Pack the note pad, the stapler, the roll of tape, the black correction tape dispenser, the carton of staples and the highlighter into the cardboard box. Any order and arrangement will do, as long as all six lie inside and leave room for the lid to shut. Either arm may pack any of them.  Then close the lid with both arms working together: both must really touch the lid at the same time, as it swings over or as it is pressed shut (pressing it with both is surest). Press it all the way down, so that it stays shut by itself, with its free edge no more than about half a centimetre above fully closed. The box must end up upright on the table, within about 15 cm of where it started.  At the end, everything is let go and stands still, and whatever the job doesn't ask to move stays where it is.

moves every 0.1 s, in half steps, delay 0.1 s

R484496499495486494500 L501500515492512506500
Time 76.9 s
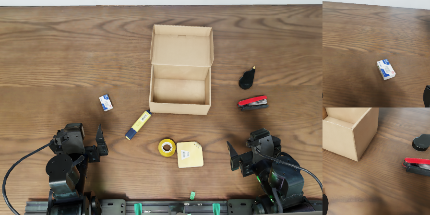C571 R561691292476550583595493531094 L445688301495537593600495508093

R470492497490474487500 L502498532485526511500
R458492495485462483500 L508504540478538515500
R449478495491454485500 L520492542483550519500
R443472496495450485500 L523478544490556520500
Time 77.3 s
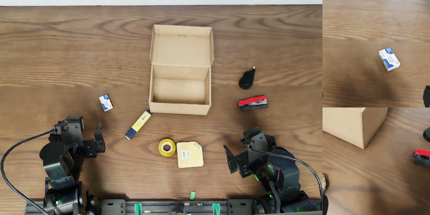C571 R557695291471561574590491543094 L444694305503553585600498498093

R441474497495448485500 L522476547492556521500
R441474497495448485500 L518474549494556520500
R444472498495450485500 L516474552495554522500
R442470499496448486500 L515474555495552522500
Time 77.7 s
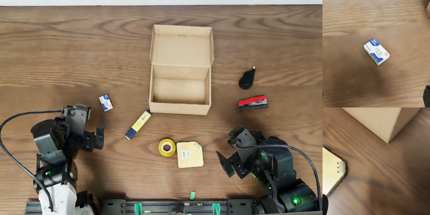C571 R550696289461571559576488564094 L447697311519565574596503473093

R443472500496450486500 L516480552495552522500
R443474500496450486500 L514480553495552522495
R443474500496448486500 L513482556494554520495
R443476500494450487500 L512484558494554520500
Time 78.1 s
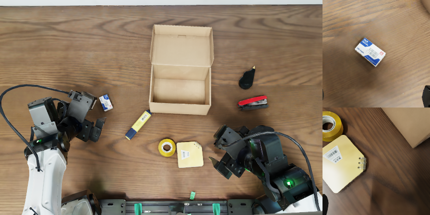C571 R543696288456579543558488581094 L449700317529576558587504451089

R443478500494450487500 L510486559494554520500
R443482500494450487500 L509490557494554520500
R445484500492450488500 L508494558493552519500
R445488501492450488500 L506502555494552520500
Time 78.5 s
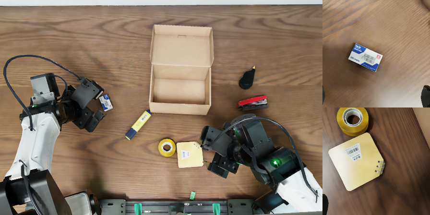C571 R536697287457587524536492593094 L451702323536584539572501431089

R446490503493450490500 L503510554494550520500
R449508504495454494500 L506532546496544520500
R453520504497462495500 L508548540501534515500
R458524504499468498500 L508552532499526512500
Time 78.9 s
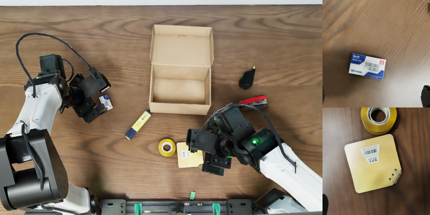C571 R530702285462592507515498599094 L453708327537590524555499417089

R460518508500474500500 L506544531502520510500
R468504511502482504500 L503520530505516506500
R470504512502484504500 L503514530507514506500
R471502514503486505500 L503512530507512506500
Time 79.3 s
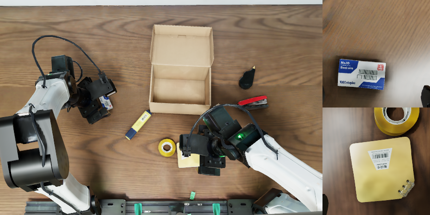C571 R528707285465593502506500600094 L453716328536591518549498413089

R472506511500486504500 L505516529504510505500
R472504511500486504500 L504514527504510505500
R474502510501488506500 L502510528506510504500
R472502511503488505500 L502508528508508503500
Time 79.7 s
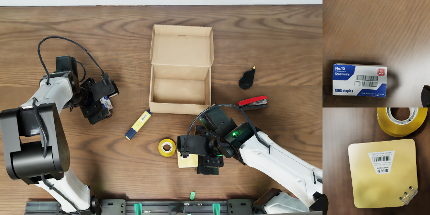C571 R527711285466594499502502600094 L454720328535592515546497411089

R474502510503488505500 L504508527508508503500
R475504507500488504500 L506510526506508504500
R477500508500490504500 L504506522505508502500
R479496508501492506500 L502502523505506502500
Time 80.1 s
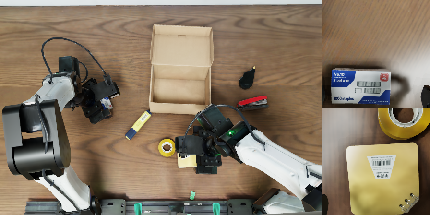C571 R526713285467594498499502600094 L455722328535593514545497411089

R478490510503494505500 L500496524507506501500
R478490510503494505500 L500494524507504501500
R480490509501494506500 L501492526507504501500
R480490509501496506500 L501492526507504501500
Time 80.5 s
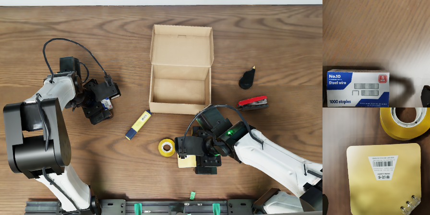C571 R526713285467594498498502600094 L455722329535593514544498410089

R482490509503496505500 L500494520507504501500
R486490507503498505500 L501498511
R493494503 L500500504
R496498502
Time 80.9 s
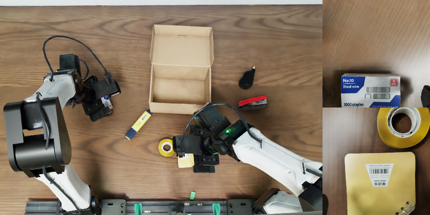C571 R524712286464593498497501600094 L455722331534592516543500410089

hold
hold
hold
hold
L502502499500500500480
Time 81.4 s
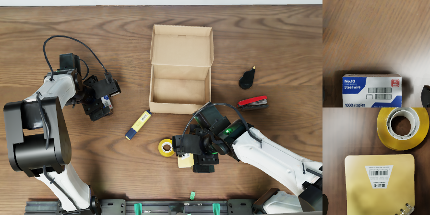C571 R524712286464593498497501600094 L455722331534592517542501409089

L501504497500500500480
L502506495498500501461
L500508491497500499470
L500510491497500499486
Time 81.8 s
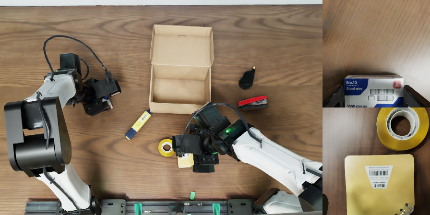C571 R524712286464593498497501600094 L455722332534592517542501409050

L499510494497498499490
L502480499497498499490
L504450503497498499490
L503452505
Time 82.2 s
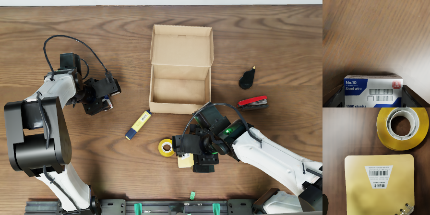C571 R524712286464593498497501600094 L455720332534593515542499409050

R502502499 L519440509
R503504501 L538428502
R504506500499498498500 L553410504
R504506498 L537424507507496501490
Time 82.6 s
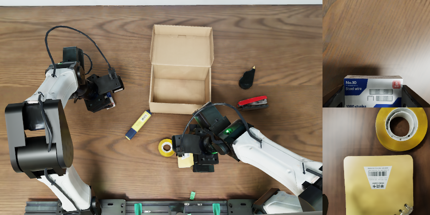C571 R523712286464593498497501600094 L461713332535593513539498408050

R504506498 L537430507506492499490
R504504500 L545434501502492499490
R504506500 L558424501502492499490
R504506500 L544434504504492500490
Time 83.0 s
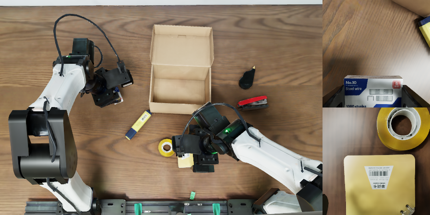C571 R524712286464593498496501600094 L469705333535593513538499408050

R506506499 L542432505506490499490
R505508497 L545432501503490501490
R505510497 L559424503503490501490
R506510495 L542436505504490500490
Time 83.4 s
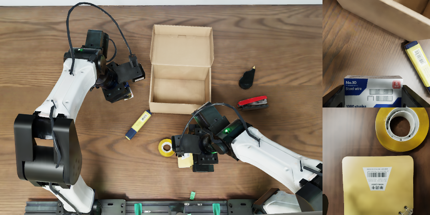C571 R523712287464593498496500600094 L478698334534593513538499408050

R508512494 L546446505505490497490
R507512492 L554454501504490498490
R509514491 L570452503502492499490
R511514490 L555462500500492500490
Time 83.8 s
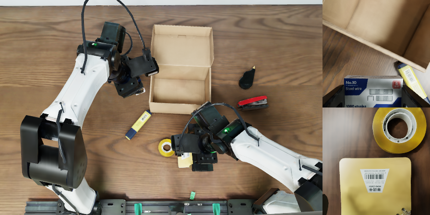C571 R523713287463593499496500600094 L488691335535592515538501407050

R511516490 L554470501498500496490
R510518489 L557482500496510495490
R510518489 L565482502497518493490
R512518488 L579486498498524490490
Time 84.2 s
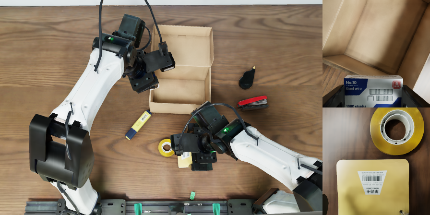C571 R522713288463593499496499600094 L499687337537592515533502406050

R511520486 L585488498497528488490
R511520486 L586490495497530488490
R512520483496498495500 L588494494497532488490
R512522483494498496500 L588494494499532487490
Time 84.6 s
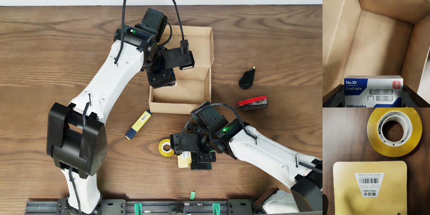C571 R522714288463593500496499600094 L513686338542590509518501402050

R512522483494498496500 L589494496498534486490
R511522481494498496500 L583512494497530488490
R511522481496500495500 L579530494497528488490
R513522481496500495500 L556532492496522491490
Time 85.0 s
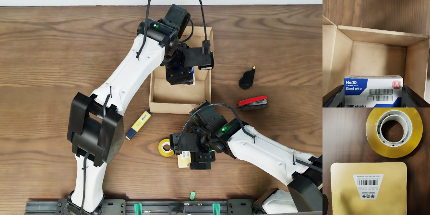C571 R521714289462593500495498600094 L527688338547588502502501400050

R514524478494500496500 L529546486497512493490
R516528477493500494500 L508556483498506492490
R516526477493500494500 L494552474494502496490
R518526476493500494500 L490556469491502500490
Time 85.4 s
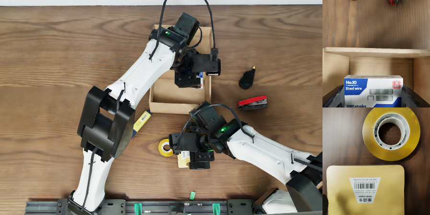C571 R521715289462592500495498600094 L531699337548588499497501400050

R516526477493500494500 L499554485
R515524475493500494500 L499544483
R517526474493500494500 L498554481493502499490
R515526475493500494500 L499560485493502499490
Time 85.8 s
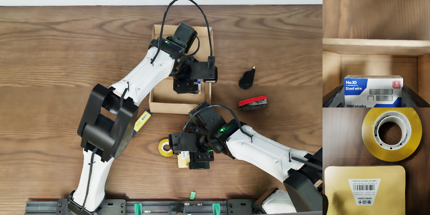C571 R521716289462592501495497600094 L532704338550586502497504400050

R516526477492500493500 L499570483489502501490
R516524477492500493500 L495564480487502501490
R516522477493500494500 L495554480489500501490
R515520480494500496500 L495544480491500500490
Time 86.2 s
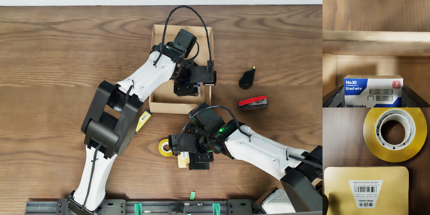C571 R521717289462593500495498600094 L532712339550586502497504400050

R517522479493500494500 L495540480489500501490
R518524476493500494500 L494540478487500501490
R518524476493502494500 L495540480489500501490
R518524476493502494500 L495536480491500500490
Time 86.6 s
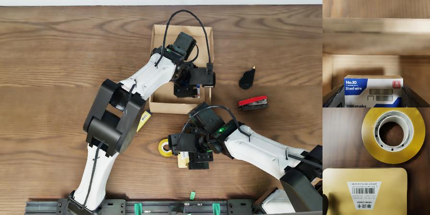C571 R520717289461592500495497600094 L532716340550586502497504400050

R519526475492500493500 L494536478489500501490
R519526475492502493500 L494534478489500501490
R519526475492502493500 L494530478489500501490
R522526476491502491500 L494524478489500501490
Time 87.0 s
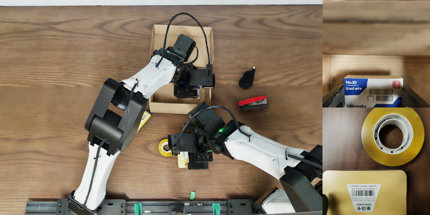C571 R520717289460592500495497600094 L532718340550586502497504400050

R522524476493500490500 L494520478489500501490
R522524476493500490500 L494520478489500501490
R522524476493500490500 L494518478491500500490
R522524476493500490500 L494516478491500500490
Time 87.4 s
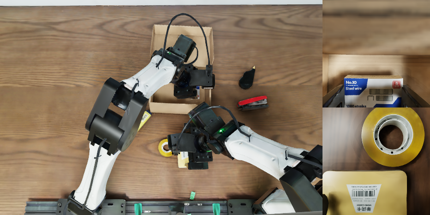C571 R520717289460592500495497600094 L532719339550587501497503400050

R522524476493500490500 L496514482491500500490
R522524476493500490500 L499506489
R522524476493500490500 L498504492
R522524476493500490500 L497504495
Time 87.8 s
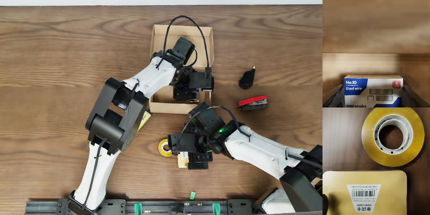C571 R520717289460592500495497600094 L532720338551586499496501400050

R522524476493500490500 L497504495
R522524476493500490500 L498504496
R521520479494500492500 L498504496498500501514
R519516480497500493500 L498504496498500501512
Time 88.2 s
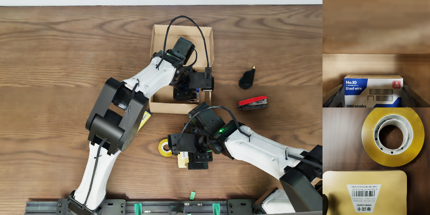C571 R520717289460592500495497600094 L532720337551586498496501400053

R518512483497500495500 L504476509498500501508
R517508483 L513444523
R517508483 L521436535507500497500
R517506483498502496500 L521416535514500493500
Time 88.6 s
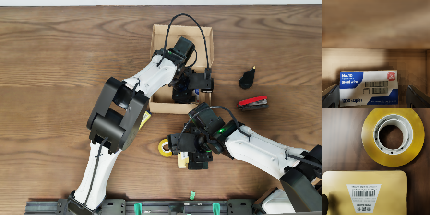C571 R520717289460592500495497600094 L532718337548587494496496400062

R515504484 L509406518511500495500
R515502484500500496500 L505386515511500495500
R514502487 L512390525515500491500
R514500487 L511372528521500488500
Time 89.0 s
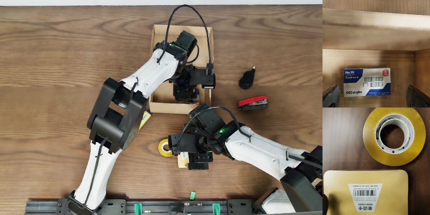C571 R520717289460592500495497600094 L531712335546588490496491400062

R515498489501502497500 L502360523521500488500
R515496489 L497346521521500488500
R513496490 L503366525523500487500
R512494492 L486394507523494487505
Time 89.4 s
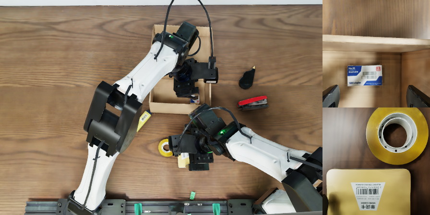C571 R520717288460592500495497600094 L531700335547588491496492400062

R513496490 L461420483519488489500
R513496490 L438432463515482491500
R512496492 L448438478514482491500
R514496491 L442446481513478494505
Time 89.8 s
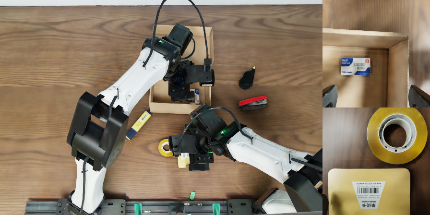C571 R520716288460592500495497600094 L525695327549587496501495400066

R513496490 L436458477513478494505
R512494492 L427462468511476495500
R512494492 L425460471513478494506
R513496490 L426464470514478496506
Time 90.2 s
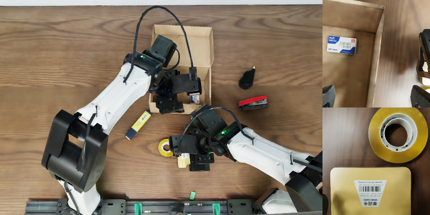C571 R521716288460592500495498600094 L515694319551586500510495401072

R512496492 L424472469514480496500
R512498492 L448472487514486496500
R513498490 L448474487514486496506
R515498489 L442478481514486496506
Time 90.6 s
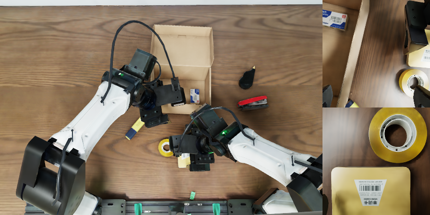C571 R521716287460592500495497600094 L506694313551586505517495402078

R512498492 L427480468514484496500
R507500497 L450474488515488495500
R507502497 L451476485515488495506
R507502497 L449482482514490496506
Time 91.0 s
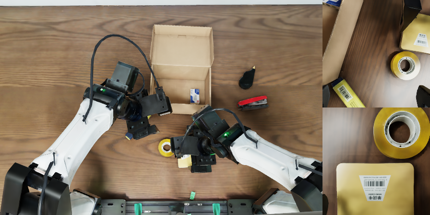C571 R522715287460592501495497600094 L496694306551586508524495403083

R507500497 L442482476514488496500
R504500498 L452478483514492496500
L466480489512496497500
L472484493513498499500
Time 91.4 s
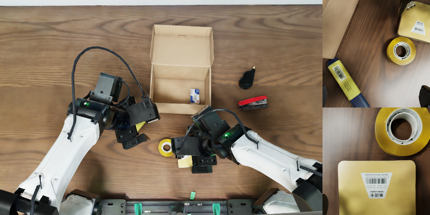C571 R522715286461592501495497600094 L489694302551585513531496405085

L474484492511498499500
R500498500 L472484491511498499500
R499498498 L476482496513498499500
L479484497513498499500
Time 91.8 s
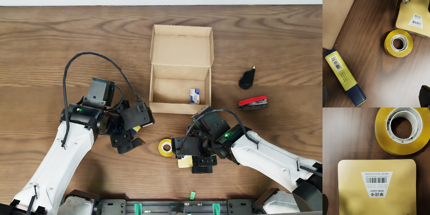C571 R523715286461592501495497600094 L485694299551585514532496405085

L479484497513498499500
L479484497511498499500
L479484497511498499500
L485484501511500499500
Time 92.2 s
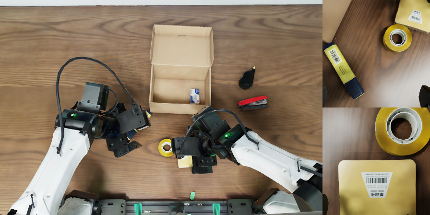C571 R522715286461592501495497600094 L483694297551585515534496406085

L489484505511500499500
L492486506511500499500
L492486506511500499500
L493484508511500499500
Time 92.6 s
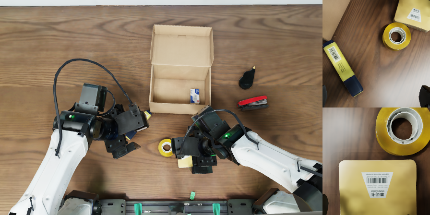C571 R522715286461592501495497600094 L483695297551585515534496406085

L491482509511500499500
L494486507509500500500
L496490506506500499500
L498494505
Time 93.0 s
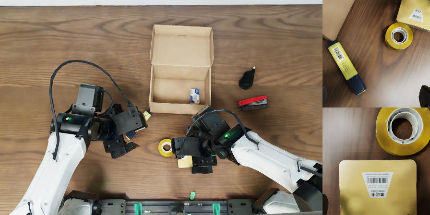C571 R522715286461592501495497600094 L482693297552584518534499406085

L500496504
L502496504
L501496502
L501496502
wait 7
R502510499496500497500
R502516499
R502518499
R502524499494500496500
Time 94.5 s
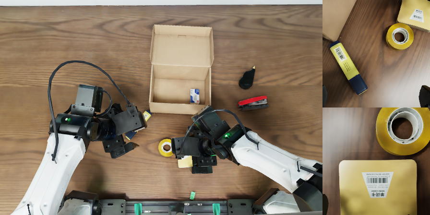C571 R523716286462592500495498600094 L481693297552584519534500406085

R500526500494500496500
R500522500496500495500
R499518503
R499518503496500497500
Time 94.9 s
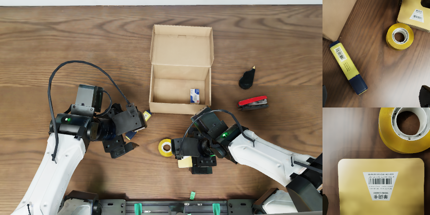C571 R523718286463593499495499600094 L481693298552583519534500406085

R499520503
R499520503
R498514505
R499512503
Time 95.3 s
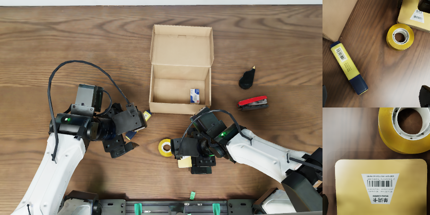C571 R523719286464593498495500600094 L482692298552583519534500406085

R499510503
R499510503
R499510503
R499510503
R501506502
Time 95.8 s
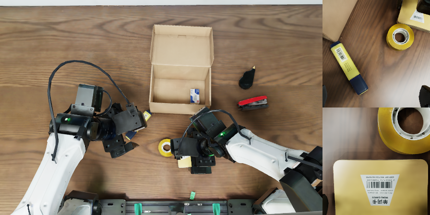C571 R523720286464593497495501600094 L482692298552583519534500406085

hold
hold
hold
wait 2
R499500503500498500475
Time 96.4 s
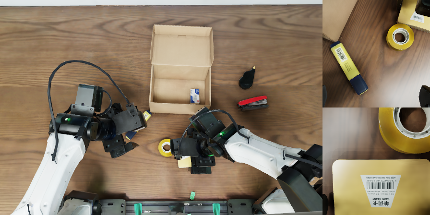C571 R523721286464593497495501600094 L482692298552583519534500406085

R498500501500498500475
R496498502500498500487
R496498502500500500490
R497498504500500500490
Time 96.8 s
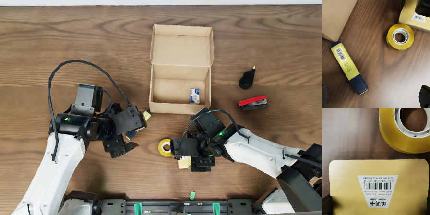C571 R523721286464593497495502600079 L482692298552583519534500406085

R497498504500500500490
R497498504
R499498503
R493472519500504500490
R485444534500506500490
R483424534506522504490
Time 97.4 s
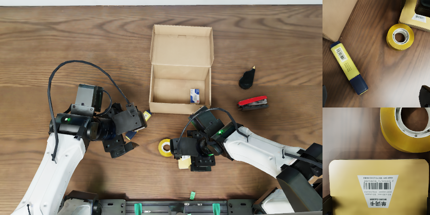C571 R522718286467594494495505600079 L482692298552583519534500406085

R490416527509538505490
R500410520506552504490
R498404529506558504490
R490404540507560506490
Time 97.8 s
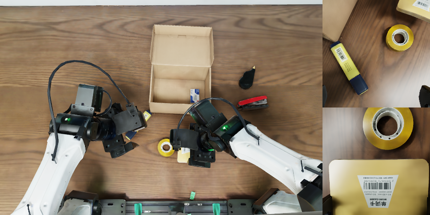C571 R523707289467594502515503599079 L482692298552583519534500406085

R491408542506560504490
R488416554506562504490
R487424566506562504490
R490436573506562504490
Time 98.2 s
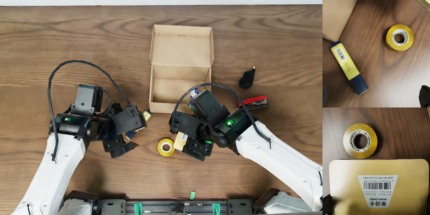C571 R521694297468594513541501591079 L482692298552583519534500406085

R495450573503562501490
R499466573502562499490
R499470578503562501490
R499476582504564500490
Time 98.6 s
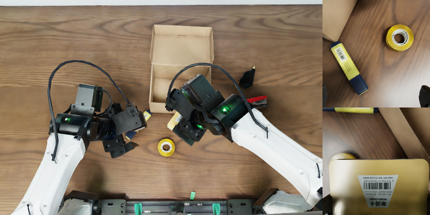C571 R518688307473594521564501577079 L482692298552583519534500406085

R500480584504566500490
R501484586504566500490
R503484587504566500490
R504484589504566500490
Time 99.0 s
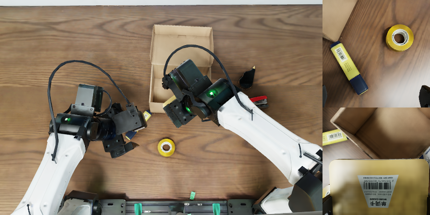C571 R516688319481594527583501556079 L482692298552583519534500406085

R502484590505566502490
R502490590507566501490
R503494587507566501490
R507512581506562499490
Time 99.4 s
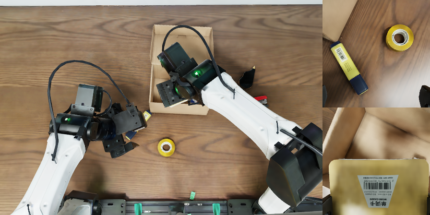C571 R513688331490594531595500531079 L482692298552583519534500406085

R509528575507556501490
R517548545506546499490
R521560517506536499490
R524550500506528499490
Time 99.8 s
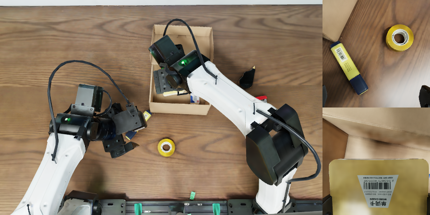C571 R512695340495594535599501510079 L482692298552583519534500406085

R524564495502524495490
R517562503502520495490
R514564507502518495490
R518556500499516494490
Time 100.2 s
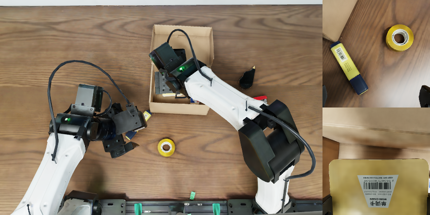C571 R513704341498593536600502502079 L482692298552583519534500406085

R517546499499514494490
R515538499500512496490
R515534499502512495490
R518534496501512493490
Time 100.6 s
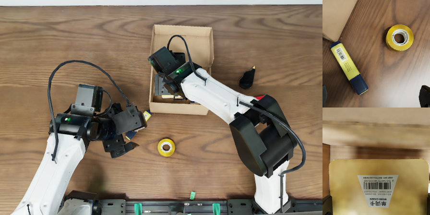C571 R513709341499593535600502498079 L482692298552583519534500406085

R518532496501510493490
R518530496500510496490
R516530497500510496490
R516530497499508494490
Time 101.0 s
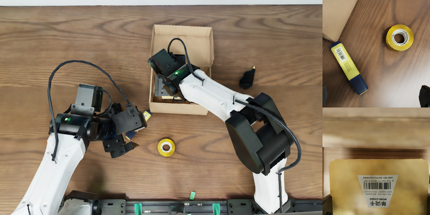C571 R513712342500593536600502495079 L482692298552583519534500406085

R515524495499508494490
R517518494502506495490
R516510497502506495490
R518508496502506495490
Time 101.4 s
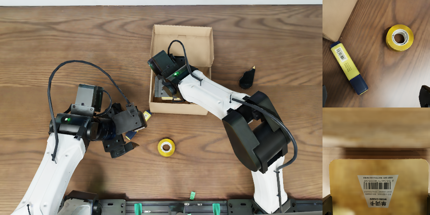C571 R513715342501594535600501495079 L482692298552583519534500406085

R516506497502506495490
R515506495502506495490
R514506496502506495490
R508502498
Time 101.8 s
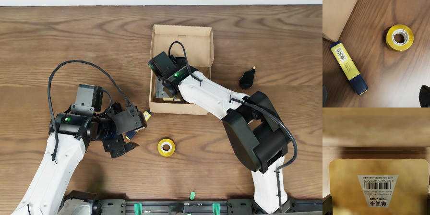C571 R515716341503594535600499493079 L482692298552583519534500406085

hold
hold
hold
hold
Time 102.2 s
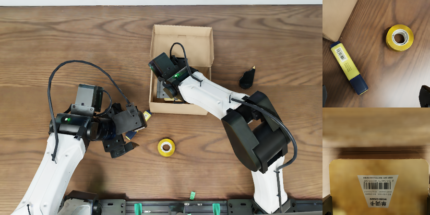C571 R516716341505593535600498491079 L482692298552583519534500406085

hold
hold
R497498499501498502514
R497498499501498502510
R499498498500498500506
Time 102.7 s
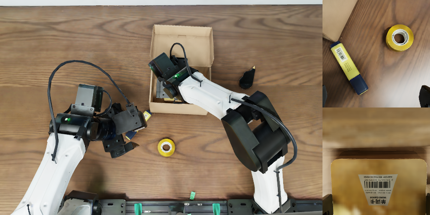C571 R515716341505593536600498491089 L482692298552583519534500406085

R499496498
R497496499
R497496499
R492468511
R483442521
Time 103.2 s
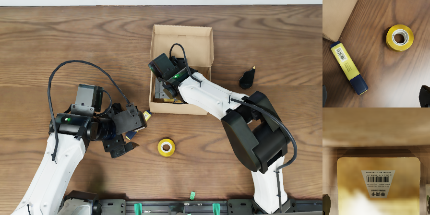C571 R516716340506594534600497492089 L482692298552583519534500406085

R477438531
R478422533508500507500 L508504498
R492418511 L515506495
R495402509504500505500 L521510492
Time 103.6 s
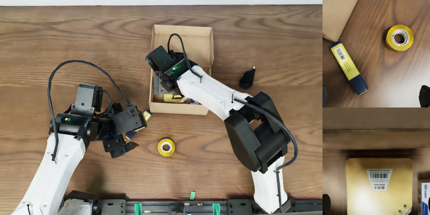C571 R515709341508595531599494492089 L482692298552583519534501406085

R500382518511500510500 L521516488
R507374523512500512500 L517524483495498504500
R513378523511500510500 L512532479494496505500
R538410520507502510500 L516538477493496508500
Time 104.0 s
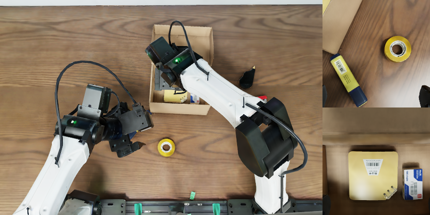C571 R516694340507594532600495492089 L487691298554581520532502405085

R566442518504506509500 L518540478493496508500
R585464511500508509500 L520544477493494508500
R567482502496504506500 L509540481493494508500
R562492504494502505493 L508542479493492508500
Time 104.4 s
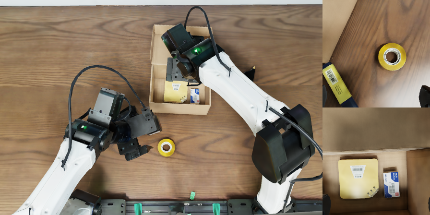C571 R528688342507594533599497487089 L493694295554582519532502405085

R567494511494502505493 L513542481494494507500
R581492513494504505500 L518546476493494508500
R589492516494506505500 L512552479493494508500
R586496515494504507500 L509558481493492510500
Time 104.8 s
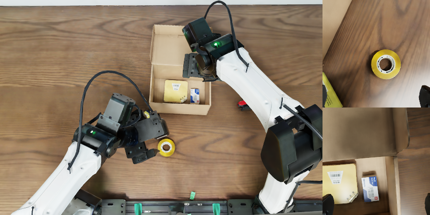C571 R539688345508595530599497483083 L498696294556581520531502405085

R585502511492504506500 L506564480492492511500
R582514510494502505494 L508564479490494511500
R577522513494502507494 L507564481490494511500
R576530511494502507500 L509562482492494511500
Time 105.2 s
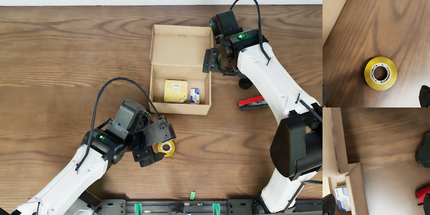C571 R554691347508596526598497479078 L502700293556580520531502405085

R549520510496500506500 L499554485493494512500
R551524509494500505500 L493556486493492512500
R557532513494500505500 L494560492494494511500
R571542515492504506500 L493568490493494512500
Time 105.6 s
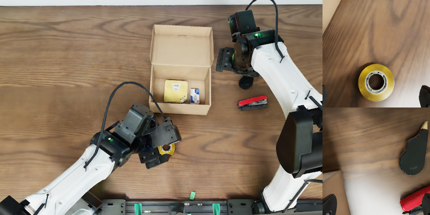C571 R563692349508596526597499477078 L506704293556580521532502405085

R576560515489504505494 L492574488493496512500
R570574513487504506494 L492574488493496512500
R562574510487502506500 L490572489493496512500
R543582506487502506500 L488568488493496512500
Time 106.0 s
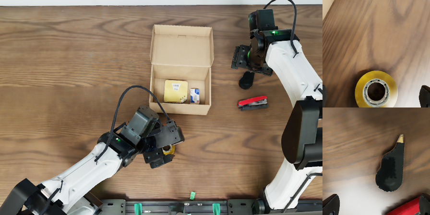C571 R576699353509597524596498472073 L508710293556581520532501405085

R526584508489500505500 L485560487494496511500
R515586504490500507500 L484554485494496511500
R513578499490500507500 L484550485494496511500
R512566497490502507500 L482548486494496511500
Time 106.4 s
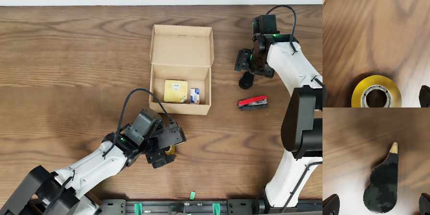C571 R579709355509597522596498471073 L509714294556581520533501406085

R508556498492502506500 L482548484494496511500
R506550499492500506500 L482546484494498511500
R507548497492502506500 L480544485495498513500
R507546497494502505500 L480542485495498513500
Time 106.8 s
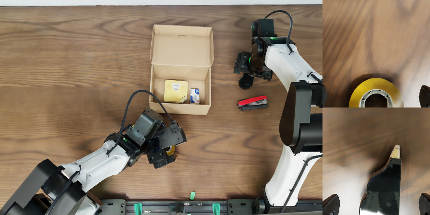C571 R579714355509597521596497471073 L510717294555581520533500406085

R507544497494502505500 L482540486496498511500
R508544494492502506500 L482540486496498511500
R508544494492502506500 L480540485496496511500
R506538495494502505500 L479538483496496511500
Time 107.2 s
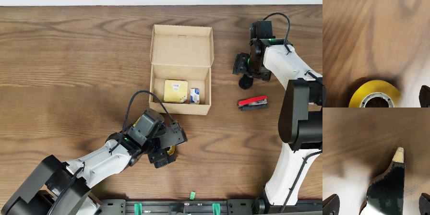C571 R579716356509597520596497471073 L510718294555581520533501406085

R506532495494502505500 L477536484496498511500
R507528492494502505500 L477534484494498511500
R506528493494502505500 L477534484494498511500
R506526493494502505500 L477532484496498511500
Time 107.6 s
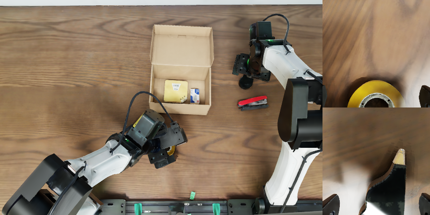C571 R579717356509597520596497471073 L510719294554582519533500406085

R506528493494502505500 L481526487498498510500
R506522493495502504500 L490514493501498506500
R503512496 L497506499
hold
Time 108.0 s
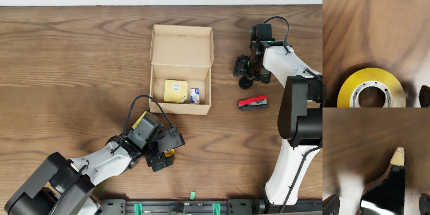C571 R580720355508598518595498470073 L508722292551584519534501406085

hold
hold
hold
hold
L500500500499500498487
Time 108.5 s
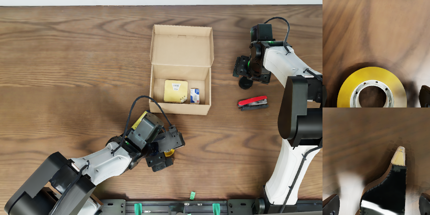C571 R580720355507598518595499470073 L507722292551584520534501406085

L500500500499500498487
L499500498498502501493
hold
hold
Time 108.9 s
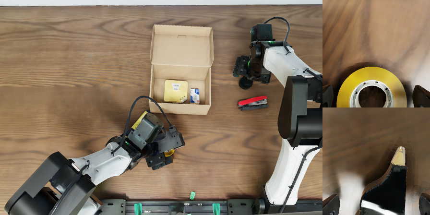C571 R580720355507598518595499470073 L507723292550584520534501406073

hold
L502498499499500498470
L504496500499502498470
L504496500499502498486
L503496501499502498489
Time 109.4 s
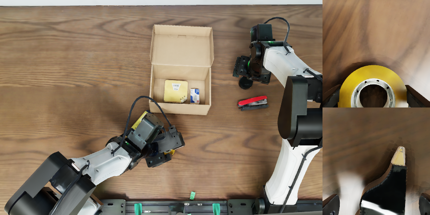C571 R580720355507598518595499470073 L507723292550584519534501406055

L504496500499502498489
L503496501501500497489
L504496503
L504498503
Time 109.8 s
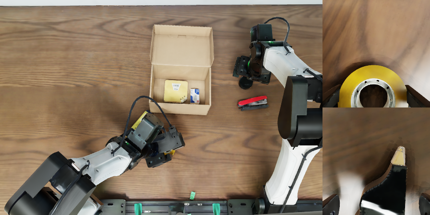C571 R580720355507598518595499470073 L508723291551584518534500406055

L509468518502502499490
L516436534
L516396539505508497490
L514364544513514490490
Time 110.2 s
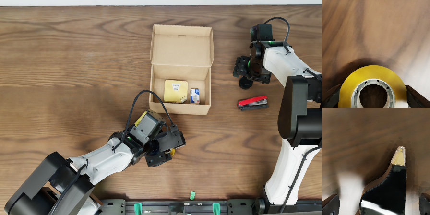C571 R580720355507598518595499470073 L507718292547588512533496406055

L524352555516520488490
L535356565516522488490
L549378585515524489490
L553404599510526493490
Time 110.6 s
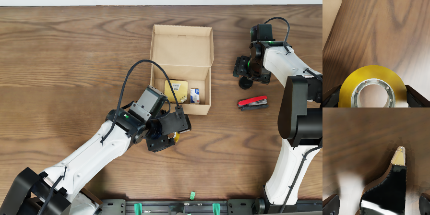C571 R580720355507598518595499470073 L512695301551585511524498403055

L548446597507524497490
L543468591508522494490
L537480584506520495490
L524486560505514496490
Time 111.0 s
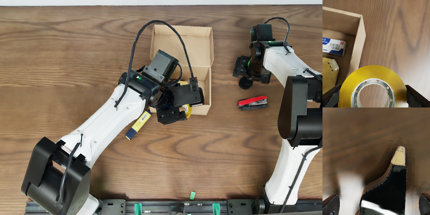C571 R580720355507598518595499470073 L520689316553585505513497401055

L526488561507514497490
L530490568505514497490
L535492585506516495490
L523498564505512496490
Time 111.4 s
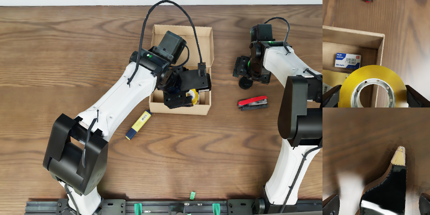C571 R580720355507598518595499470073 L525688326553585502506498400055

L520514557505510496490
L524526560505512497490
L522530556504510498490
L506552531502508499490
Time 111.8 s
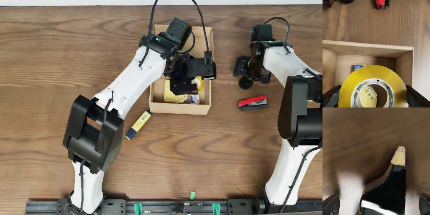C571 R580720355507598518595499470073 L530693335554584499500499400055

L492564506504506498490
L489558496
L486568493
L493560503
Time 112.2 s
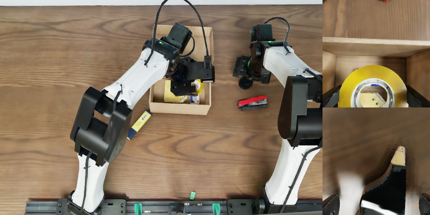C571 R580720355507598518595499470073 L530701335554584499498501400055

L495562509497502499490
L492560502495502503490
L492556502
L492546502
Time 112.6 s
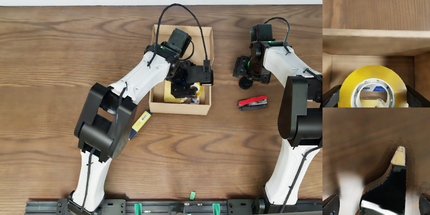C571 R580720355507598518595499470073 L531708336555584499496501400055

L492542502
L490540498
L490540498
L491538500
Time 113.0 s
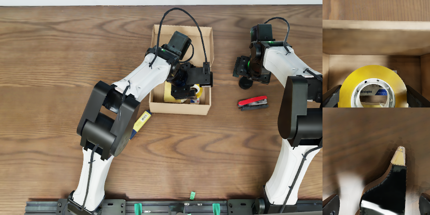C571 R580720355507598518595499470073 L531712337555584499496501400055

L491538500
L490536498
L489530496
L489524496
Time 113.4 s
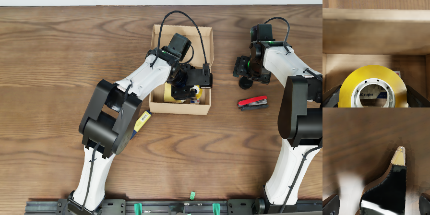C571 R580720355507598518595499470073 L531714337555584499496501400055

L490522498
L490522498
L490520498
L490518498
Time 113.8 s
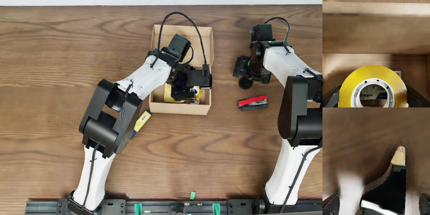C571 R580720355507598518595499470073 L531716337555584498496500400055

L494510501
L496502502
hold
hold
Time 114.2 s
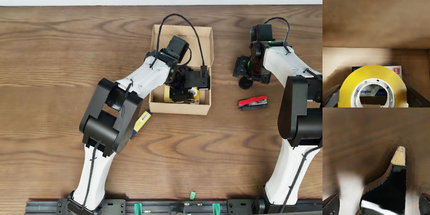C571 R580720355507598518595499470073 L530717337554584498497500400055

hold
R503500501500500500482 L500500500500502500514
R503500501500500500482 L500500500500502500506
R504500500500500500462 L505484506500500500507
R504500500500500500470 L509470514
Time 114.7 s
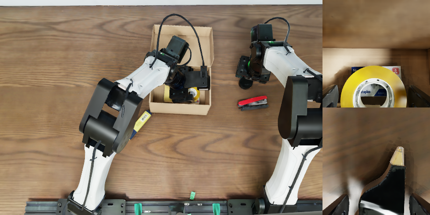C571 R580720355507598518595499470041 L530717336554584497496500400062

R503500501500500500485 L511444519501496497500
R503500501500498500487 L516420524505494496500
R496470515500498500487 L509398515505490496500
R489440529500500500487 L507378510506488495500
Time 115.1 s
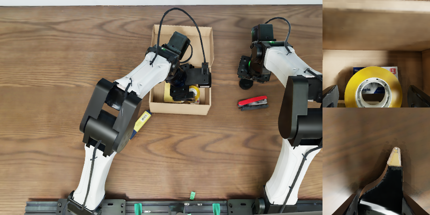C571 R580720354506598517596499470039 L530713336553585495497496400064

R469402523 L493360499512486492500
R449374518512500501490 L481346493515484491500
R435374504513500500490 L468372484515482491500
R427366510520500500490 L455416475508478494500
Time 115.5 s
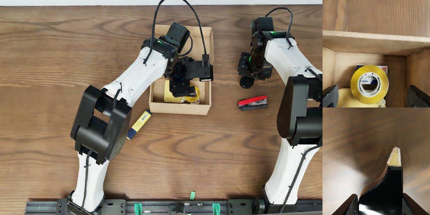C571 R576713351506600507596496471039 L528695335556583501502500400064

R428362516524502500490 L451456470503478496500
R452390516522504499490 L466470480502482499500
R456396514520506500490 L465466481505480497500
R452396507517506499490 L459462479509478496500
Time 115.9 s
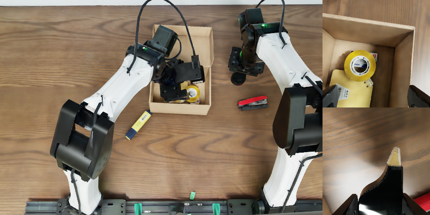C571 R567702351505599511596498472039 L521693330557582504510499400064

R440384504519504498490 L445460473507474497500
R452396511521504497490 L460462486507478497500
R448400511522504499490 L460468486507478497500
R440406504519506498490 L456476481506476499500
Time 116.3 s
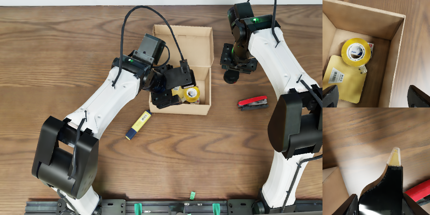C571 R559694350505599510596498472039 L515691326559580511518500402064

R424406498519506498490 L443476472506474499500
R437418503520504500490 L457472485508478498500
R439426502518506500490 L456474485508478498500
R435428498515508499490 L450480479505476497500
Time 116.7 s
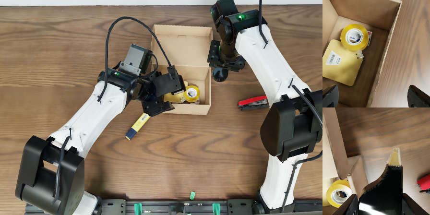C571 R549688348505599511596498473039 L508690322559579517527500404064

R425428495517510499490 L441482473505472497500
R411444493515508499490 L439482473508472498500
R411462489510510498490 L439488473508472498500
R416472491508510498490 L440494475508472498500
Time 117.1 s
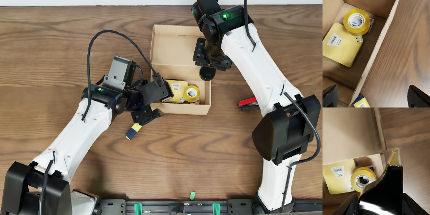C571 R536681345505599514596499472039 L498690316558578524538500408064

R414480492510512498490 L442500476505472497500
R413482490510512498490 L446504479505470497500
R413482488510510498490 L448508478505470497500
R431508486511510499490 L450518479505468497496
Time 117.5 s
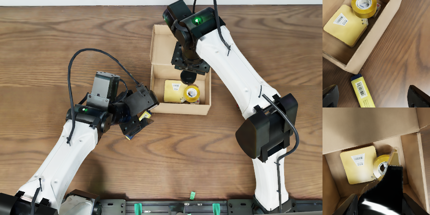C571 R521681342506599514596498471039 L490693311556576532550500413064

R450532484511510499490 L449526482505464497500
R476532482507510497490 L462520489504470498500
R488530484505508496490 L467532496504468498500
R485528496511506499490 L470544501505464497500
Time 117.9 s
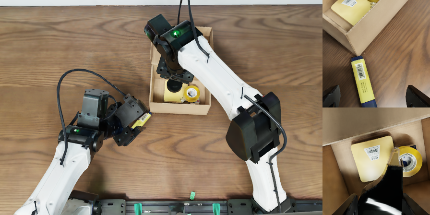C571 R515690340507599514595498468039 L484698309554573542560502420061

R488544497510504498490 L477566498501462497500
R493552494507502497490 L485574501498464496500
R496528495507502497490 L490554502496472500500
R498528496507502497490 L495556504492476502500
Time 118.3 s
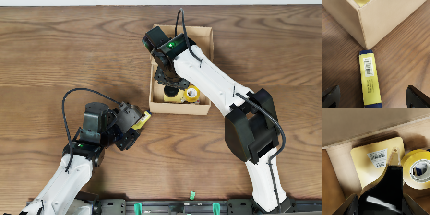C571 R514702340507599515594498467039 L482709308549571551571501430061

R496530500507502497490 L501546517496480502500
R496534497505502496490 L501548517496482502500
R496524497505502496490 L498540510495484503500
R496526497505502496490 L497528508496486502500
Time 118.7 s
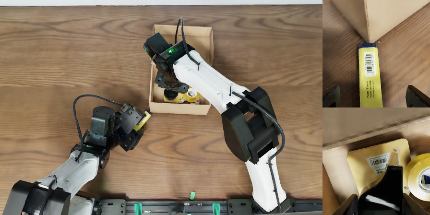C571 R514707341506598516594500467039 L483716311547570553575500434061

R497526495504502494490 L500520509499488503500
R497524495502500495490 L502518508499490503500
R497520495502500495490 L502516508499490503500
R496518497504500494490 L500514509499490503500
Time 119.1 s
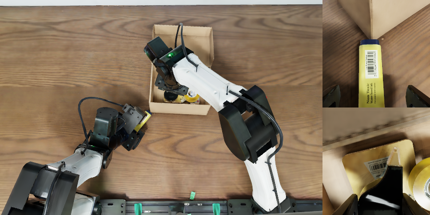C571 R514711340506598516594500467039 L483719312546571554577499436061

R496516497504500494490 L500514509501490502500
R496518497504500494490 L501514506501492502500
R496514495 L500512504499492503500
R496508495 L499506503499492503500
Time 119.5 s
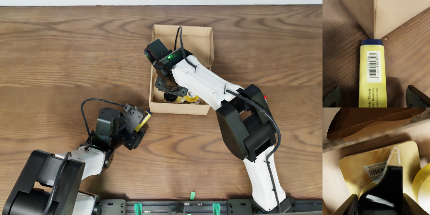C571 R514714341506598516594500467039 L484722313545571555578499437061

R496502495 L498500505502494504500
R496500497 L498498505502494504500
R496500497 L498498505502494504500
R496500497 L500498504502494504500
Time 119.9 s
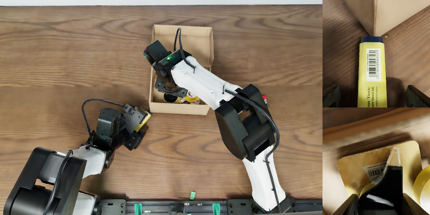C571 R513715340507598517594499467039 L484722313544571555579499438061

L498498505
L498496505
L500496504
L502496504
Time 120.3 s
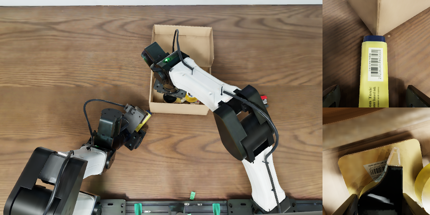C571 R513714340508598518594498467039 L483722313542572556580500440061

L501496502
L501496502
L501496502
L501496502
L501496502
L501496502
L501496502
L501496502
hold
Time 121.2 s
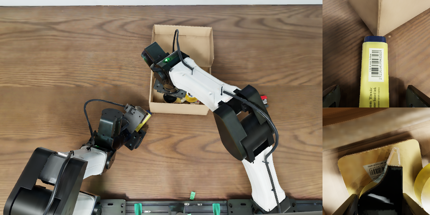C571 R513714340509598518594498467039 L483722313542571556580500440061

hold
hold
hold
R500500500498500501514 L502500499500502500489
R500500500498500501509 L502500499500502500489
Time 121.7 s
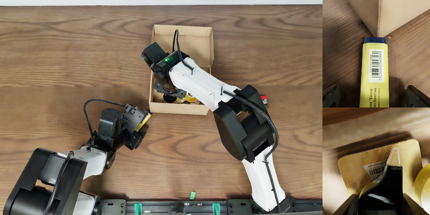C571 R513714340509598518594498467042 L483722313542571556580500440055

R500500500498500501506 L502500499500502500494
hold
hold
hold
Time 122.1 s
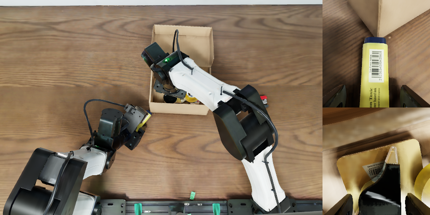C571 R513715340509598518594498467049 L483722313542571556580500440050

R493470510498496501500 L502500499500500500486
R487442519498490501500 L500500500500500500486
R479436530504490505500 L501500502500500500493
R481420526508486507500 L500500500500500500486
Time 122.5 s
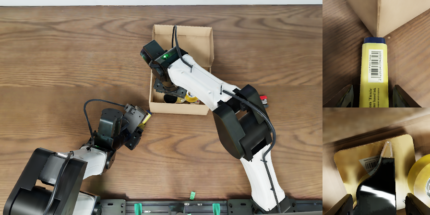C571 R512710341509598516595496469049 L483722313542571556580500440037

R494416511504484503500 L500500500500500500486
R499402507504482503500 L501500502500500500493
R494410516508486507500
R504406514510482507500 L502498504500500500488
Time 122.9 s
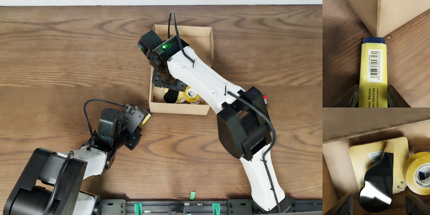C571 R512701340510599513597493476049 L483722313542571556580500440025

R519394507508478507500 L501494506500500500488
R522388509509476509500 L502494508500500500489
R540400505511468510500 L499470512502500499489
R557422493511458510500 L497448517502502499489
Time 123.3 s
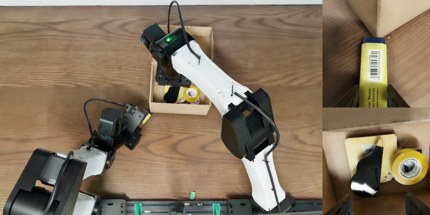C571 R516694340510599512599492486049 L483722313542573555580500440025

R550446485508464507500 L500448518
R554460488504458503500 L497432521508508498490
R556468492501452502500 L493426508502516504490
R566470491500448500506 L493406503504522503490
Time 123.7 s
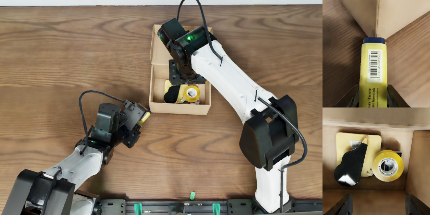C571 R525691337507599512600493505049 L482715311542576550578498437025

R567464493502446504506 L499392507510528502490
R548462495504456505500 L502414508512524501490
R548466493504452505500 L506418508510526502490
R553472491504450503500 L507416506504528503490
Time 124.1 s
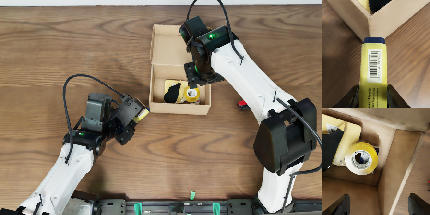C571 R535690337505599510596492526053 L482701310546577544569499428025

R543472493504458503500 L505428511507522501490
R546474494504456505505 L529432528512522501490
R551476491504452505505 L548444531505524502490
R544476490504460505500 L542460529501518502490
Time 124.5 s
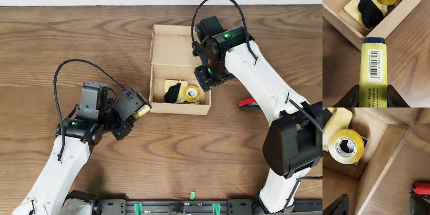C571 R543691335504600508589493545058 L485690313550577540561502420025

R548478493505458502500 L549478534499518503490
R547482491504452503500 L558490539495520504490
R540482492504460505500 L549494534497516504490
R543484493504458505500 L550498536498516505490
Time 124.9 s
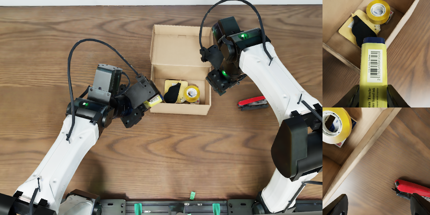C571 R551692334503600505579494561058 L494687318553578534552502415025

R544484490506454504500 L557500542498516505490
R539484493506460504500 L553502542498514505490
R543486493506458504506 L553506542496514506490
R545492492505454502506 L557508546497516508490
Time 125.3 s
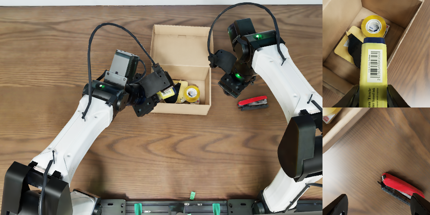C571 R558694333502600504566496575060 L502687324554579528545501411025

R538490491504460503500 L552506544498514505490
R540492492504456503500 L554512543497516508490
R543496493504452505500 L557512546497518508490
R540498490506460504500 L554512543498516505490
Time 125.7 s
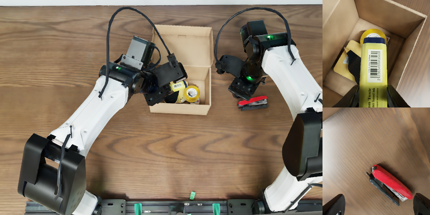C571 R565696332502600501551498586063 L512687331554581522536501407025

R540504490505456502505 L547530535498514505490
R543510489504450503505 L547542533498514505490
R548520489503444501505 L542558529496514506490
R548528489503440501500 L533570522496514506490
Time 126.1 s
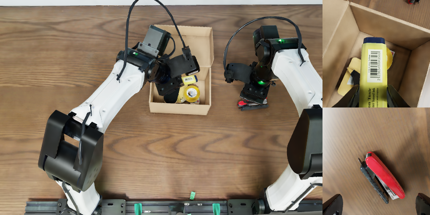C571 R573701330502600500532499595068 L519692336554583517529501404025

R535546490500442500500 L519566513497510504490
R524556491498450501500 L512554507501508502490
R517562490496458500500 L507546501500506500490
R514554487494466501500 L502550490496506502490
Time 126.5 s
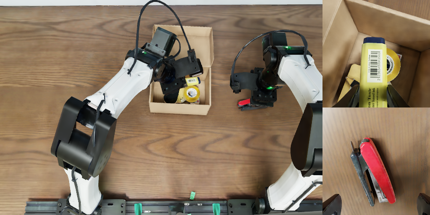C571 R577709330502600501508499600069 L521698340554582517526503403025

R511542490496474500500 L500560487491506504490
R508534494498480501500 L501560488491504504490
R506530495500484500500 L502554490491504504490
R507528492497486499500 L501548488491504504490
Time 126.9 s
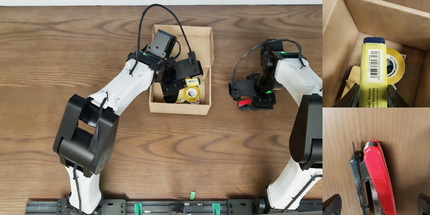C571 R577715330502600500496500600069 L521702340554583516524503403025

R507524492497488499500 L501546488493504503490
R507522492497490499500 L502544490492504502490
R507520492499492498500 L501546488492502502490
R507520492499492498500 L501548488490502502490
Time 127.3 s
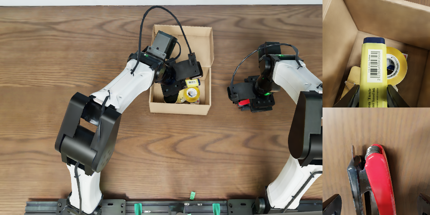C571 R577719329502600500492500600069 L522704340554583516523504403025

R506516493497494499500 L499544487490502502490
R506510493 L500540487490502502490
R506506495 L501534488492502502490
R507502497 L499534489492502502490
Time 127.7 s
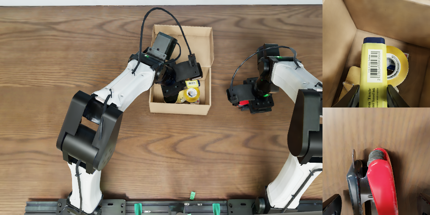C571 R577721329502600499490501599069 L522705340554583515523503403025

R505502497 L499534489493502503490
R505502497 L499534489493502503490
R505502497 L499528489493502503490
R505502497 L500516491
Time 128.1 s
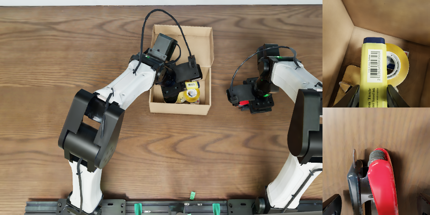C571 R578721329502600499489501599069 L521709339553584513523501403025

R503502496 L502506495
R501500497 L502502495
hold
hold
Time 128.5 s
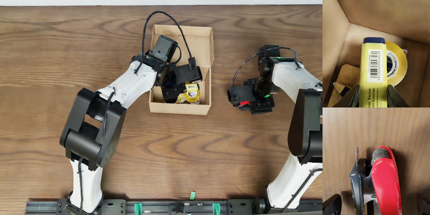C571 R578721328502600498489502599069 L522709338553584512522500402025

hold
hold
R500498500502500499484 L498500501500500500514
R500498500502500499484 L498500501500500500510
R500498500502500499491 L498500501500500500506
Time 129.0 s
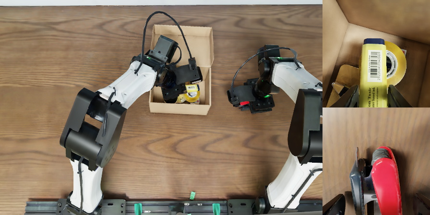C571 R578721328502600498489502599055 L522709338553584512522500402035

R501496502
R499494503
R499494503
R499496503503500501462 L505474511
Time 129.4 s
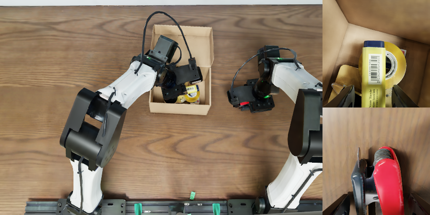C571 R578721328502600498489502599054 L522709338553584512522500402035

R499496503501500502462 L510448522
R499494503501500502481 L510416526
R499494503500500500488 L509394529510500493500
R500494504502500499488 L503400516508500494500
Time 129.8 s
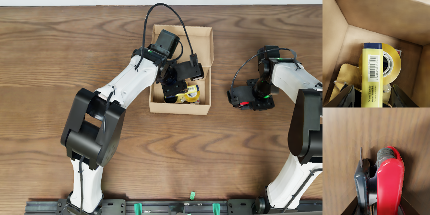C571 R578722328502600498489502599029 L522704338551586508522496403035

R497464521503500501488 L492386526515500489500
R493434537 L480366542520500482500
R477414544506500499490 L465378561524500476495
R461410540511500499490 L453400575524500471495
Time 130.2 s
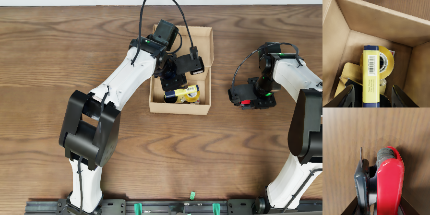C571 R578715330502600496489504599029 L519694341554584508521495402032

R450414521509500500490 L449428570522502472500
R456428519509500500490 L466442554520504477500
R451428523511502499490 L468452555519506475495
R443428520509504500490 L466456560519506474495
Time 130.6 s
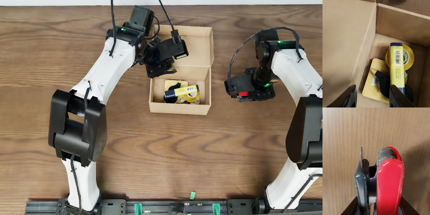C571 R572705330502600496488505599029 L512688349563577513521499402028

R432424519509504500490 L456462571520504471500
R445434519511504499490 L464472559516504477500
R440440522511506499490 L465474556514504478495
R432442519507506501490 L465470561517506474495
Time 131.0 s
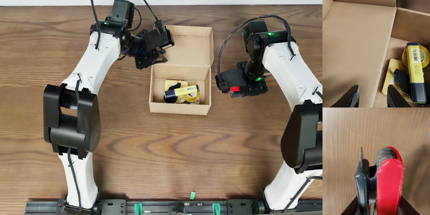C571 R563696331503600496487504599029 L505687357571568516521501402024

R419440520507504501490 L454468568518504472500
R434456520507504501490 L458472557516504477500
R432468519505504502490 L460474556518504476495
R426474517 L460474561519506474495
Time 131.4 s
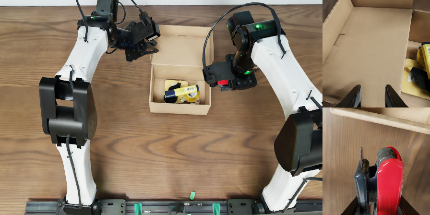C571 R553687332502600500487500599029 L499687365579559518520503402020

R412474519501502502490 L452478567518504472500
R432486516 L458480551514504478500
R430496515501502502490 L464488541512504479495
R423500514501502502490 L468494539513504476495
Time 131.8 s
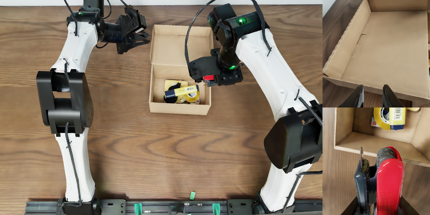C571 R542682334502600502486498599029 L492687373585549520520505402016

R404500516504498503490 L463504544512504474500
R424504512 L464502537510502480500
R426510513 L474516519507502481500
R423516514501502502490 L487524506506502480500
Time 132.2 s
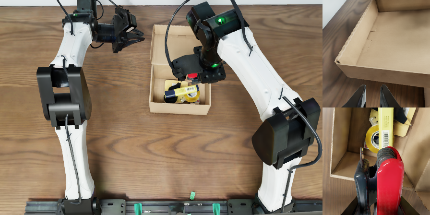C571 R531681335501600504483496598029 L488692378590540520519505402014

R406520516502498504490 L491542495501502478500
R425520509 L488544488490502483500
R448540502 L498554486484500481494
R467560496497504499490 L510560489486500480494
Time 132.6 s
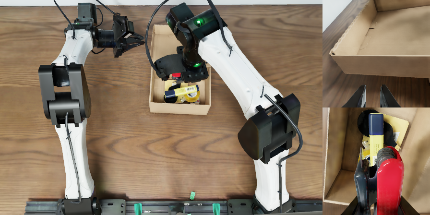C571 R520683337499600506481494598029 L488699377593531519517508402010

R473572489494502496490 L515560484482500480500
R477574484489502494490 L535558486477500480500
R477570493490502493490 L547546491482500480500
R481572498489502494490 L555536490475502481500
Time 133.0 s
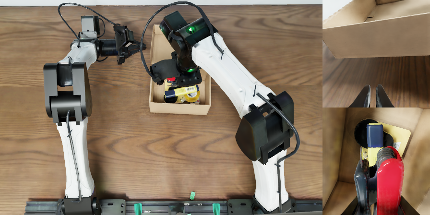C571 R517690337499600507481493598029 L491707378595522521518512402007

R484570494488502493490 L549532486468502484500
R486566493489500494490 L540526490470500488500
R488560493491500495490 L530518497475500490500
R489556492491500495490 L526512499479500492500
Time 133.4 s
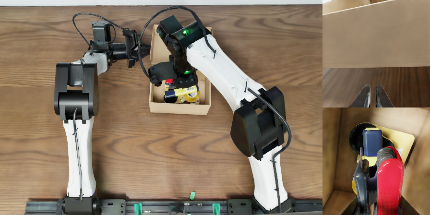C571 R516697338500600504482496598029 L499711377597516518517505402007

R490554489490500493490 L523512498481500493500
R491552491490500493490 L522510499487500495500
R491552491491500495490 L520510500487500495500
R489550492491500495490 L520512500487498495500
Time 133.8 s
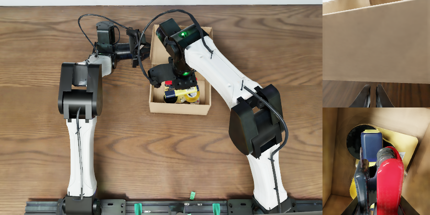C571 R516700339501600503482497598029 L502711377598514517517503401007

R490550489491500495490 L520512500487498495500
R490544489493500494490 L515514499486498498500
R492538488493500494490 L509514500487498500500
R492534488493500494490 L504510503491498500500
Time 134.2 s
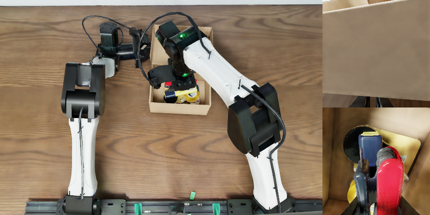C571 R516702339501600502482498598029 L504711377598513516516500401007

R490532489494500496490 L502508504494498501500
R490532489494500496490 L502508504494498501500
R490532489492500497490 L502508504494498501500
R493528490494500496490 L502506504
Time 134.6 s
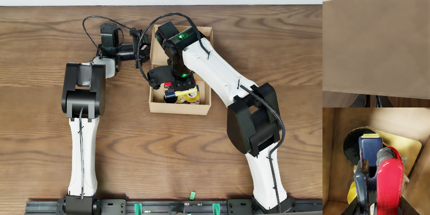C571 R515704338502600501481499598029 L504712377598513516516498401007

R497518495 L502502504
R499504498 L503498505
L503496505
L501496506
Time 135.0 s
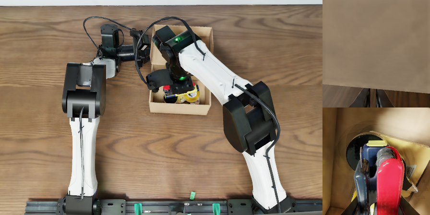C571 R514706337503600499482501598029 L505713377598513516517496401007

L500496504
L498496505
L500496504
L500494504
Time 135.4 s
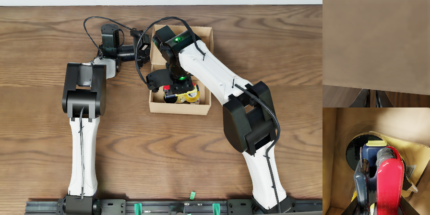C571 R514706337503600499482501598029 L505713377598513516517496402007

hold
hold
hold
R500498500500500500518
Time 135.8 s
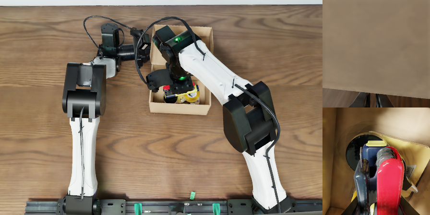C571 R514706337503600499482501598029 L505713377598513517517497402007

R500498500500500500518
R500498500500500500513
hold
hold
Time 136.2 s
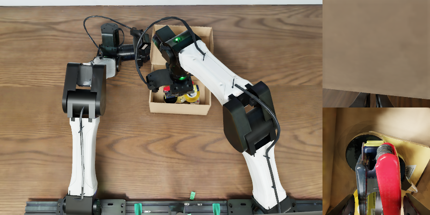C571 R514706337503600499482501598045 L505712377598513517517497402007

hold
R499466512497500508500 L499472507
R497434521497500517500 L499446516
R508400503497500532493 L500414529504500498500
R526388475496500544493 L500384538509500496500
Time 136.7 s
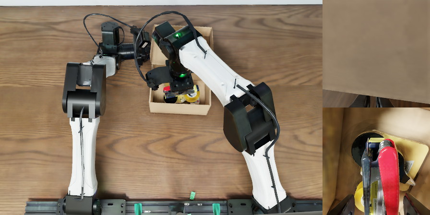C571 R514700338499600498482502598043 L505711379598515516517492402007

R549382444493500552483 L501362535512500501500
R552368431495498560487 L501348526510500507500
R547380431496496562483 L501332506517502518500
R524422453495494546488 L499356503529502515500
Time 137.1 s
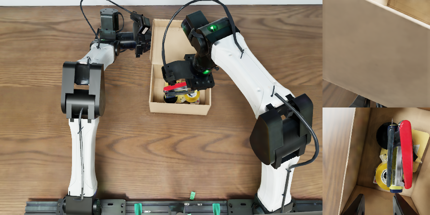C571 R525683329476597495485501599022 L505700382597521514519477404007

R523438450494494543494 L501356493541504522500
R518452454493494537494 L500378471532504525500
R523446456495496536494 L501386455531506528500
R515446471501496530500 L502392462536506521500
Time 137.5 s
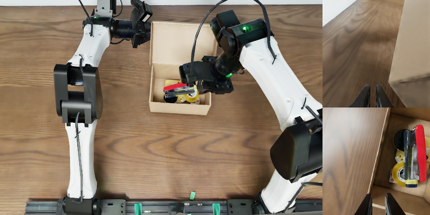C571 R530677323462592490484504599011 L504687378593533513520481404007

R508456474503496525500 L500408449534506521500
R507464477502496523500 L496432431525506521500
R508468479500498520500 L494454421516504521500
R509468482501498517500 L494464417512500525500
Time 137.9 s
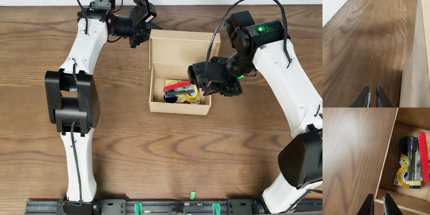C571 R532673320454588488482504598011 L504677369590542514519493402007

R508468483503498516500 L494466412508496527500
R507472486502498514500 L494466430506496522500
R506474489502500514500 L495472427506490522500
R504476489503500512500 L490486418503486525500
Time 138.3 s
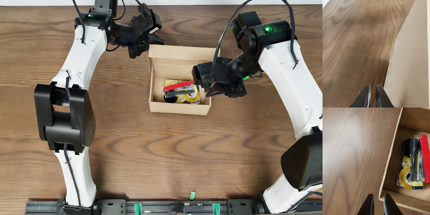C571 R533672319452587488481504598011 L504674358584553516521496402007

R502478490503500512500 L491494429499486522500
R502478490502500510500 L492498431499484522500
R503478492502500510500 L487512429499480521500
R503480492502502510500 L486518433496482520500
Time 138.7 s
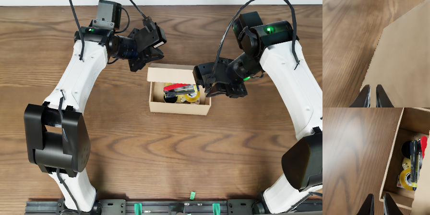C571 R533672318451586487481504598011 L503676346575563521528498404007

R503494501504502509500 L486524438496482520500
R501514506503500507500 L485536439497480521500
R500522509 L484538443495482518500
R500544518 L484540452495482518500
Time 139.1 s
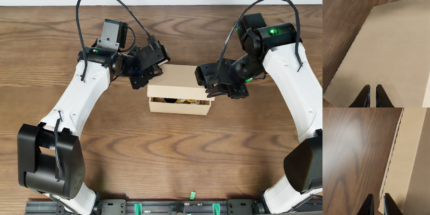C571 R533672318448585489481502598011 L502682336566571523535498406007

R499564531 L484542461495480518500
R501582535 L485550458494480520500
R502570523491502500500 L488532470496484515500
R501568517491502500500 L487530482497486512500
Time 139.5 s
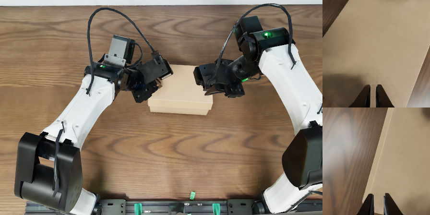C571 R533681323448585490481500598011 L501690331557579524542498409007

R501564517 L488528488500488509500
R501568517493500499500 L489534485500490509500
R502558510491500500500 L491526485499492507500
R503550507493500499500 L493524486498492505500
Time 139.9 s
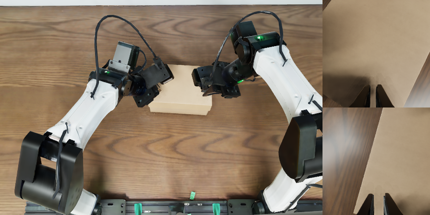C571 R533688325448585490481500598011 L500695331552581527546500411007

R503546505 L494522487498494505500
R504546503494500501500 L493524486497494504500
R503546501493500499500 L493524486497494504500
R503542501493500499500 L493524486495496504500
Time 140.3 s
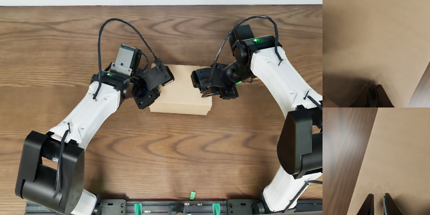C571 R533692326448585490481499598011 L500697331550582528548501412007

R504538503494502501500 L493524486495496504500
R503538501494502501500 L494526487495496504500
R503540501494502501500 L493530486495496504500
R503534501493500499500 L495528485495496503500
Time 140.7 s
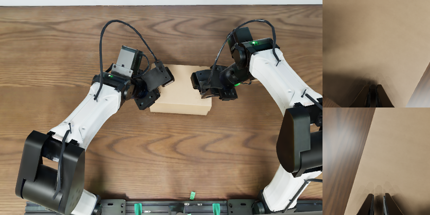C571 R533695326447585491481499598011 L500697331549583529549502413007

R502528499493500499500 L492528484495498503500
R502528499493500499500 L491528482493498503500
R502528499493500499500 L491528482493498503500
R502528499493500499500 L491528482493498503500
R502528499493500499500 L491528482493498503500
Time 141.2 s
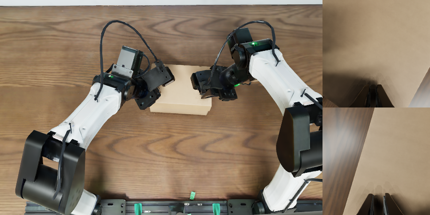C571 R533695326447584491481499598011 L500697331549582529549502413007

R502526499493500499500 L491528482493498503500
R504526498494500496500 L491526482493498503500
R504526498496498495500 L491528482494498505500
R504526498495498494500 L491528482494498505500
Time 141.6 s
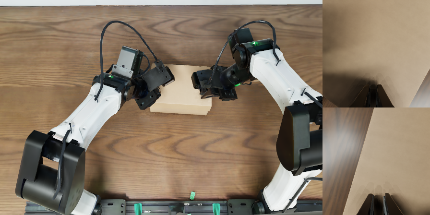C571 R533695327445583490482499598011 L500697331549582530549502413007

R504526498495498494500 L491526480494498505500
R502496508495498494500 L493498490493500503500
R500466518497498493500 L498468501493500503500
R510438511499498494507 L487438495495500504511
R517412503509500496507 L479412499504500500511
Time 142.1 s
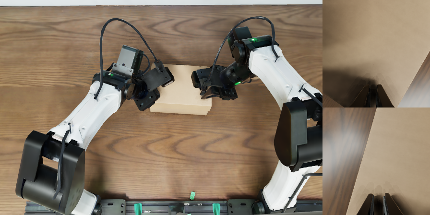C571 R533693326447583484482507598013 L499696329546586523550497413011

R530414488513500499521 L468408488510500498523
R544412481517500499518 L458402482515500495518
R549412482520498500524 L452406483517502494524
R547420478520498500517 L454414482517504494517
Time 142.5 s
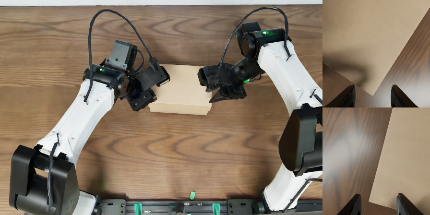C571 R539684321447583483483509598042 L493687324544587522551496414042

R531442490517496499508 L473434490516504492508
R517460499514496498500 L488448499514504491500
R507472506513496499500 L499460503512504492500
R506474508513498499500 L499466503510504493500
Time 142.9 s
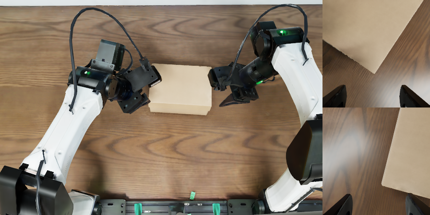C571 R542680319446583484482506598049 L490683322544586524551498414049

R506474508512500497500 L500466504510504493500
R506474508512500497500 L500466504510502493500
R505474506510500498500 L500468504508502494500
R504478505508500498500 L501478502506502495500
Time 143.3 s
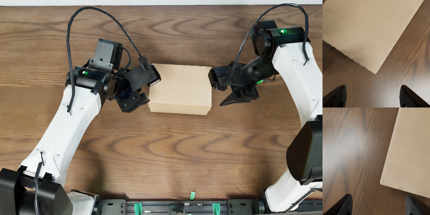C571 R542678320447584487481504598049 L490680323546585526550500413049

R502488504 L500490500
hold
hold
hold
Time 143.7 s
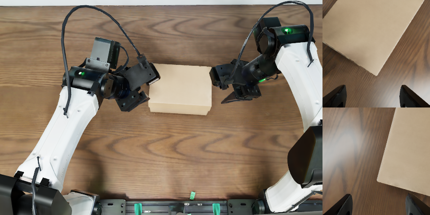C571 R543676320447584489481502598049 L490678323548584527549500413049

hold
hold
hold
hold
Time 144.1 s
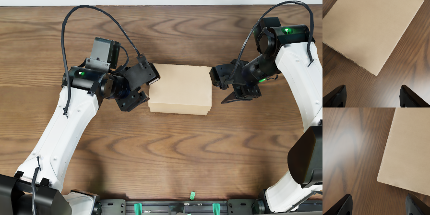C571 R543676320448584489481501598049 L490678323548584527549500413049

hold
hold
hold
hold
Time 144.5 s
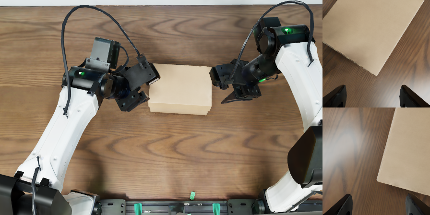C571 R543676320447584489481501598049 L490678323548584527549500413049

hold
hold
hold
hold
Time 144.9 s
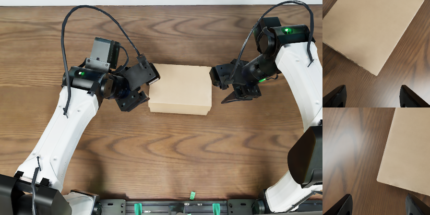C571 R543676320448584489481501598049 L490678323548584527549500413049

done
